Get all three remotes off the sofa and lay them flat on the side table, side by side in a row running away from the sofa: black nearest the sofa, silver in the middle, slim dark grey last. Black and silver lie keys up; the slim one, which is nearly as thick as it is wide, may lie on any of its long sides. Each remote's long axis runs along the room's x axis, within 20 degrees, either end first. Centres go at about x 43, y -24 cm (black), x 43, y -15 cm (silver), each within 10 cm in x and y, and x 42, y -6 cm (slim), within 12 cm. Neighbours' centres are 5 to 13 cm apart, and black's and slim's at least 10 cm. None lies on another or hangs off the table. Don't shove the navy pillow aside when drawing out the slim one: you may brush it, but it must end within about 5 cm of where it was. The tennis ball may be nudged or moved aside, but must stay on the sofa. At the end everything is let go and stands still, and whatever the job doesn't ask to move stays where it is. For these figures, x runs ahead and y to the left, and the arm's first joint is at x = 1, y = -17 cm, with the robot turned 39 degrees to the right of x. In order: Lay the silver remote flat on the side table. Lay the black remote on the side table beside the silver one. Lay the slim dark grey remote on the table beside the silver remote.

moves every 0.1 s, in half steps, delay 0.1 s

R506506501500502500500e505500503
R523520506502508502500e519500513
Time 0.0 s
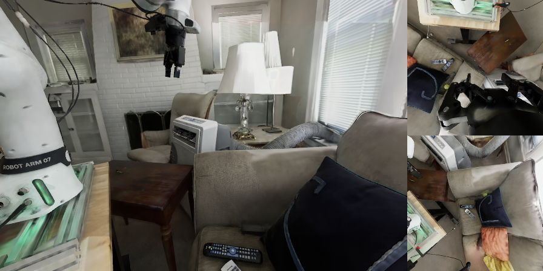C516 R469486421477597501447487584088e390398350

R553544511504516501500e541502525
R588574512507528503500e570506540
R620606513509542506500e600512555
R649638503512552508500e628522566
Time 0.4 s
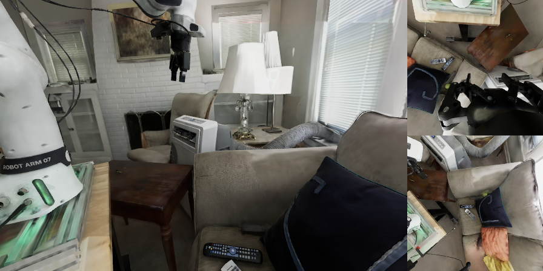C516 R476492422479598504453486587088e395398353

R673666489512562508500e653538570
R689694467507570507500e673556568
R642644474505552505500e633548549
R642662454503556506500e642564541
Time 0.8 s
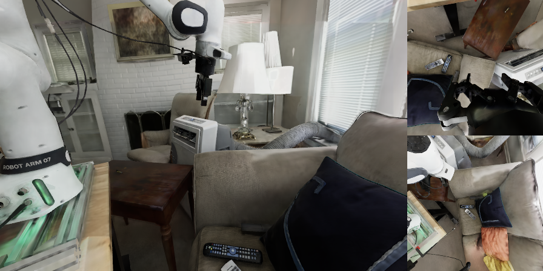C516 R499517418480597516481480596088e413403361

R647684428500566502500e650582529
R658724386498580500500e664606521
R617676405498560502500e628588513
R605698375494562501500e633606504
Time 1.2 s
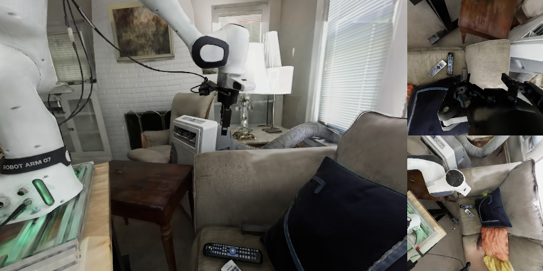C516 R517540407485597521508480598088e430411365

R595712350489568498500e629622493
R570658385491554498500e594596493
R554682352487556498500e598614482
R538694328485562497500e595628474
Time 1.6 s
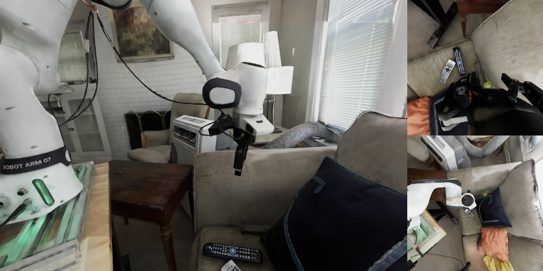C516 R529574382492598519540486590088e450428364

R518712299481566495500e593644465
R509660348486548499500e570614471
R491654351484546499500e559616467
R485638362483544497500e547610469
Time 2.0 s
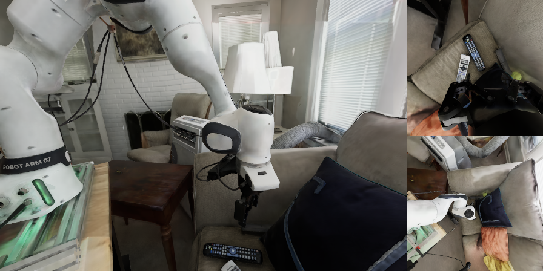C516 R529599357497599512562492578088e461443360

R475626364481542495500e539604468
R471610377483536497500e531592472
R480580412487526498500e520570478
R498544454493516497500e512544490
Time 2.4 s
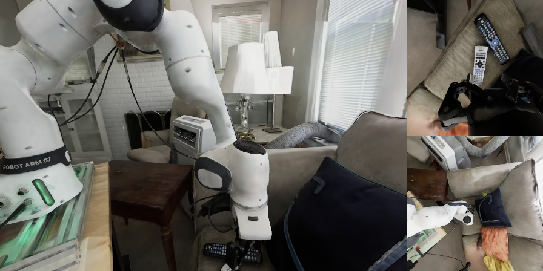C516 R522619335499600502577500564088e468457355

R513516483497510496500
R518502499501506496500
R516496501502506498500
R513498502
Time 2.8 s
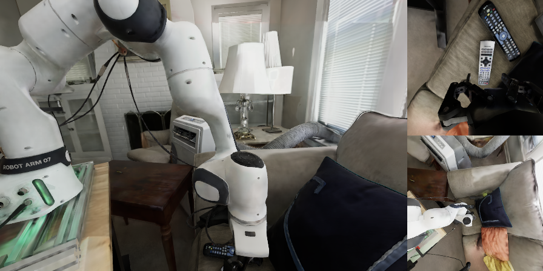C516 R522624331499600500579501561088e469462353

R508498501
R506500501
hold
hold
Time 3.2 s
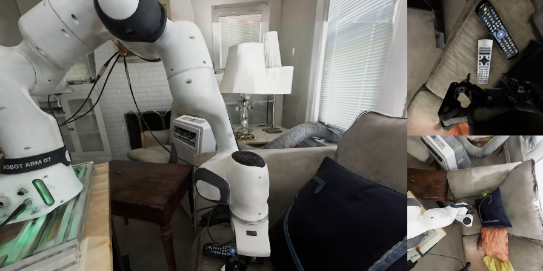C516 R523623331500600500580500560088e469462353

hold
hold
hold
hold
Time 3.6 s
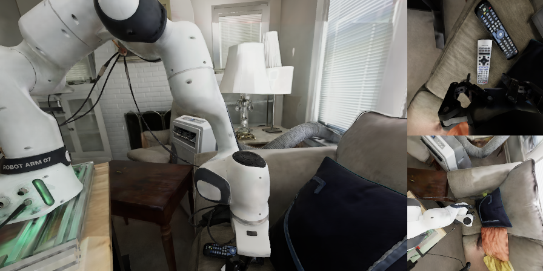C516 R523623331500600501581500559088e469462353

hold
hold
hold
R497528507500500500486
R497556515500500500486
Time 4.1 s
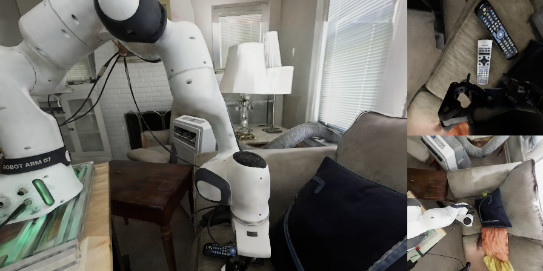C516 R523624331500600501581500559087e469463353

R499554514500500500488
R501566514
R506564509
R510562508
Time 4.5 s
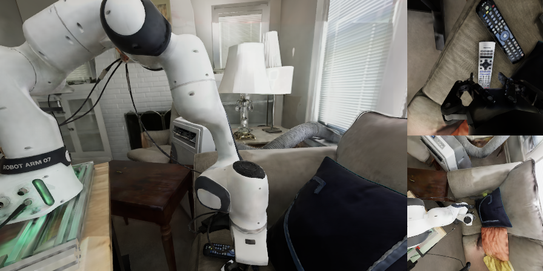C516 R521631332498600501580501559074e470469354

R511552506
R511544504499502494500
R513538504499502494500
R513532504499502494500
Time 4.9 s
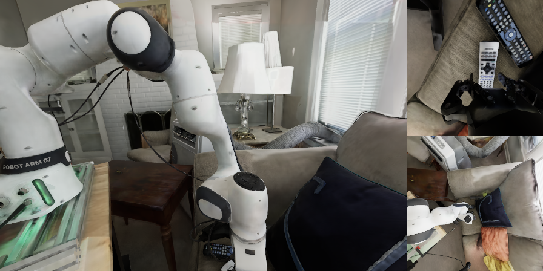C516 R521638333497600501580502559074e471476354

R511528502499502494500
R511520502499500494500
R511518502
R509518502
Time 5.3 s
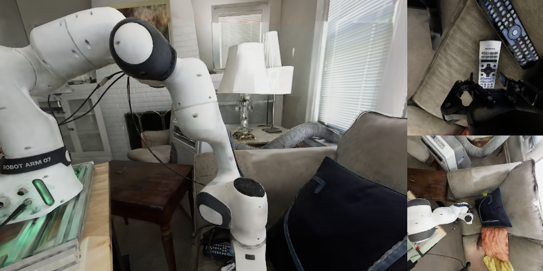C516 R522642333498600501581502559074e471479354

R509520502
R509516502
R509512502
R509508502
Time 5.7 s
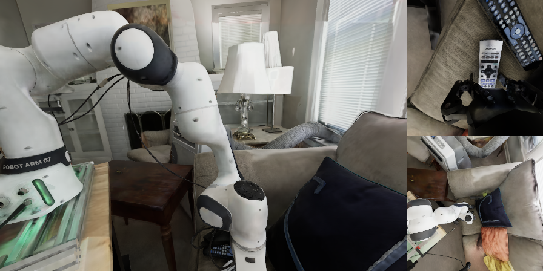C516 R522644333498600500580502559074e471481354

R509504502
R509502502
R504502501499502496460
R502500500502502498460
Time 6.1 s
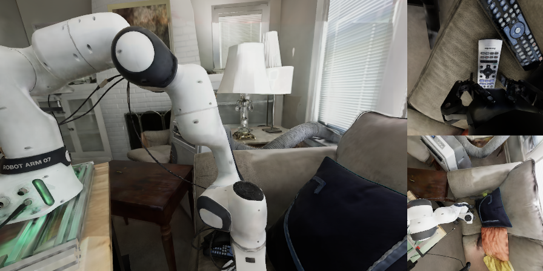C516 R523645333499600500580501559073e471482354

R500500498502502498460
R500500498500500500460
R498498498500500500460
R498498498500498500460
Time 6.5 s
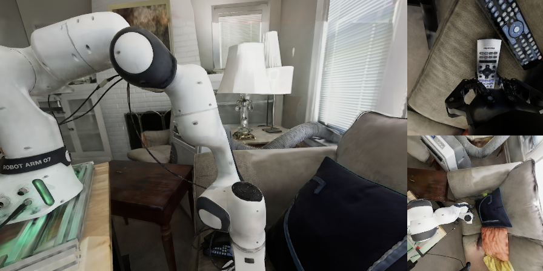C516 R523645333500600500581499558050e471483353

R498498498500498500460
R498498498500498500460
R492468501
R484436503
R468394514500490502490
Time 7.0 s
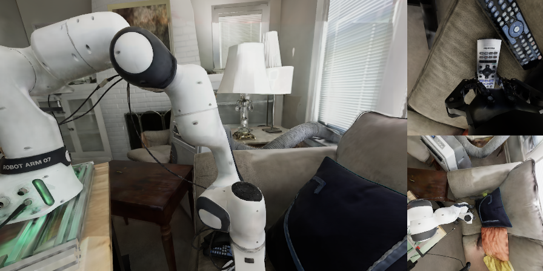C516 R523644333501600500581499558050e471481353

R454358529500482502490
R438352552503466504490
R421358569503456504490
R411376577501446504490
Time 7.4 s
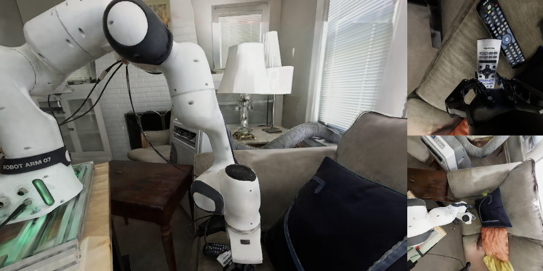C516 R520631336502600500576498565050e470469354

R405394579499442504490
R406404574497440505490
R409408572497440505490
R413408571498440502490
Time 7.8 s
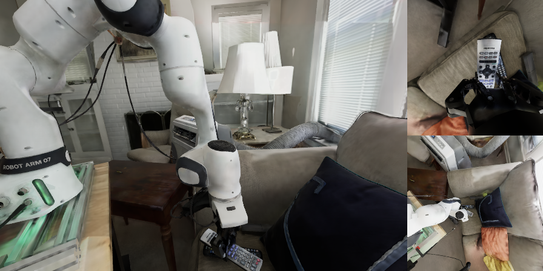C516 R511620347501600501559498580050e467455356

R417408570498440502490
R417406568498440502490
R419406568498440502490
R419408568498440500490
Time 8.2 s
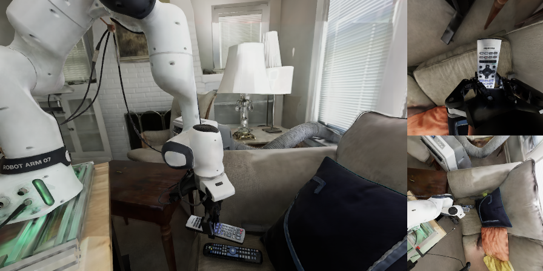C516 R501611358500600501534499594050e462444360

R421408567498440500490
R421408565498440500490
R422410565498440500490
R422410565498440500490
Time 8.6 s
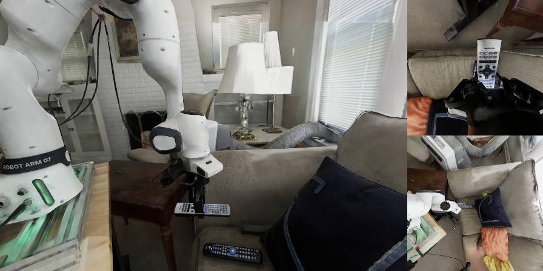C516 R492601369500600501506499600050e455434365

R422410565498442500490
R422410563498442500490
R424410561498442500490
R423410559498440500490
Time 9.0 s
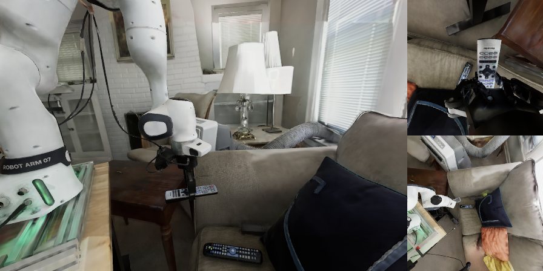C516 R481591382500600501475499597050e445424371

R423410557498440502490
R423412557498442502490
R423412557498442502490
R425420558498446502490
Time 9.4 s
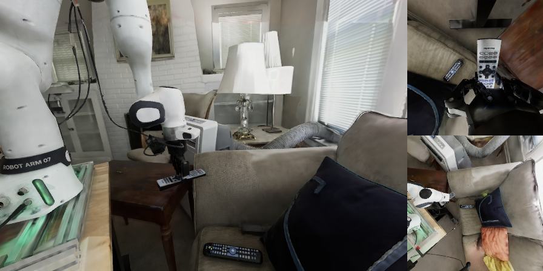C516 R473582392501600501451499587050e434416375

R425428558498448502490
R435440546498458502490
R438454548496462501490
R438464550496464501490
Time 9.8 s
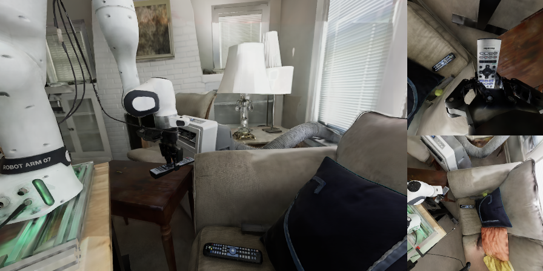C516 R462573404500600501429499570050e422409375

R436472559496464503490
R449478544498476502490
R451486546498482502490
R451494554498482502490
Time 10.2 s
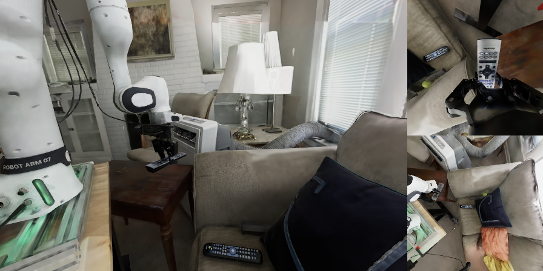C516 R455571413500600501418500557050e417408377

R443500565498480502490
R454502557498486500490
R456514561496488501490
R457524565496490501490
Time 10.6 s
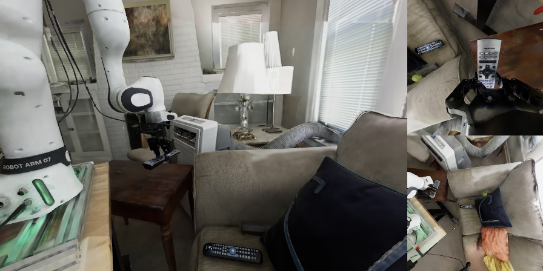C516 R448571421500600502413499549050e414408380

R456534571496490501490
R468532557496494501490
R468538561496494501490
R467542565
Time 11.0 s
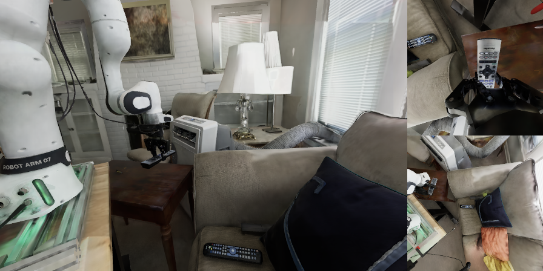C516 R441575430499600501410499544050e414411387

R463546574498494500490
R468538561
R467542563500496498490
R467546565500496498490
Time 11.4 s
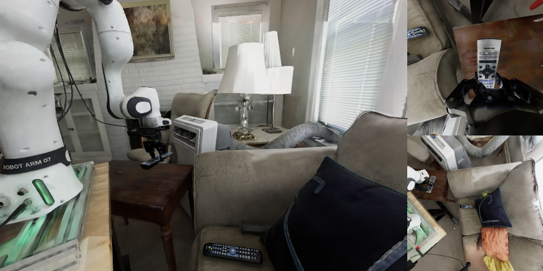C516 R436580439499600500409499540050e414416394

R463550574500496498490
R472542560
R474552558498498498490
R475562553498496498490
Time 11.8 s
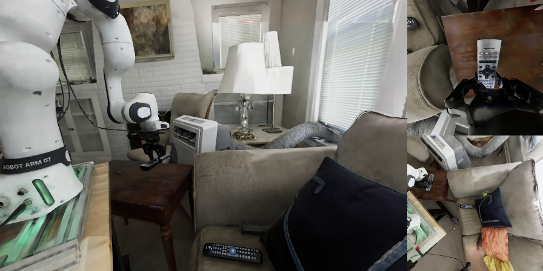C516 R431586447499600500407499538050e413421402

R474574558
R480560546
R488566533
R495564519
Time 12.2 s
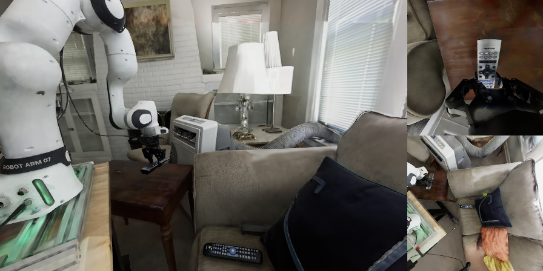C516 R427593453499600500407499536050e412428409

R500562512
R500558510
R500542510
R500534510
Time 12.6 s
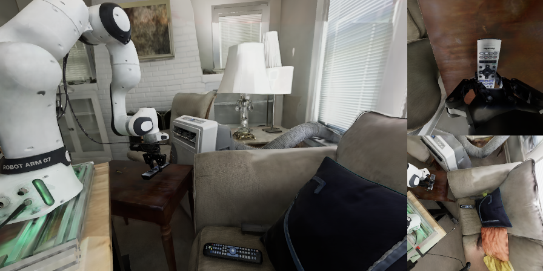C516 R427602454499600500406499535050e413436414

R500526510
R499520508
R499518508
R499518506
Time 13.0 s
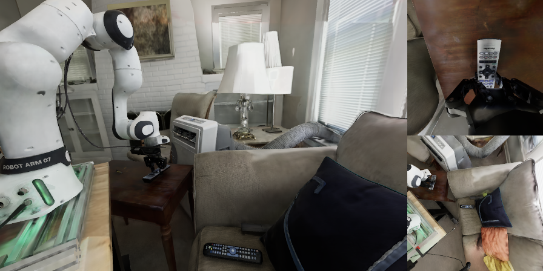C516 R427607455499600500406499535050e414440417

R499516506
R499516506
R499518506
R499516506
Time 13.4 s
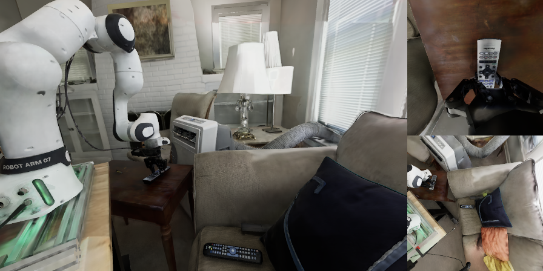C516 R427609455499600500406499535050e414442418

R499510504
R499506504
R497506505
R497506505
R497506505
R497506505
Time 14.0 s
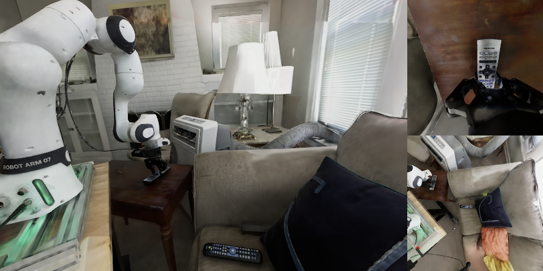C516 R427610455499600500407499536050e415443418

R498506502
R498506502
R498506502
R498506500
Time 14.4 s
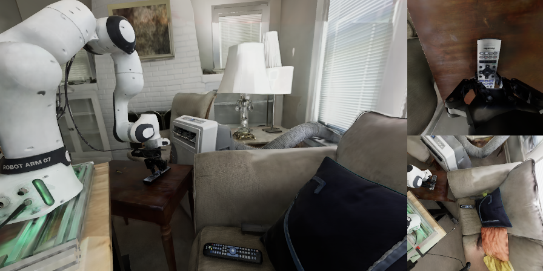C516 R427610455499600500407499537050e414443419

R500506500
R500506500
R500506498
R500500500500498498524
R500496500500498500524
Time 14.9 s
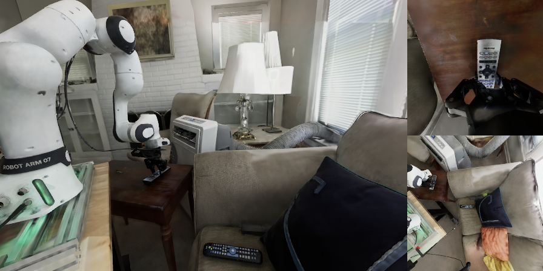C516 R427610456499600500407499537050e414443419

R500494500500498500524
R502492498500498500517
R504456497500500500508
R506422497
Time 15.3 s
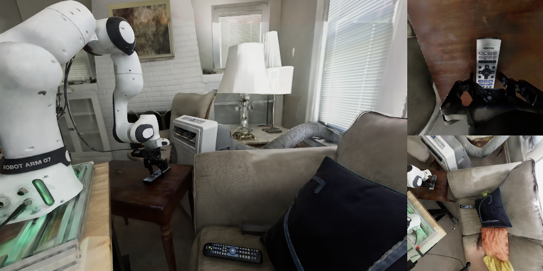C516 R426611456499600500407499536074e414443419

R522394467500512500500
R536372432498526500500
R547388402496534501500
R550412385496540503500
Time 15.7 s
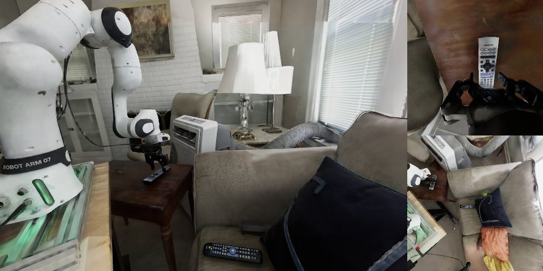C516 R430602455501600502409500542074e414437415

R547436382497540505500
R546452386497540505500
R545458392498540502500
R541460401500540502500
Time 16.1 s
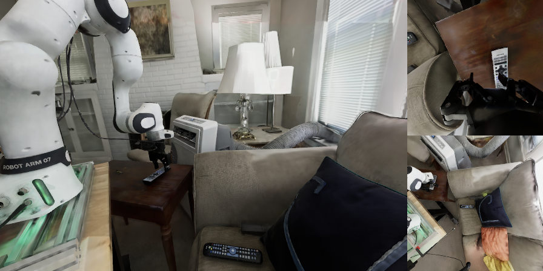C516 R439596441501600500419501558074e418429407

R539460403502540502500
R542460405502540502500
R540460405502540502500
R542458405502540502500
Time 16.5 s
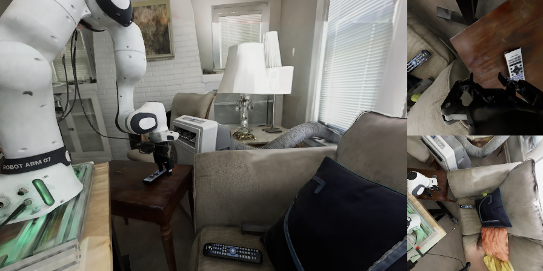C516 R447595428501600499432501573074e424427402

R540458407502540502500
R538458408502540502500
R538458408502540502500
R535460412502538502500
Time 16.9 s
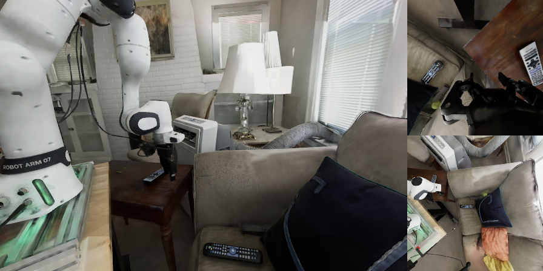C516 R455593416500600499447501585074e431425395

R528462422502534502500
R523464435504530501500
R508466456504520501500
R503468463502518502500
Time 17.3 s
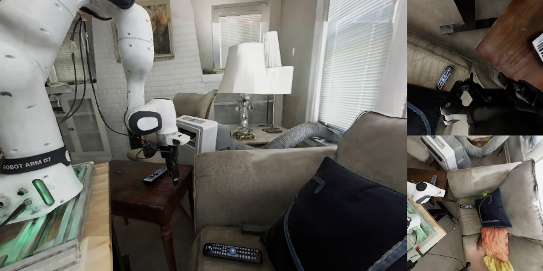C516 R462592405500600499461501592074e435424388

R502470467502516500500
R500470467502514500500
R500470467502512500500
R500470467502512500500
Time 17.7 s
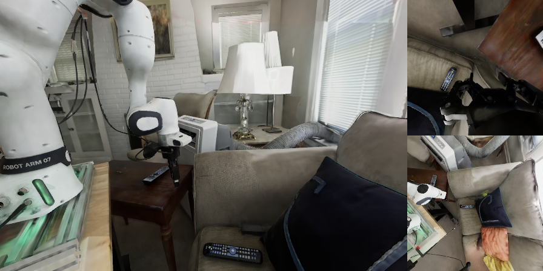C516 R464591402500600499467500595074e437423385

R500470469502512502500
R500472469502512502500
R499472470502510502500
R495472474500508502500
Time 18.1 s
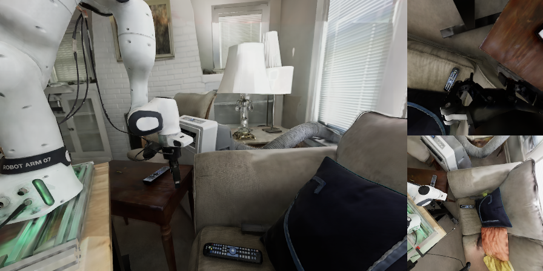C516 R466591399500600500472500596074e438423383

R490472481500506502500
R487472486
R487474486
R487474486
R487474486
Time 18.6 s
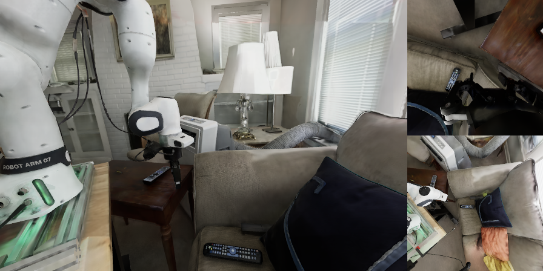C516 R467590398500600500474500597074e438422382

R488476488
R493478493
R497486496
R502492498
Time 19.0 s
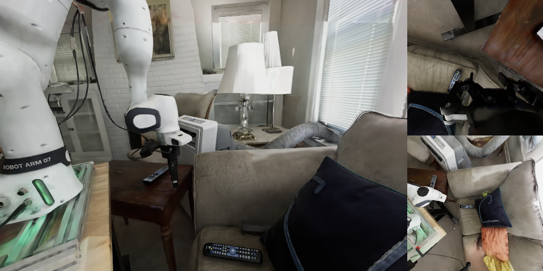C516 R465588397500600500476500597074e436420380

hold
R502506500
R502508500
R500508502
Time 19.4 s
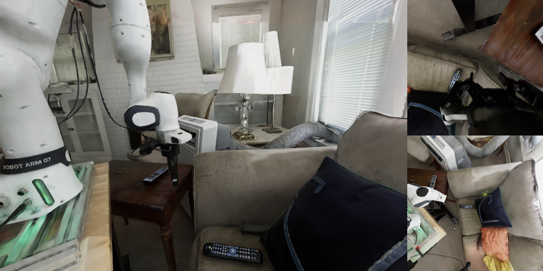C516 R465586396499600500475500597074e435419379

R500508502
R500508502
R502508500
R502506500
R504506501
R507504503
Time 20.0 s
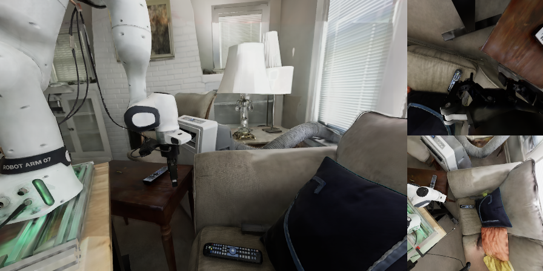C516 R464587396499600500475500597074e435419379

R507502503
R507502503
R504500501
hold
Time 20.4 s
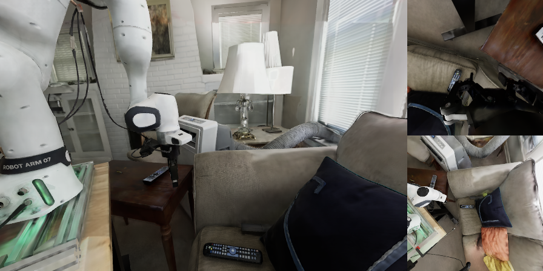C516 R465587396499600500475500597074e436419379

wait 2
R510504498500502498500e506504499
R535518494502508498500e524518498
R574538484502518498500e550540495
R614564469500528500500e579566488
R647590449500534502500e602594479
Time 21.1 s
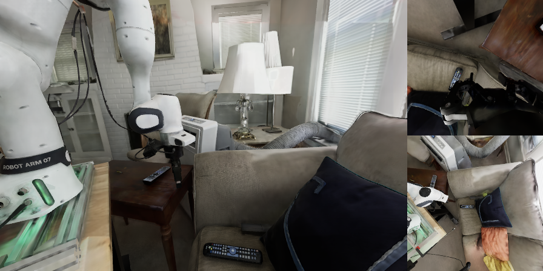C516 R468588396500600500478500597074e437421379

R665614425500540502500e618618466
R671630403499542504500e622636453
R662640387499542504500e613646443
R645640380499538504500e600646437
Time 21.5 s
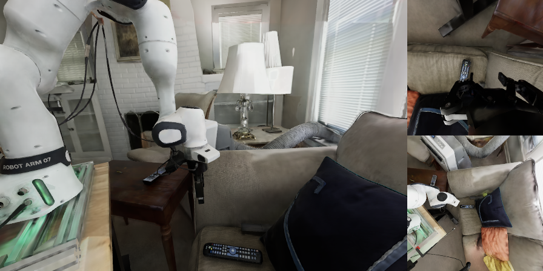C516 R494601383501600501500499600074e453435373

R621630386501534504500e580636437
R593610406501528504500e559616446
R562580438500518502500e538586463
R536548473500510502500e519552484
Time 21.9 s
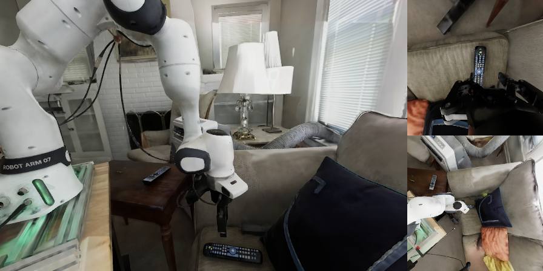C516 R511619365501600500518500598074e465452364

R518522499
R508506511
R502500512
R500498510
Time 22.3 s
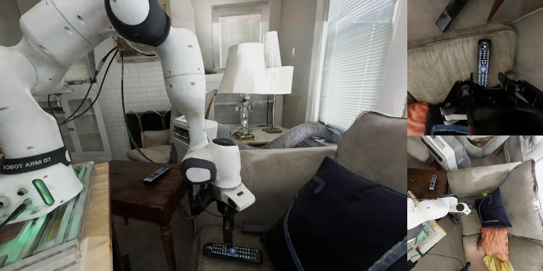C516 R515623362501600500520500598074e467458361

R498498509
R497498507
R499498504
R498498500
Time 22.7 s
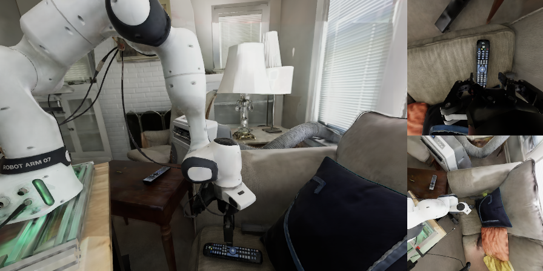C516 R515623363500600501520499598074e467458362

hold
R499498496
R499498496
R499498496
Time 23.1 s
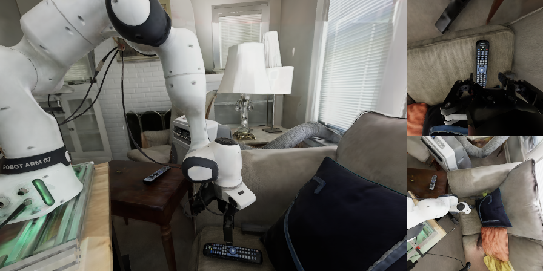C516 R515623363500600501521499598074e467458362

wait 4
R500526498
R500556498
R502556498
R504572497
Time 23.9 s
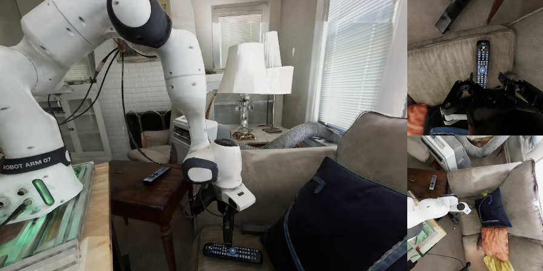C516 R514625363499600500521500598074e467460362

R508574497
R512574498
R514564497
R514556497
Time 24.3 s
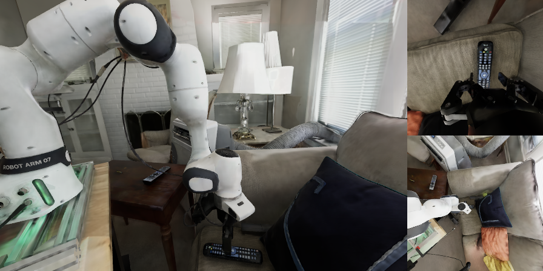C516 R513633363498600500521501598074e469467362

R514550497
R514544497
R512540498
R512532498
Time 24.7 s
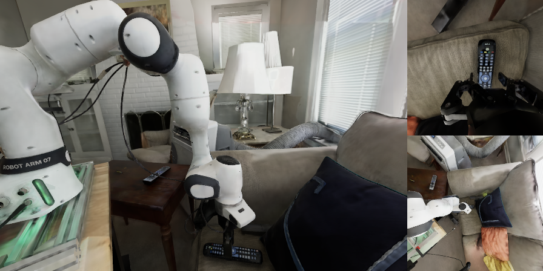C516 R513638363498600500521501598074e470472362

R512530498
R512530498
R510532498
R508528499
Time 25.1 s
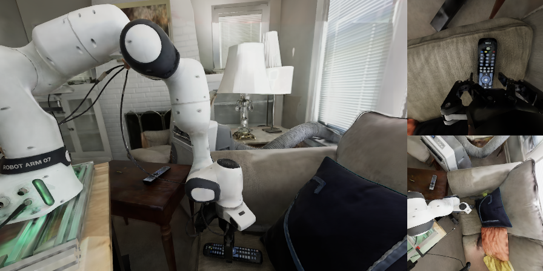C516 R514641363498600500521501598074e470475362

R508524499
R508520499
R508516499
R508514499
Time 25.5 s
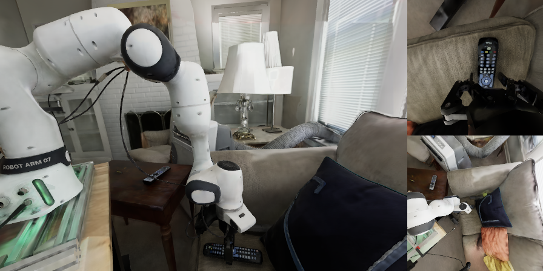C516 R514643363498600500521501598074e470476362

R508514499501500496460
R506512497501500496460
R504510499502500498460
R502506500502500498460
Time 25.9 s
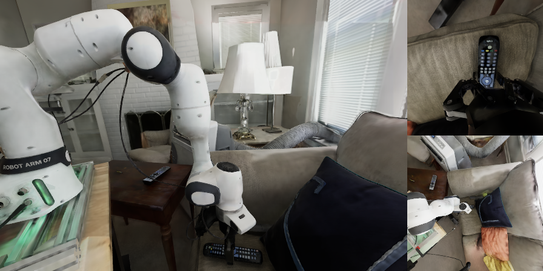C516 R515644362499600499521501598057e470478362

R502502502502500500460
R502500502502500500460
R502500502502500500460
R502500502500500500460
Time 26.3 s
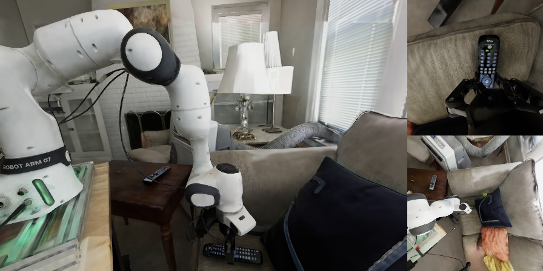C516 R515644362499600500521500598049e470478361

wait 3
R494468503
R486436503
R468396512500496500490
R442358519500490502490
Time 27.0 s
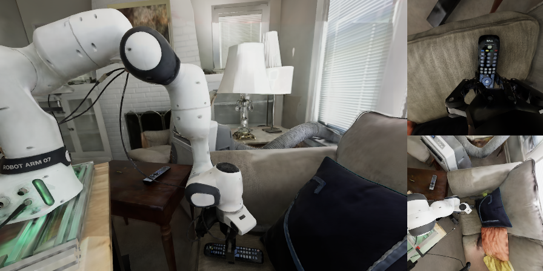C516 R516643362501600500521499598049e470476361

R440372515499492504490
R417368525499482504490
R397368535499474504490
R407396527499476504490
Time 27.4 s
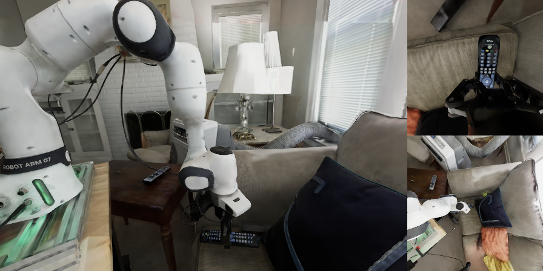C516 R512629366502600501517498599049e468463362

R394394534497470505490
R387388539497464505490
R374378547496458503490
R397398535496468503490
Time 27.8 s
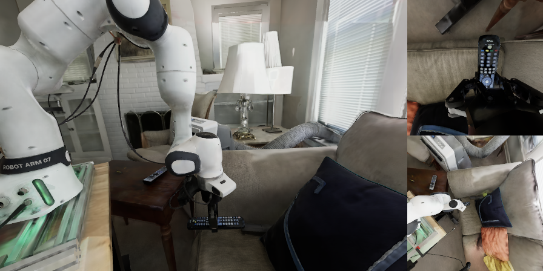C516 R500618374501600501504498600049e464451366

R394392534496466503490
R390386534496464503490
R379378540498458502490
R403398526498468502490
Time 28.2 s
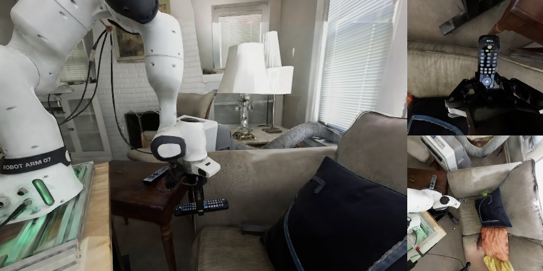C516 R488607382501600501489499599049e457440371

R398394529498468502490
R396390529496464501490
R383380538496458501490
R403400526496468501490
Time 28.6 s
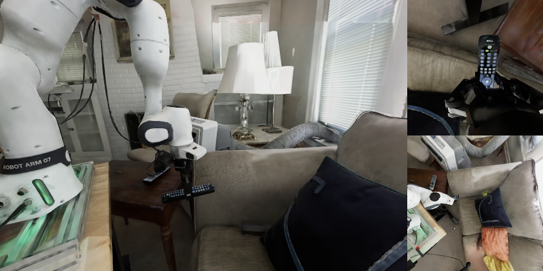C516 R478598389500600502476498597049e449430375

R399396525496466501490
R396398529496464503490
R385394539496458503490
R393404548496454503490
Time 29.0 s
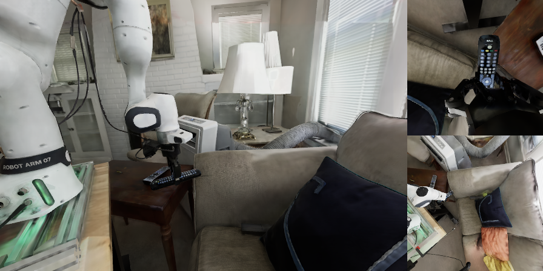C516 R465587398501600502460499592049e436419379

R403416550496456503490
R417432548496458503490
R434454549496460503490
R445474555496460501490
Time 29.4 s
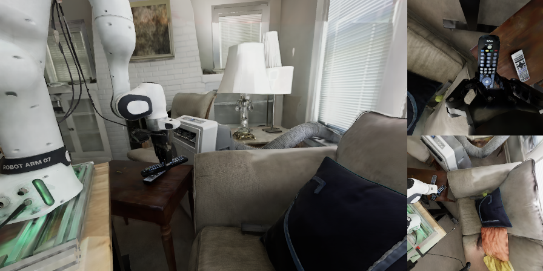C516 R452576412500600502439499579049e420411381

R455488553496462501490
R472506558496464503490
R485522562494466503490
R494538566494466503490
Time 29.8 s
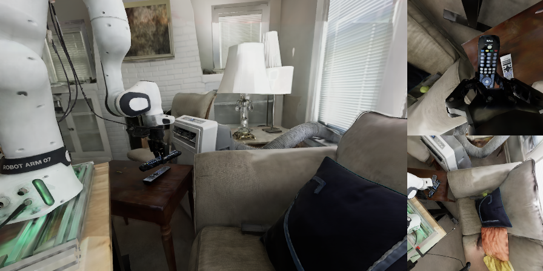C516 R446575423501600503425499566049e416411384

R496536547494474503490
R498544547494472503490
R501548551494470503490
R503552560494468503490
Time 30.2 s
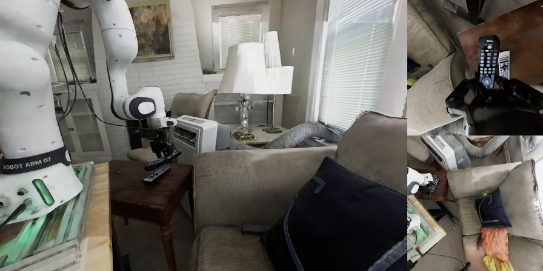C516 R446580433501600503417499556049e418416391

R500542547494474503490
R500552545494474501490
R499560541494474501490
R500570545494472501490
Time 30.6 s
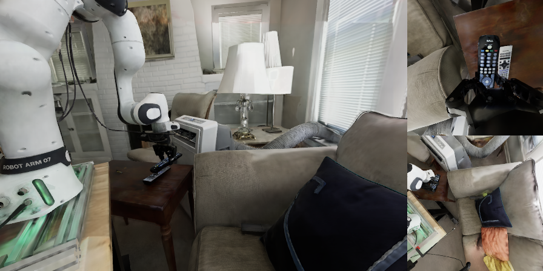C516 R446586442500600503412499548049e421422398

R502556532494478501490
R503562518494484501490
R503560506496488501490
R502558498496492501490
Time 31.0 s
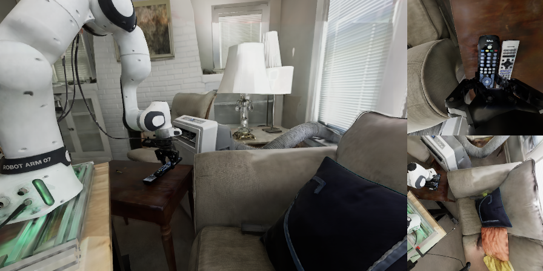C516 R446597448500600501408499539049e424432406

R501552496498492500490
R503534493498492498490
R503526493498494498490
R503518493498494498490
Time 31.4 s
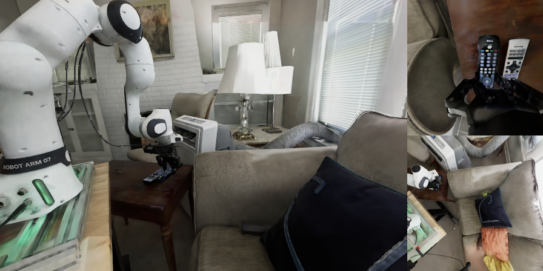C516 R446605449499600501408499538049e427439410

R503512493498494498490
R503510493500494498490
R502510491500494498490
R502508491498494498490
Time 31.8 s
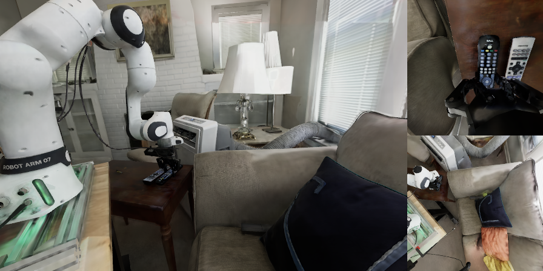C516 R446608449499600501408499538049e428441411

R502510489498494498490
R502510491498494498490
R502508489498494498490
R502506489498494498490
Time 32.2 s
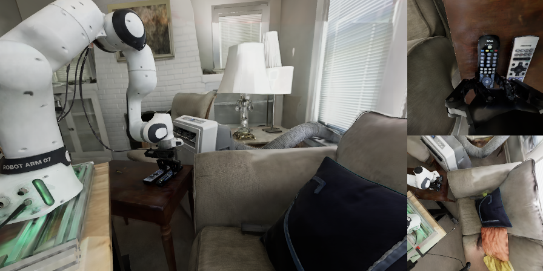C516 R446610449499600501408499538050e428443412

R502506489498494498490
R502506489498494498490
R502506489498494498490
R502506489498494498490
R502506489
R502506489
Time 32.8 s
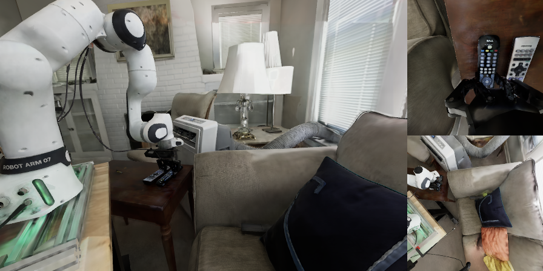C516 R446610449499600501407499537050e428443412

R502506489
R502506489
R502504489
R502504489
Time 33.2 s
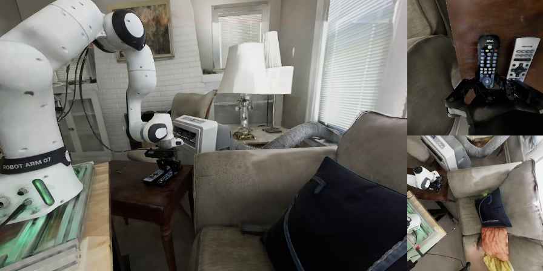C516 R446610449499600501407499536050e428443412

R502504489
R502504489
R501500492498500500525
R501496496498500500525
R501494496498500500525
R502492498498500500518
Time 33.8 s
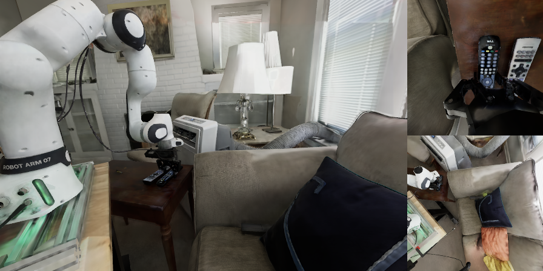C516 R446610449499600500407499536061e428443412

R500456500500500500508
R500422500
R511384484502508502500
R521352460503516504500
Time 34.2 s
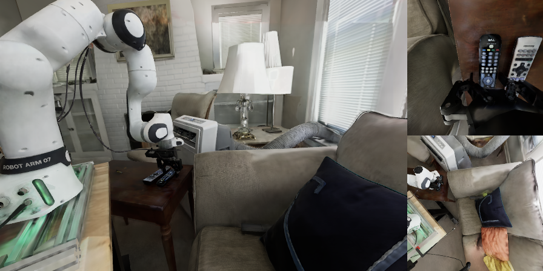C516 R448608450500600501407500536074e428442411

R541346423503530508500
R527376426503528508500
R532390409506534509500
R537398400506538511500
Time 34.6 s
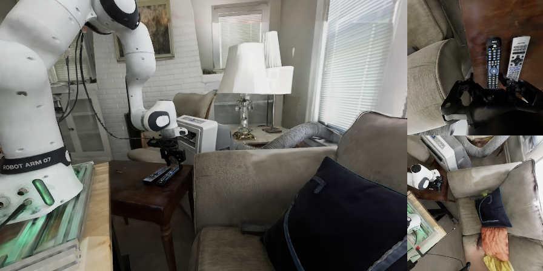C516 R456593444500600505411498546074e430429400

R545396390508544513500
R556390384510546512500
R561386379512548512500
R559384379512546512479
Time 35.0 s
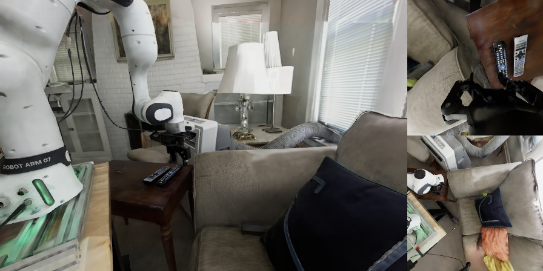C516 R464584433498600510422492562074e434422386

R557386380510546512479
R555388380510546510483
R554390382510546510492
R552394385510546510500
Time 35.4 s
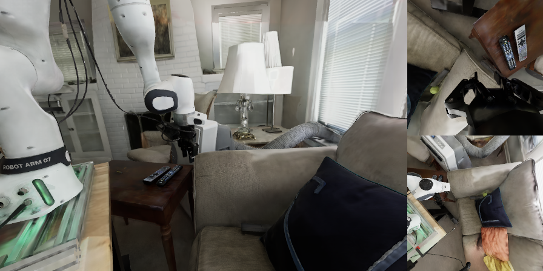C516 R478571417496598518441483579053e434413365

R550396387510544510500
R544404398508540509500
R539412414507536507500
R517434448505524505500
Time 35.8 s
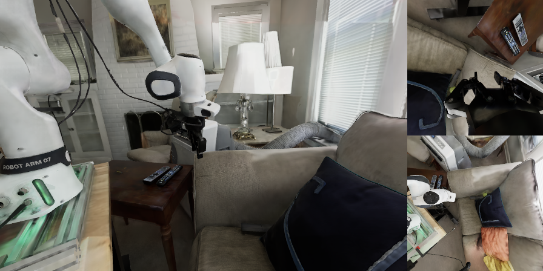C516 R491558399498597525464475590053e425407356

R497456474503512506500
R484472491503504504500
R481480497
R481482497
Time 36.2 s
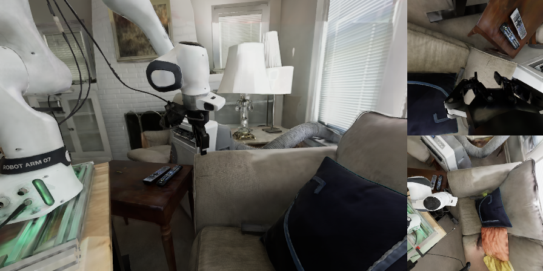C516 R494553394499596527471474592053e421404355

R481482497
R483484495
R487488494
R488492492
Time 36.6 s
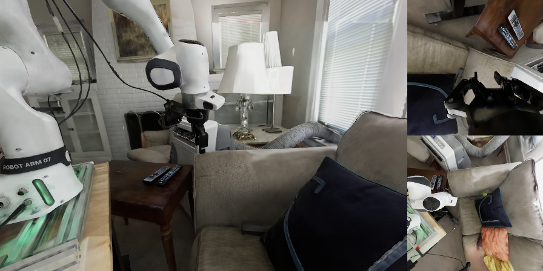C516 R493551395498596528472472592053e419404355

R493498493
R497502496
hold
R502504502
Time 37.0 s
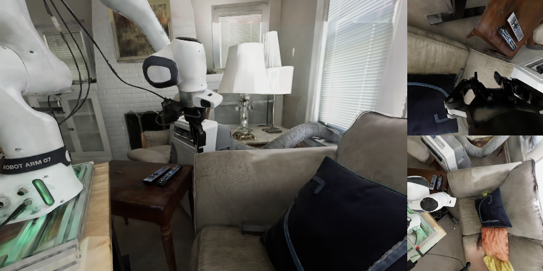C516 R492550394498596528472473592053e417403355

R504504501
R504504501
R505504503
R503504504
R503504504
R503504504
R505502503
R505502503
R511502504e512504498
R528506511504502499500e527510493
R554512519508506501500e552522486
R582526526513510502500e584536479
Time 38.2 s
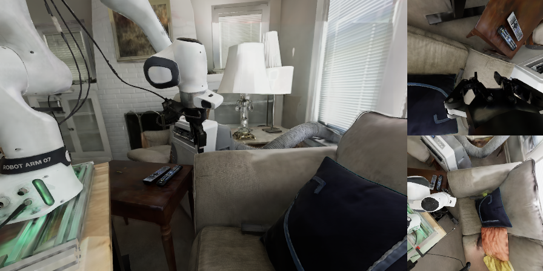C516 R493551395498596529472472592053e419404355

R613544526515516503500e615556471
R637568524517520505500e640580466
R652594517518524507500e658606465
R660624505516528507500e666630465
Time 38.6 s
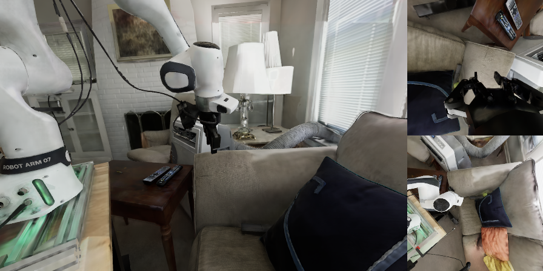C516 R507554398499593536478465591053e431410351

R661654491512530508500e667654469
R654680476508530509500e658676475
R639702462504530509500e643690484
R621716449499530508500e623698492
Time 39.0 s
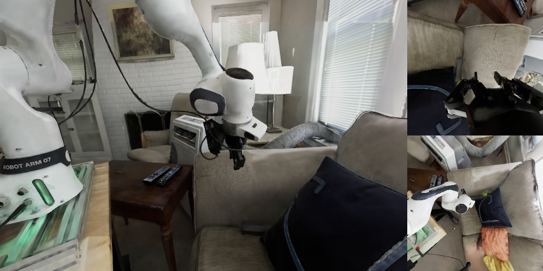C516 R528573395502590543491457590053e452428346

R601718441495528507500e599700498
R580712439491526506500e576692504
R560694440489522506500e557676510
R545668447489518504500e537654514
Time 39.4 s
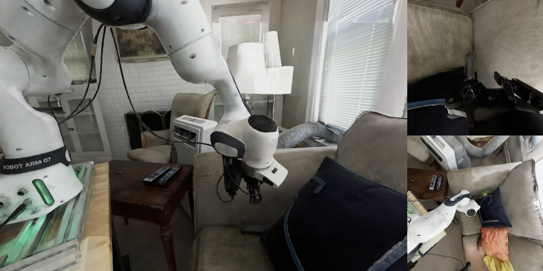C516 R539603384503590543505457590053e466454342

R535634457488514502500e524624518
R528592473490508502500e514586520
R524552487490506502500e508552519
R520524496492502499500
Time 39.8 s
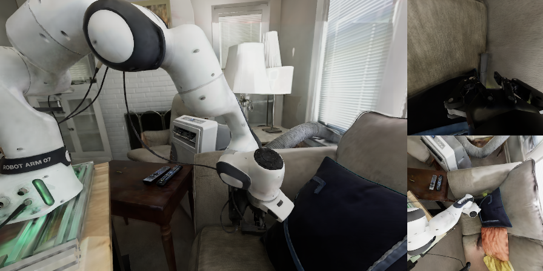C516 R542622378504591541511459591053e470471342

R514508499492502501500
R510502500492502501500
R506504501494502501500
R502504500494502501500
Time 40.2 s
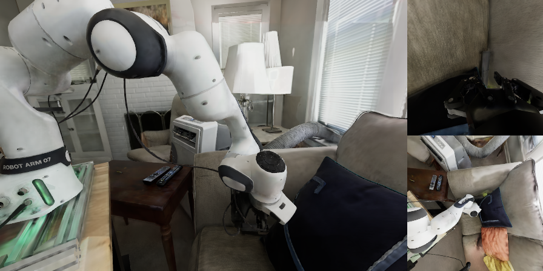C516 R544623378505591540512460591053e470474342

R500506498494502501500
R499506496
R499504496
hold
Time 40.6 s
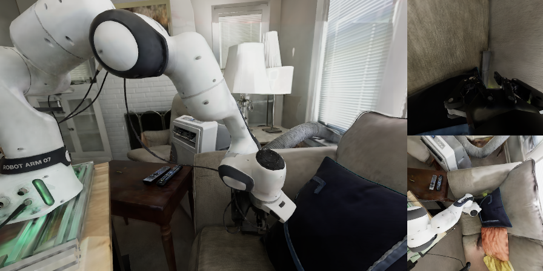C516 R544624378505592538512462592053e470474343

hold
hold
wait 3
R504522520500498500500
R505544538
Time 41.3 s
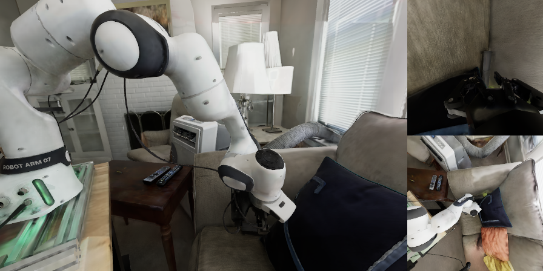C516 R544624377505593537513462592053e470474344

R508568553500496500500
R509582561
R512582555500496500500
R513560536
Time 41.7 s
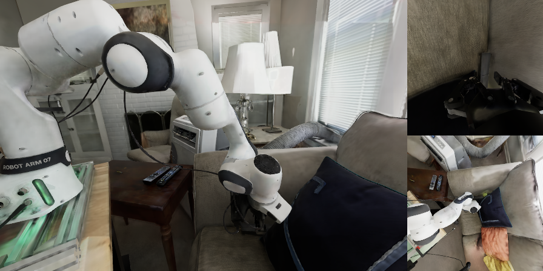C516 R544632384504593537511462592053e471481348

R515552524
R515542516
R513540514
R508536513
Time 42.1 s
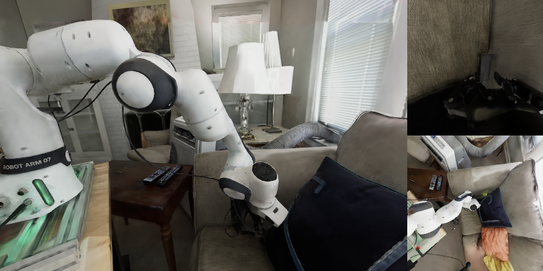C516 R545640389505593537510463592053e470491352

R504528511
R504524511
R504520511
R504518511
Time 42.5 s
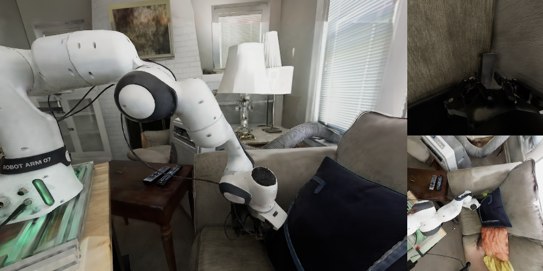C516 R546644390505593537510463592053e469496353

R502518510
R500520510
R499518508
R497516505
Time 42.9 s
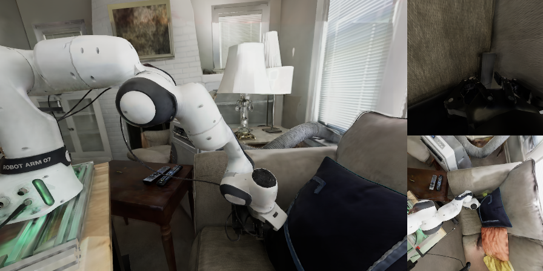C516 R546646391506593537510463592053e469498354

R496514501
R494512501
R494512499
R494512499499498504460
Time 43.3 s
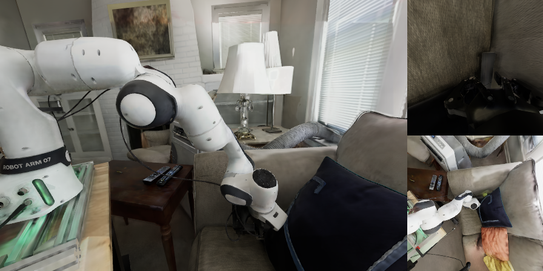C516 R547646392505593537510462592053e468499354

R494510499499498504460
R494510499498500502460
R498504500500500500460
R498504500500500500460
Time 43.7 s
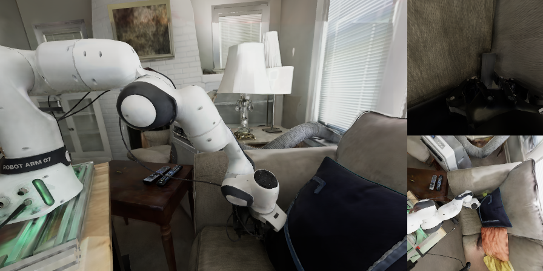C516 R546647392504593537510463592043e468500355

R498504500500500500460
R498504500
R498504500
R498504500
R498504500
R498504500
R498504500
R498504500
R498504500
R498504500
R498504500
R498504500
R487474498
R477444496
R445410490
R418376485
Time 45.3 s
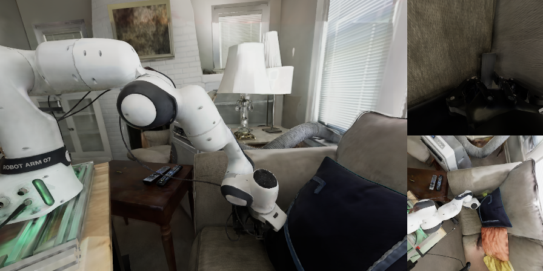C516 R546647392504593537510463592043e468500355

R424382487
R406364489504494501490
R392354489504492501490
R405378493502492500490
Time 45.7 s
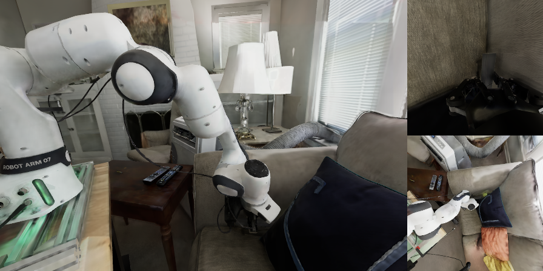C516 R540638390504593536511464593043e471486351

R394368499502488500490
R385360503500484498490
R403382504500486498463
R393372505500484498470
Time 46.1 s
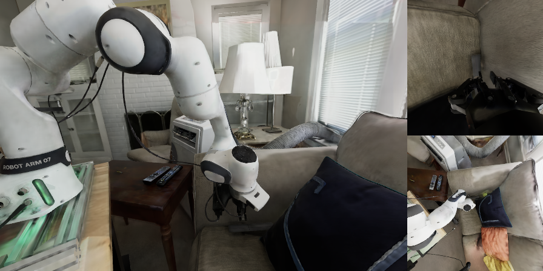C516 R528624391502593537509463593028e470469346

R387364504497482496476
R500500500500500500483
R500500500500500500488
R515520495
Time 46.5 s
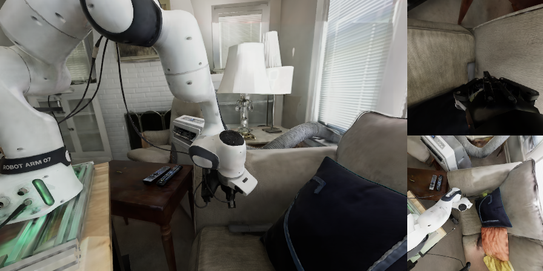C516 R520614393501593537505463593002e468458345

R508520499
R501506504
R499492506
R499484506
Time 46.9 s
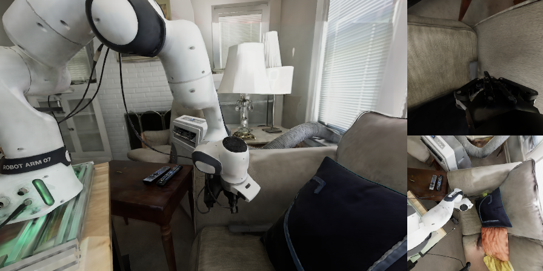C516 R521618392501593536506464593000e469462346

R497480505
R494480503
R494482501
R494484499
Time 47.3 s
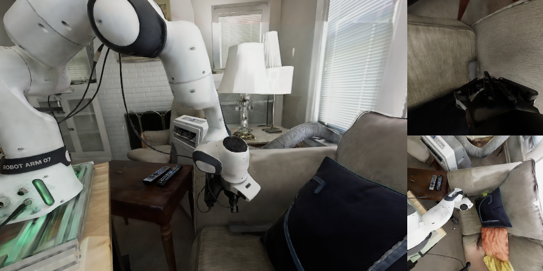C516 R522618393501593537507463593000e469462346

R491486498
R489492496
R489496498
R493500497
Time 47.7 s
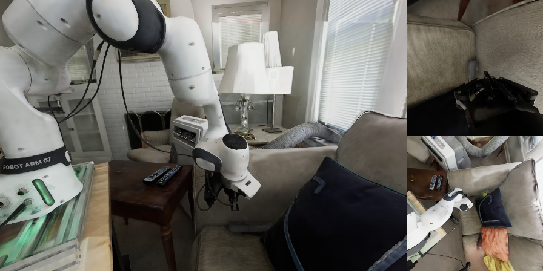C516 R522616393501593537506463593000e468460347

hold
hold
R504502497
R504502497
hold
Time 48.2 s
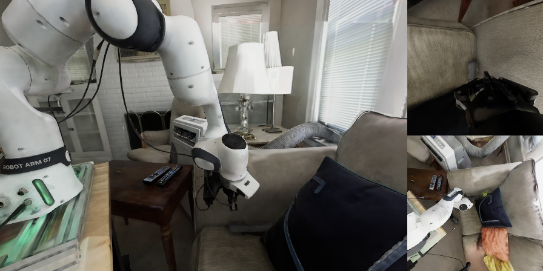C516 R521616393501593537506463593000e468459346

hold
hold
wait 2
R526516495500500500540
R549530489500500500540
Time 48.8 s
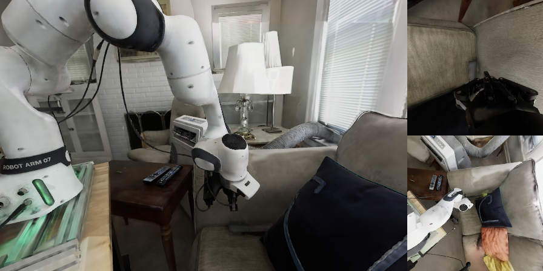C516 R521616392501593537506463593002e468460346

R572544481500500498540
R587558474500498498540
R589568476500496498532
R588580480498496498523
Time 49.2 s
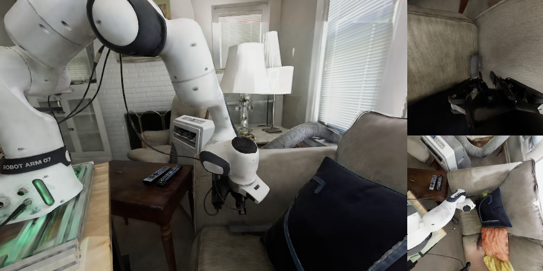C516 R528618390501593538506462592031e469463346

R587588484498498498513
R577586490
R562594505
R547596514
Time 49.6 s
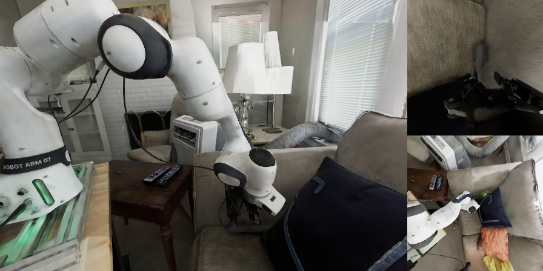C516 R540626386501592539505461592053e471475347

R533586516
R524580518
R517572515
R515562514
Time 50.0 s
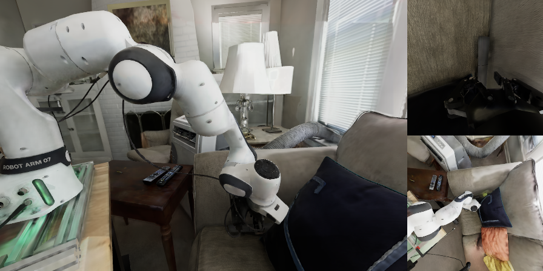C516 R543636389502592539504461592053e470486350

R514556510
R511544506
R511540504
R509536502
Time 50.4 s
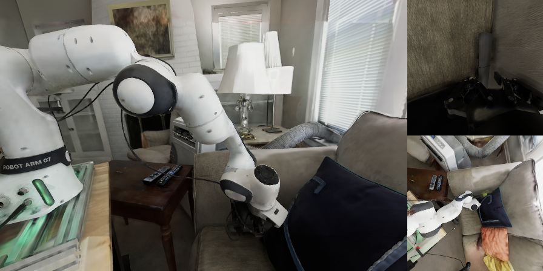C516 R544641391502592540503460592053e470493352

R507536503494502501500
R505536503494502501500
R503538504494502503500
R503536504494502503500
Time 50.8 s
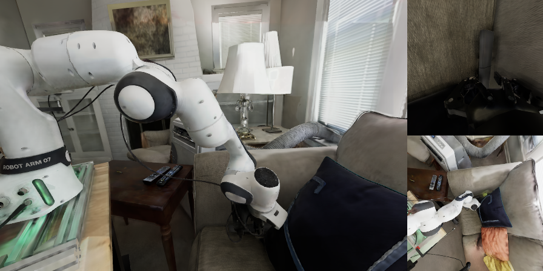C516 R544644392502592540503460592053e469496353

R504530499494502503500
R504524497494502501500
R502522498494502501500
R502520498494502501500
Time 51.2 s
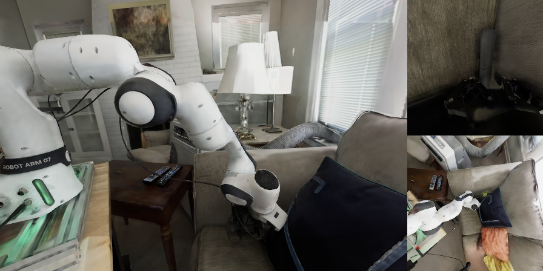C516 R545645392502592540503460592053e469498353

R502518498494502501500
R502516498494502503500
R500514498496502503460
R500512498496502501460
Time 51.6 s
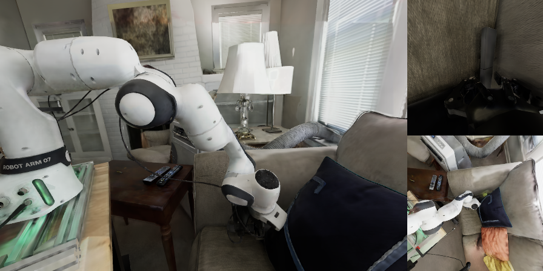C516 R545646392502592539503461592053e468499354

R500512498498502500460
R498508498498502500460
R498508498498502500460
R495508497498500500460
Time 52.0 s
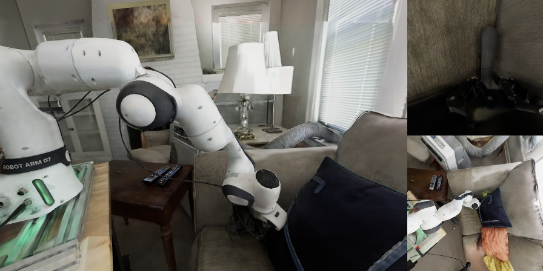C516 R545647392501593538504462592043e468500355

R495508497
R495508497
R495508497
R495508497
R495508497
R495508497
R495508497
R495508497
R495508497
R495508497
R495508497
R487478498
R482448499
R450414493
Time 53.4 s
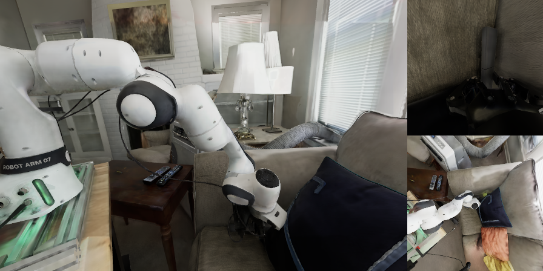C516 R545647392501593537504462593043e468500355

R421380488
R392354487
R404370487
R388364486505494503490
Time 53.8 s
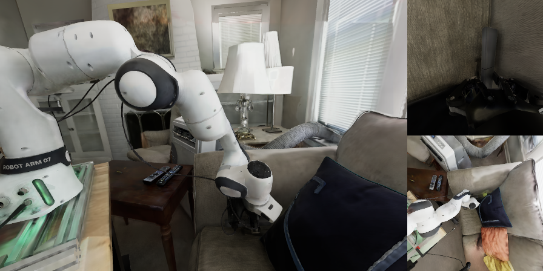C516 R541640392503593536505464593043e470490353

R408392486502492502490
R393386491502488500490
R380376498502486498490
R398392498502488498490
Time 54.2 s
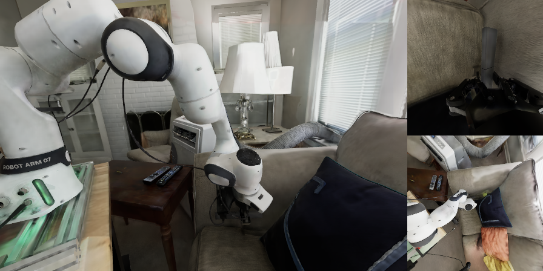C516 R530627391502593536505464593043e470472348

R388380498500486498490
R379370496500484498490
R399390494500486498490
R387382492498484498490
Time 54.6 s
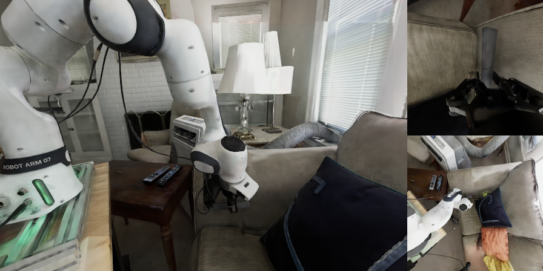C516 R520618393501593537501463593043e469461345

R378374490498482498490
R399394490497484496490
R388386488497484496490
R377378486497484496490
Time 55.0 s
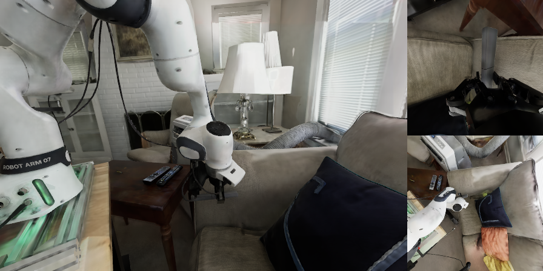C516 R507605395498593537496463593043e464447343

R397400484497486496490
R387392482495482495490
R379386482493480495490
R397406480493484495490
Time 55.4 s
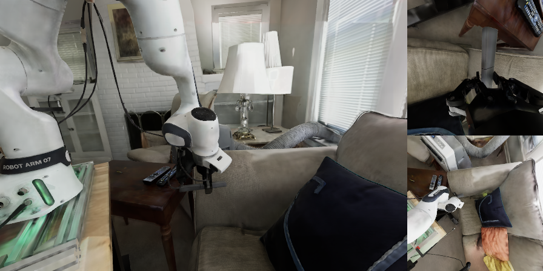C516 R496594397496593538492462592043e458436341

R383404485493480493490
R372402489491476494490
R367412498491472494490
R369424498488472492490
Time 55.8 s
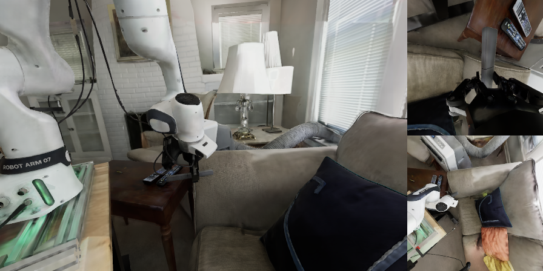C516 R485584401495592538487462591043e451427340

R379436496486470492490
R407454482488478492490
R414466487488476492490
R415474493488476492490
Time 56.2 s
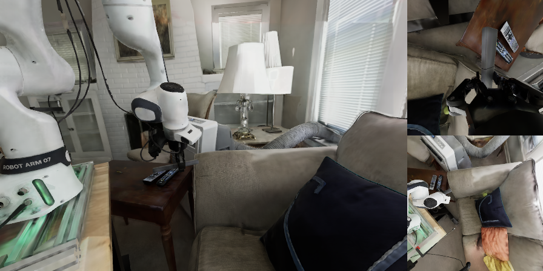C516 R469575408491593536475463589043e443419344

R407478505486472492490
R424482496486476490490
R425488504486476490490
R428492509486474490490
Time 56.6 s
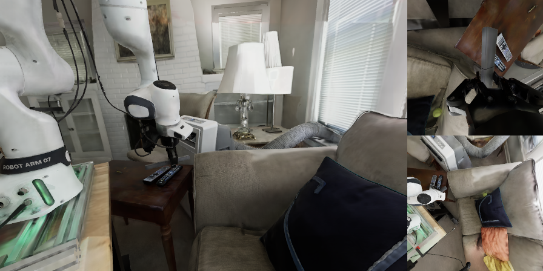C516 R460573414488593535466463586043e441416348

R422498520486472490490
R440498505488478490490
R443502509488478488490
R445508510488476488490
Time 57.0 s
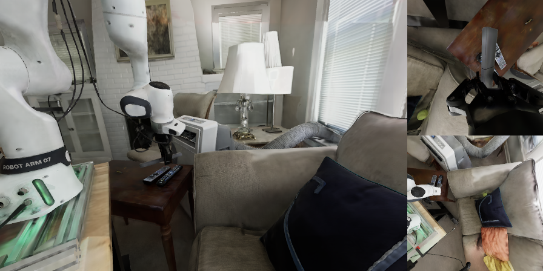C516 R450574423485594531454465582043e440416358

R442512519488472490490
R455508512490478490490
R457508522490478490490
R458510526492476491490
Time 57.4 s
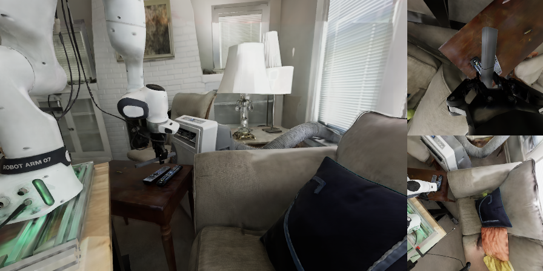C516 R441576430483595526444469577043e438417368

R452514535492472491490
R460508526495478493490
R456510528493476493490
R455512533493474493490
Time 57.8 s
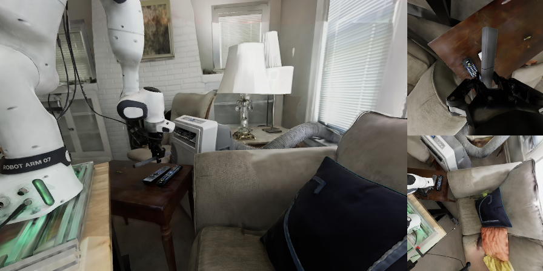C516 R434578438483596522435472570043e434418379

R450514540493472495490
R459508530495478497490
R457508532495476497490
R457512534495474497490
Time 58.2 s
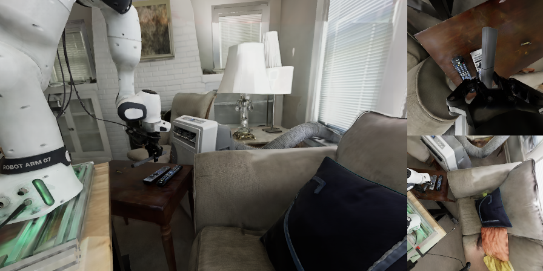C516 R427581447483597519426475563043e429420389

R451514542493470495490
R459510530495476497490e451504544
R456512535495476497490
R456514539495476497490
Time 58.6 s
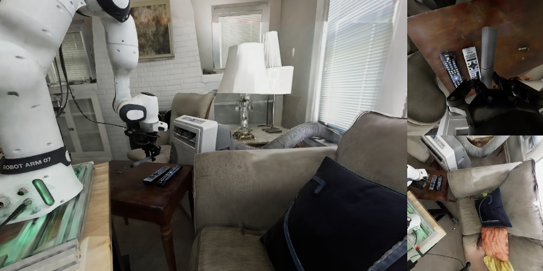C516 R421583454482597515419477554043e424422396

R453518545495474497490
R463512533496478499490
R465526531496480499490
R469542528496480499490
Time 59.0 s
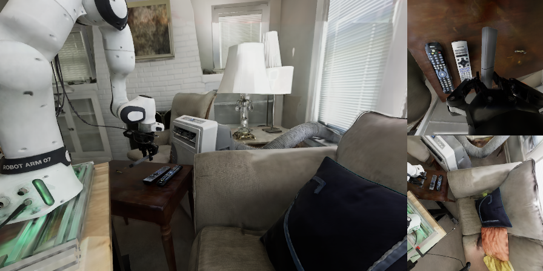C516 R414586463482598512413479545043e417425404

R467556530496478499490
R475544519496484499490
R485550507496490499490
R495550495498494500490
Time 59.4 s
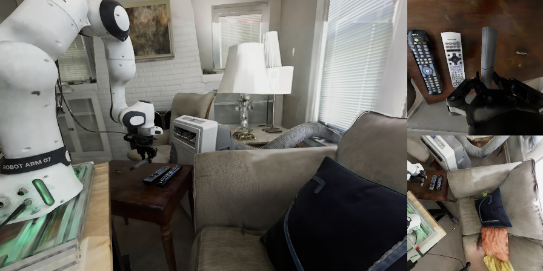C516 R408594469482598508409480537043e414432412

R502548489
R506544489
R506528491
R506520491
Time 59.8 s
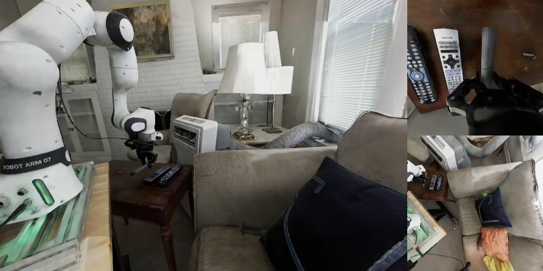C516 R407603470482598507409481537043e414439416

R507514493
R506506491
R506504491
R506504489502494500490
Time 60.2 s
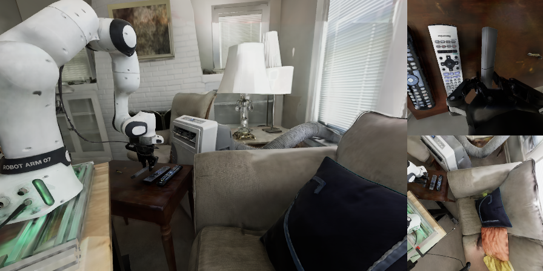C516 R407607470482598506409481538043e415443418

R506502489502494500490
R506504489502494500490
R506508489
R506510489
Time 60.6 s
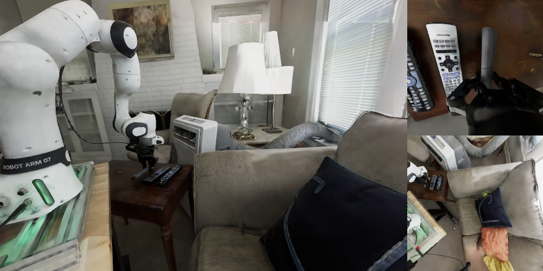C516 R407608470482598506409481538043e415444419

R506510489
R506510489
R506510489
R506510489
R506510489
R506508489
R506508489
R506508489
R506508489
R506508489
R506508489
R506508489
R506508489
R505504493502494500516
R503498495502494500516
R503496495502494500516
R503494493502494500509
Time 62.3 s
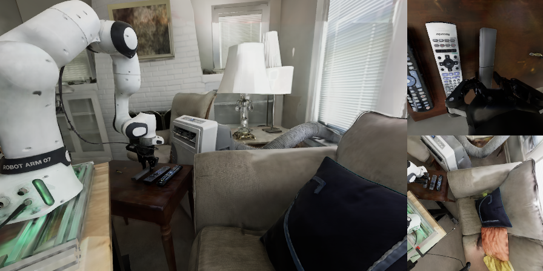C516 R407608470482598507409480537049e415444419

R508460488
R513428483
R522382478
R525344469
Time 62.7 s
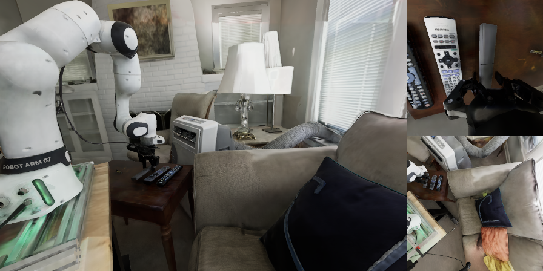C516 R409606473482598508409480537058e415443418

R517364460
R513366451
R510376445
R506408444
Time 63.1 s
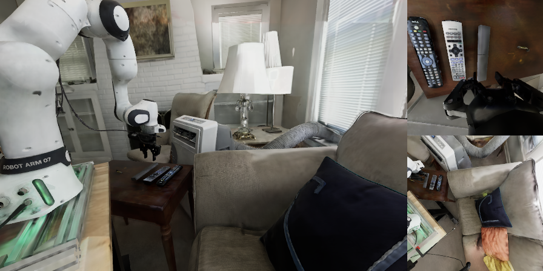C516 R412592474482598509409480536058e413432412

R503434449
R499458451
R496474454
R496480458
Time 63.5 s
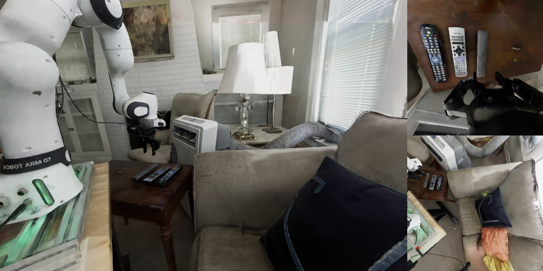C516 R413583473482598509409480535058e411425406

R497480462
R498478468
R498480476
R497486484
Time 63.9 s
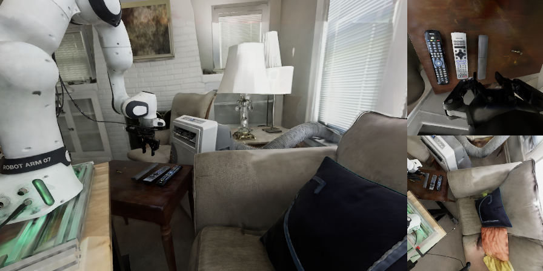C516 R413582469482598507409481536058e411423405

R495494493
R496500499
R496506503
R501506506
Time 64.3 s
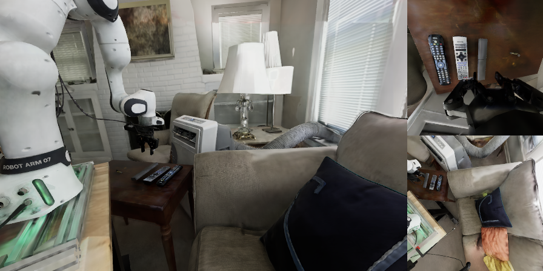C516 R413579467482598507409481536058e410421402

R503506506
R503506506
R501506506
R501506506
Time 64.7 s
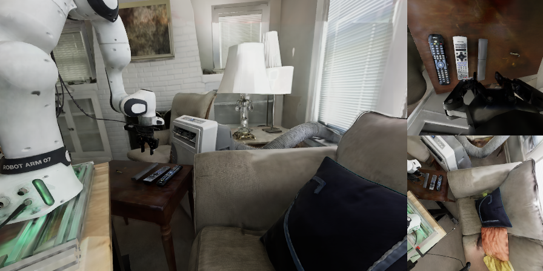C516 R413579467482598507408480535058e410421402

R499506506
R501506506
R501506506
R501506506
R501504504
hold
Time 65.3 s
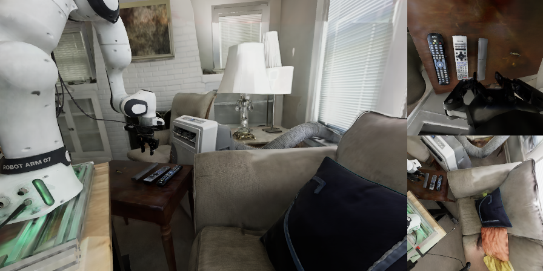C516 R413580467481598507408480535058e411421403

hold
hold
hold
hold
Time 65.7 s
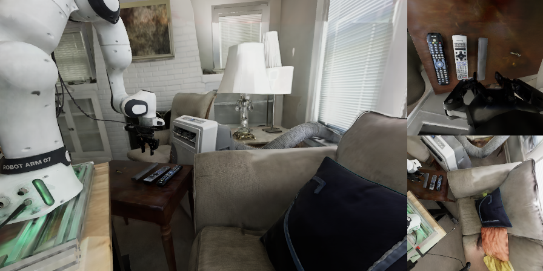C516 R413581468481598507408480535058e411422403

hold
hold
hold
hold
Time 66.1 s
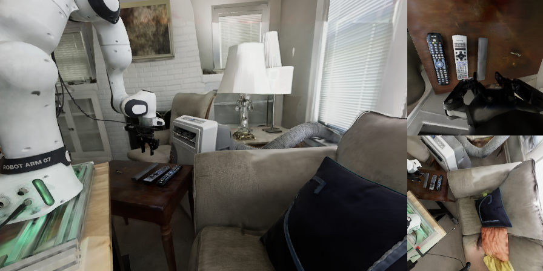C516 R413581468481598507408480535058e411422403

done
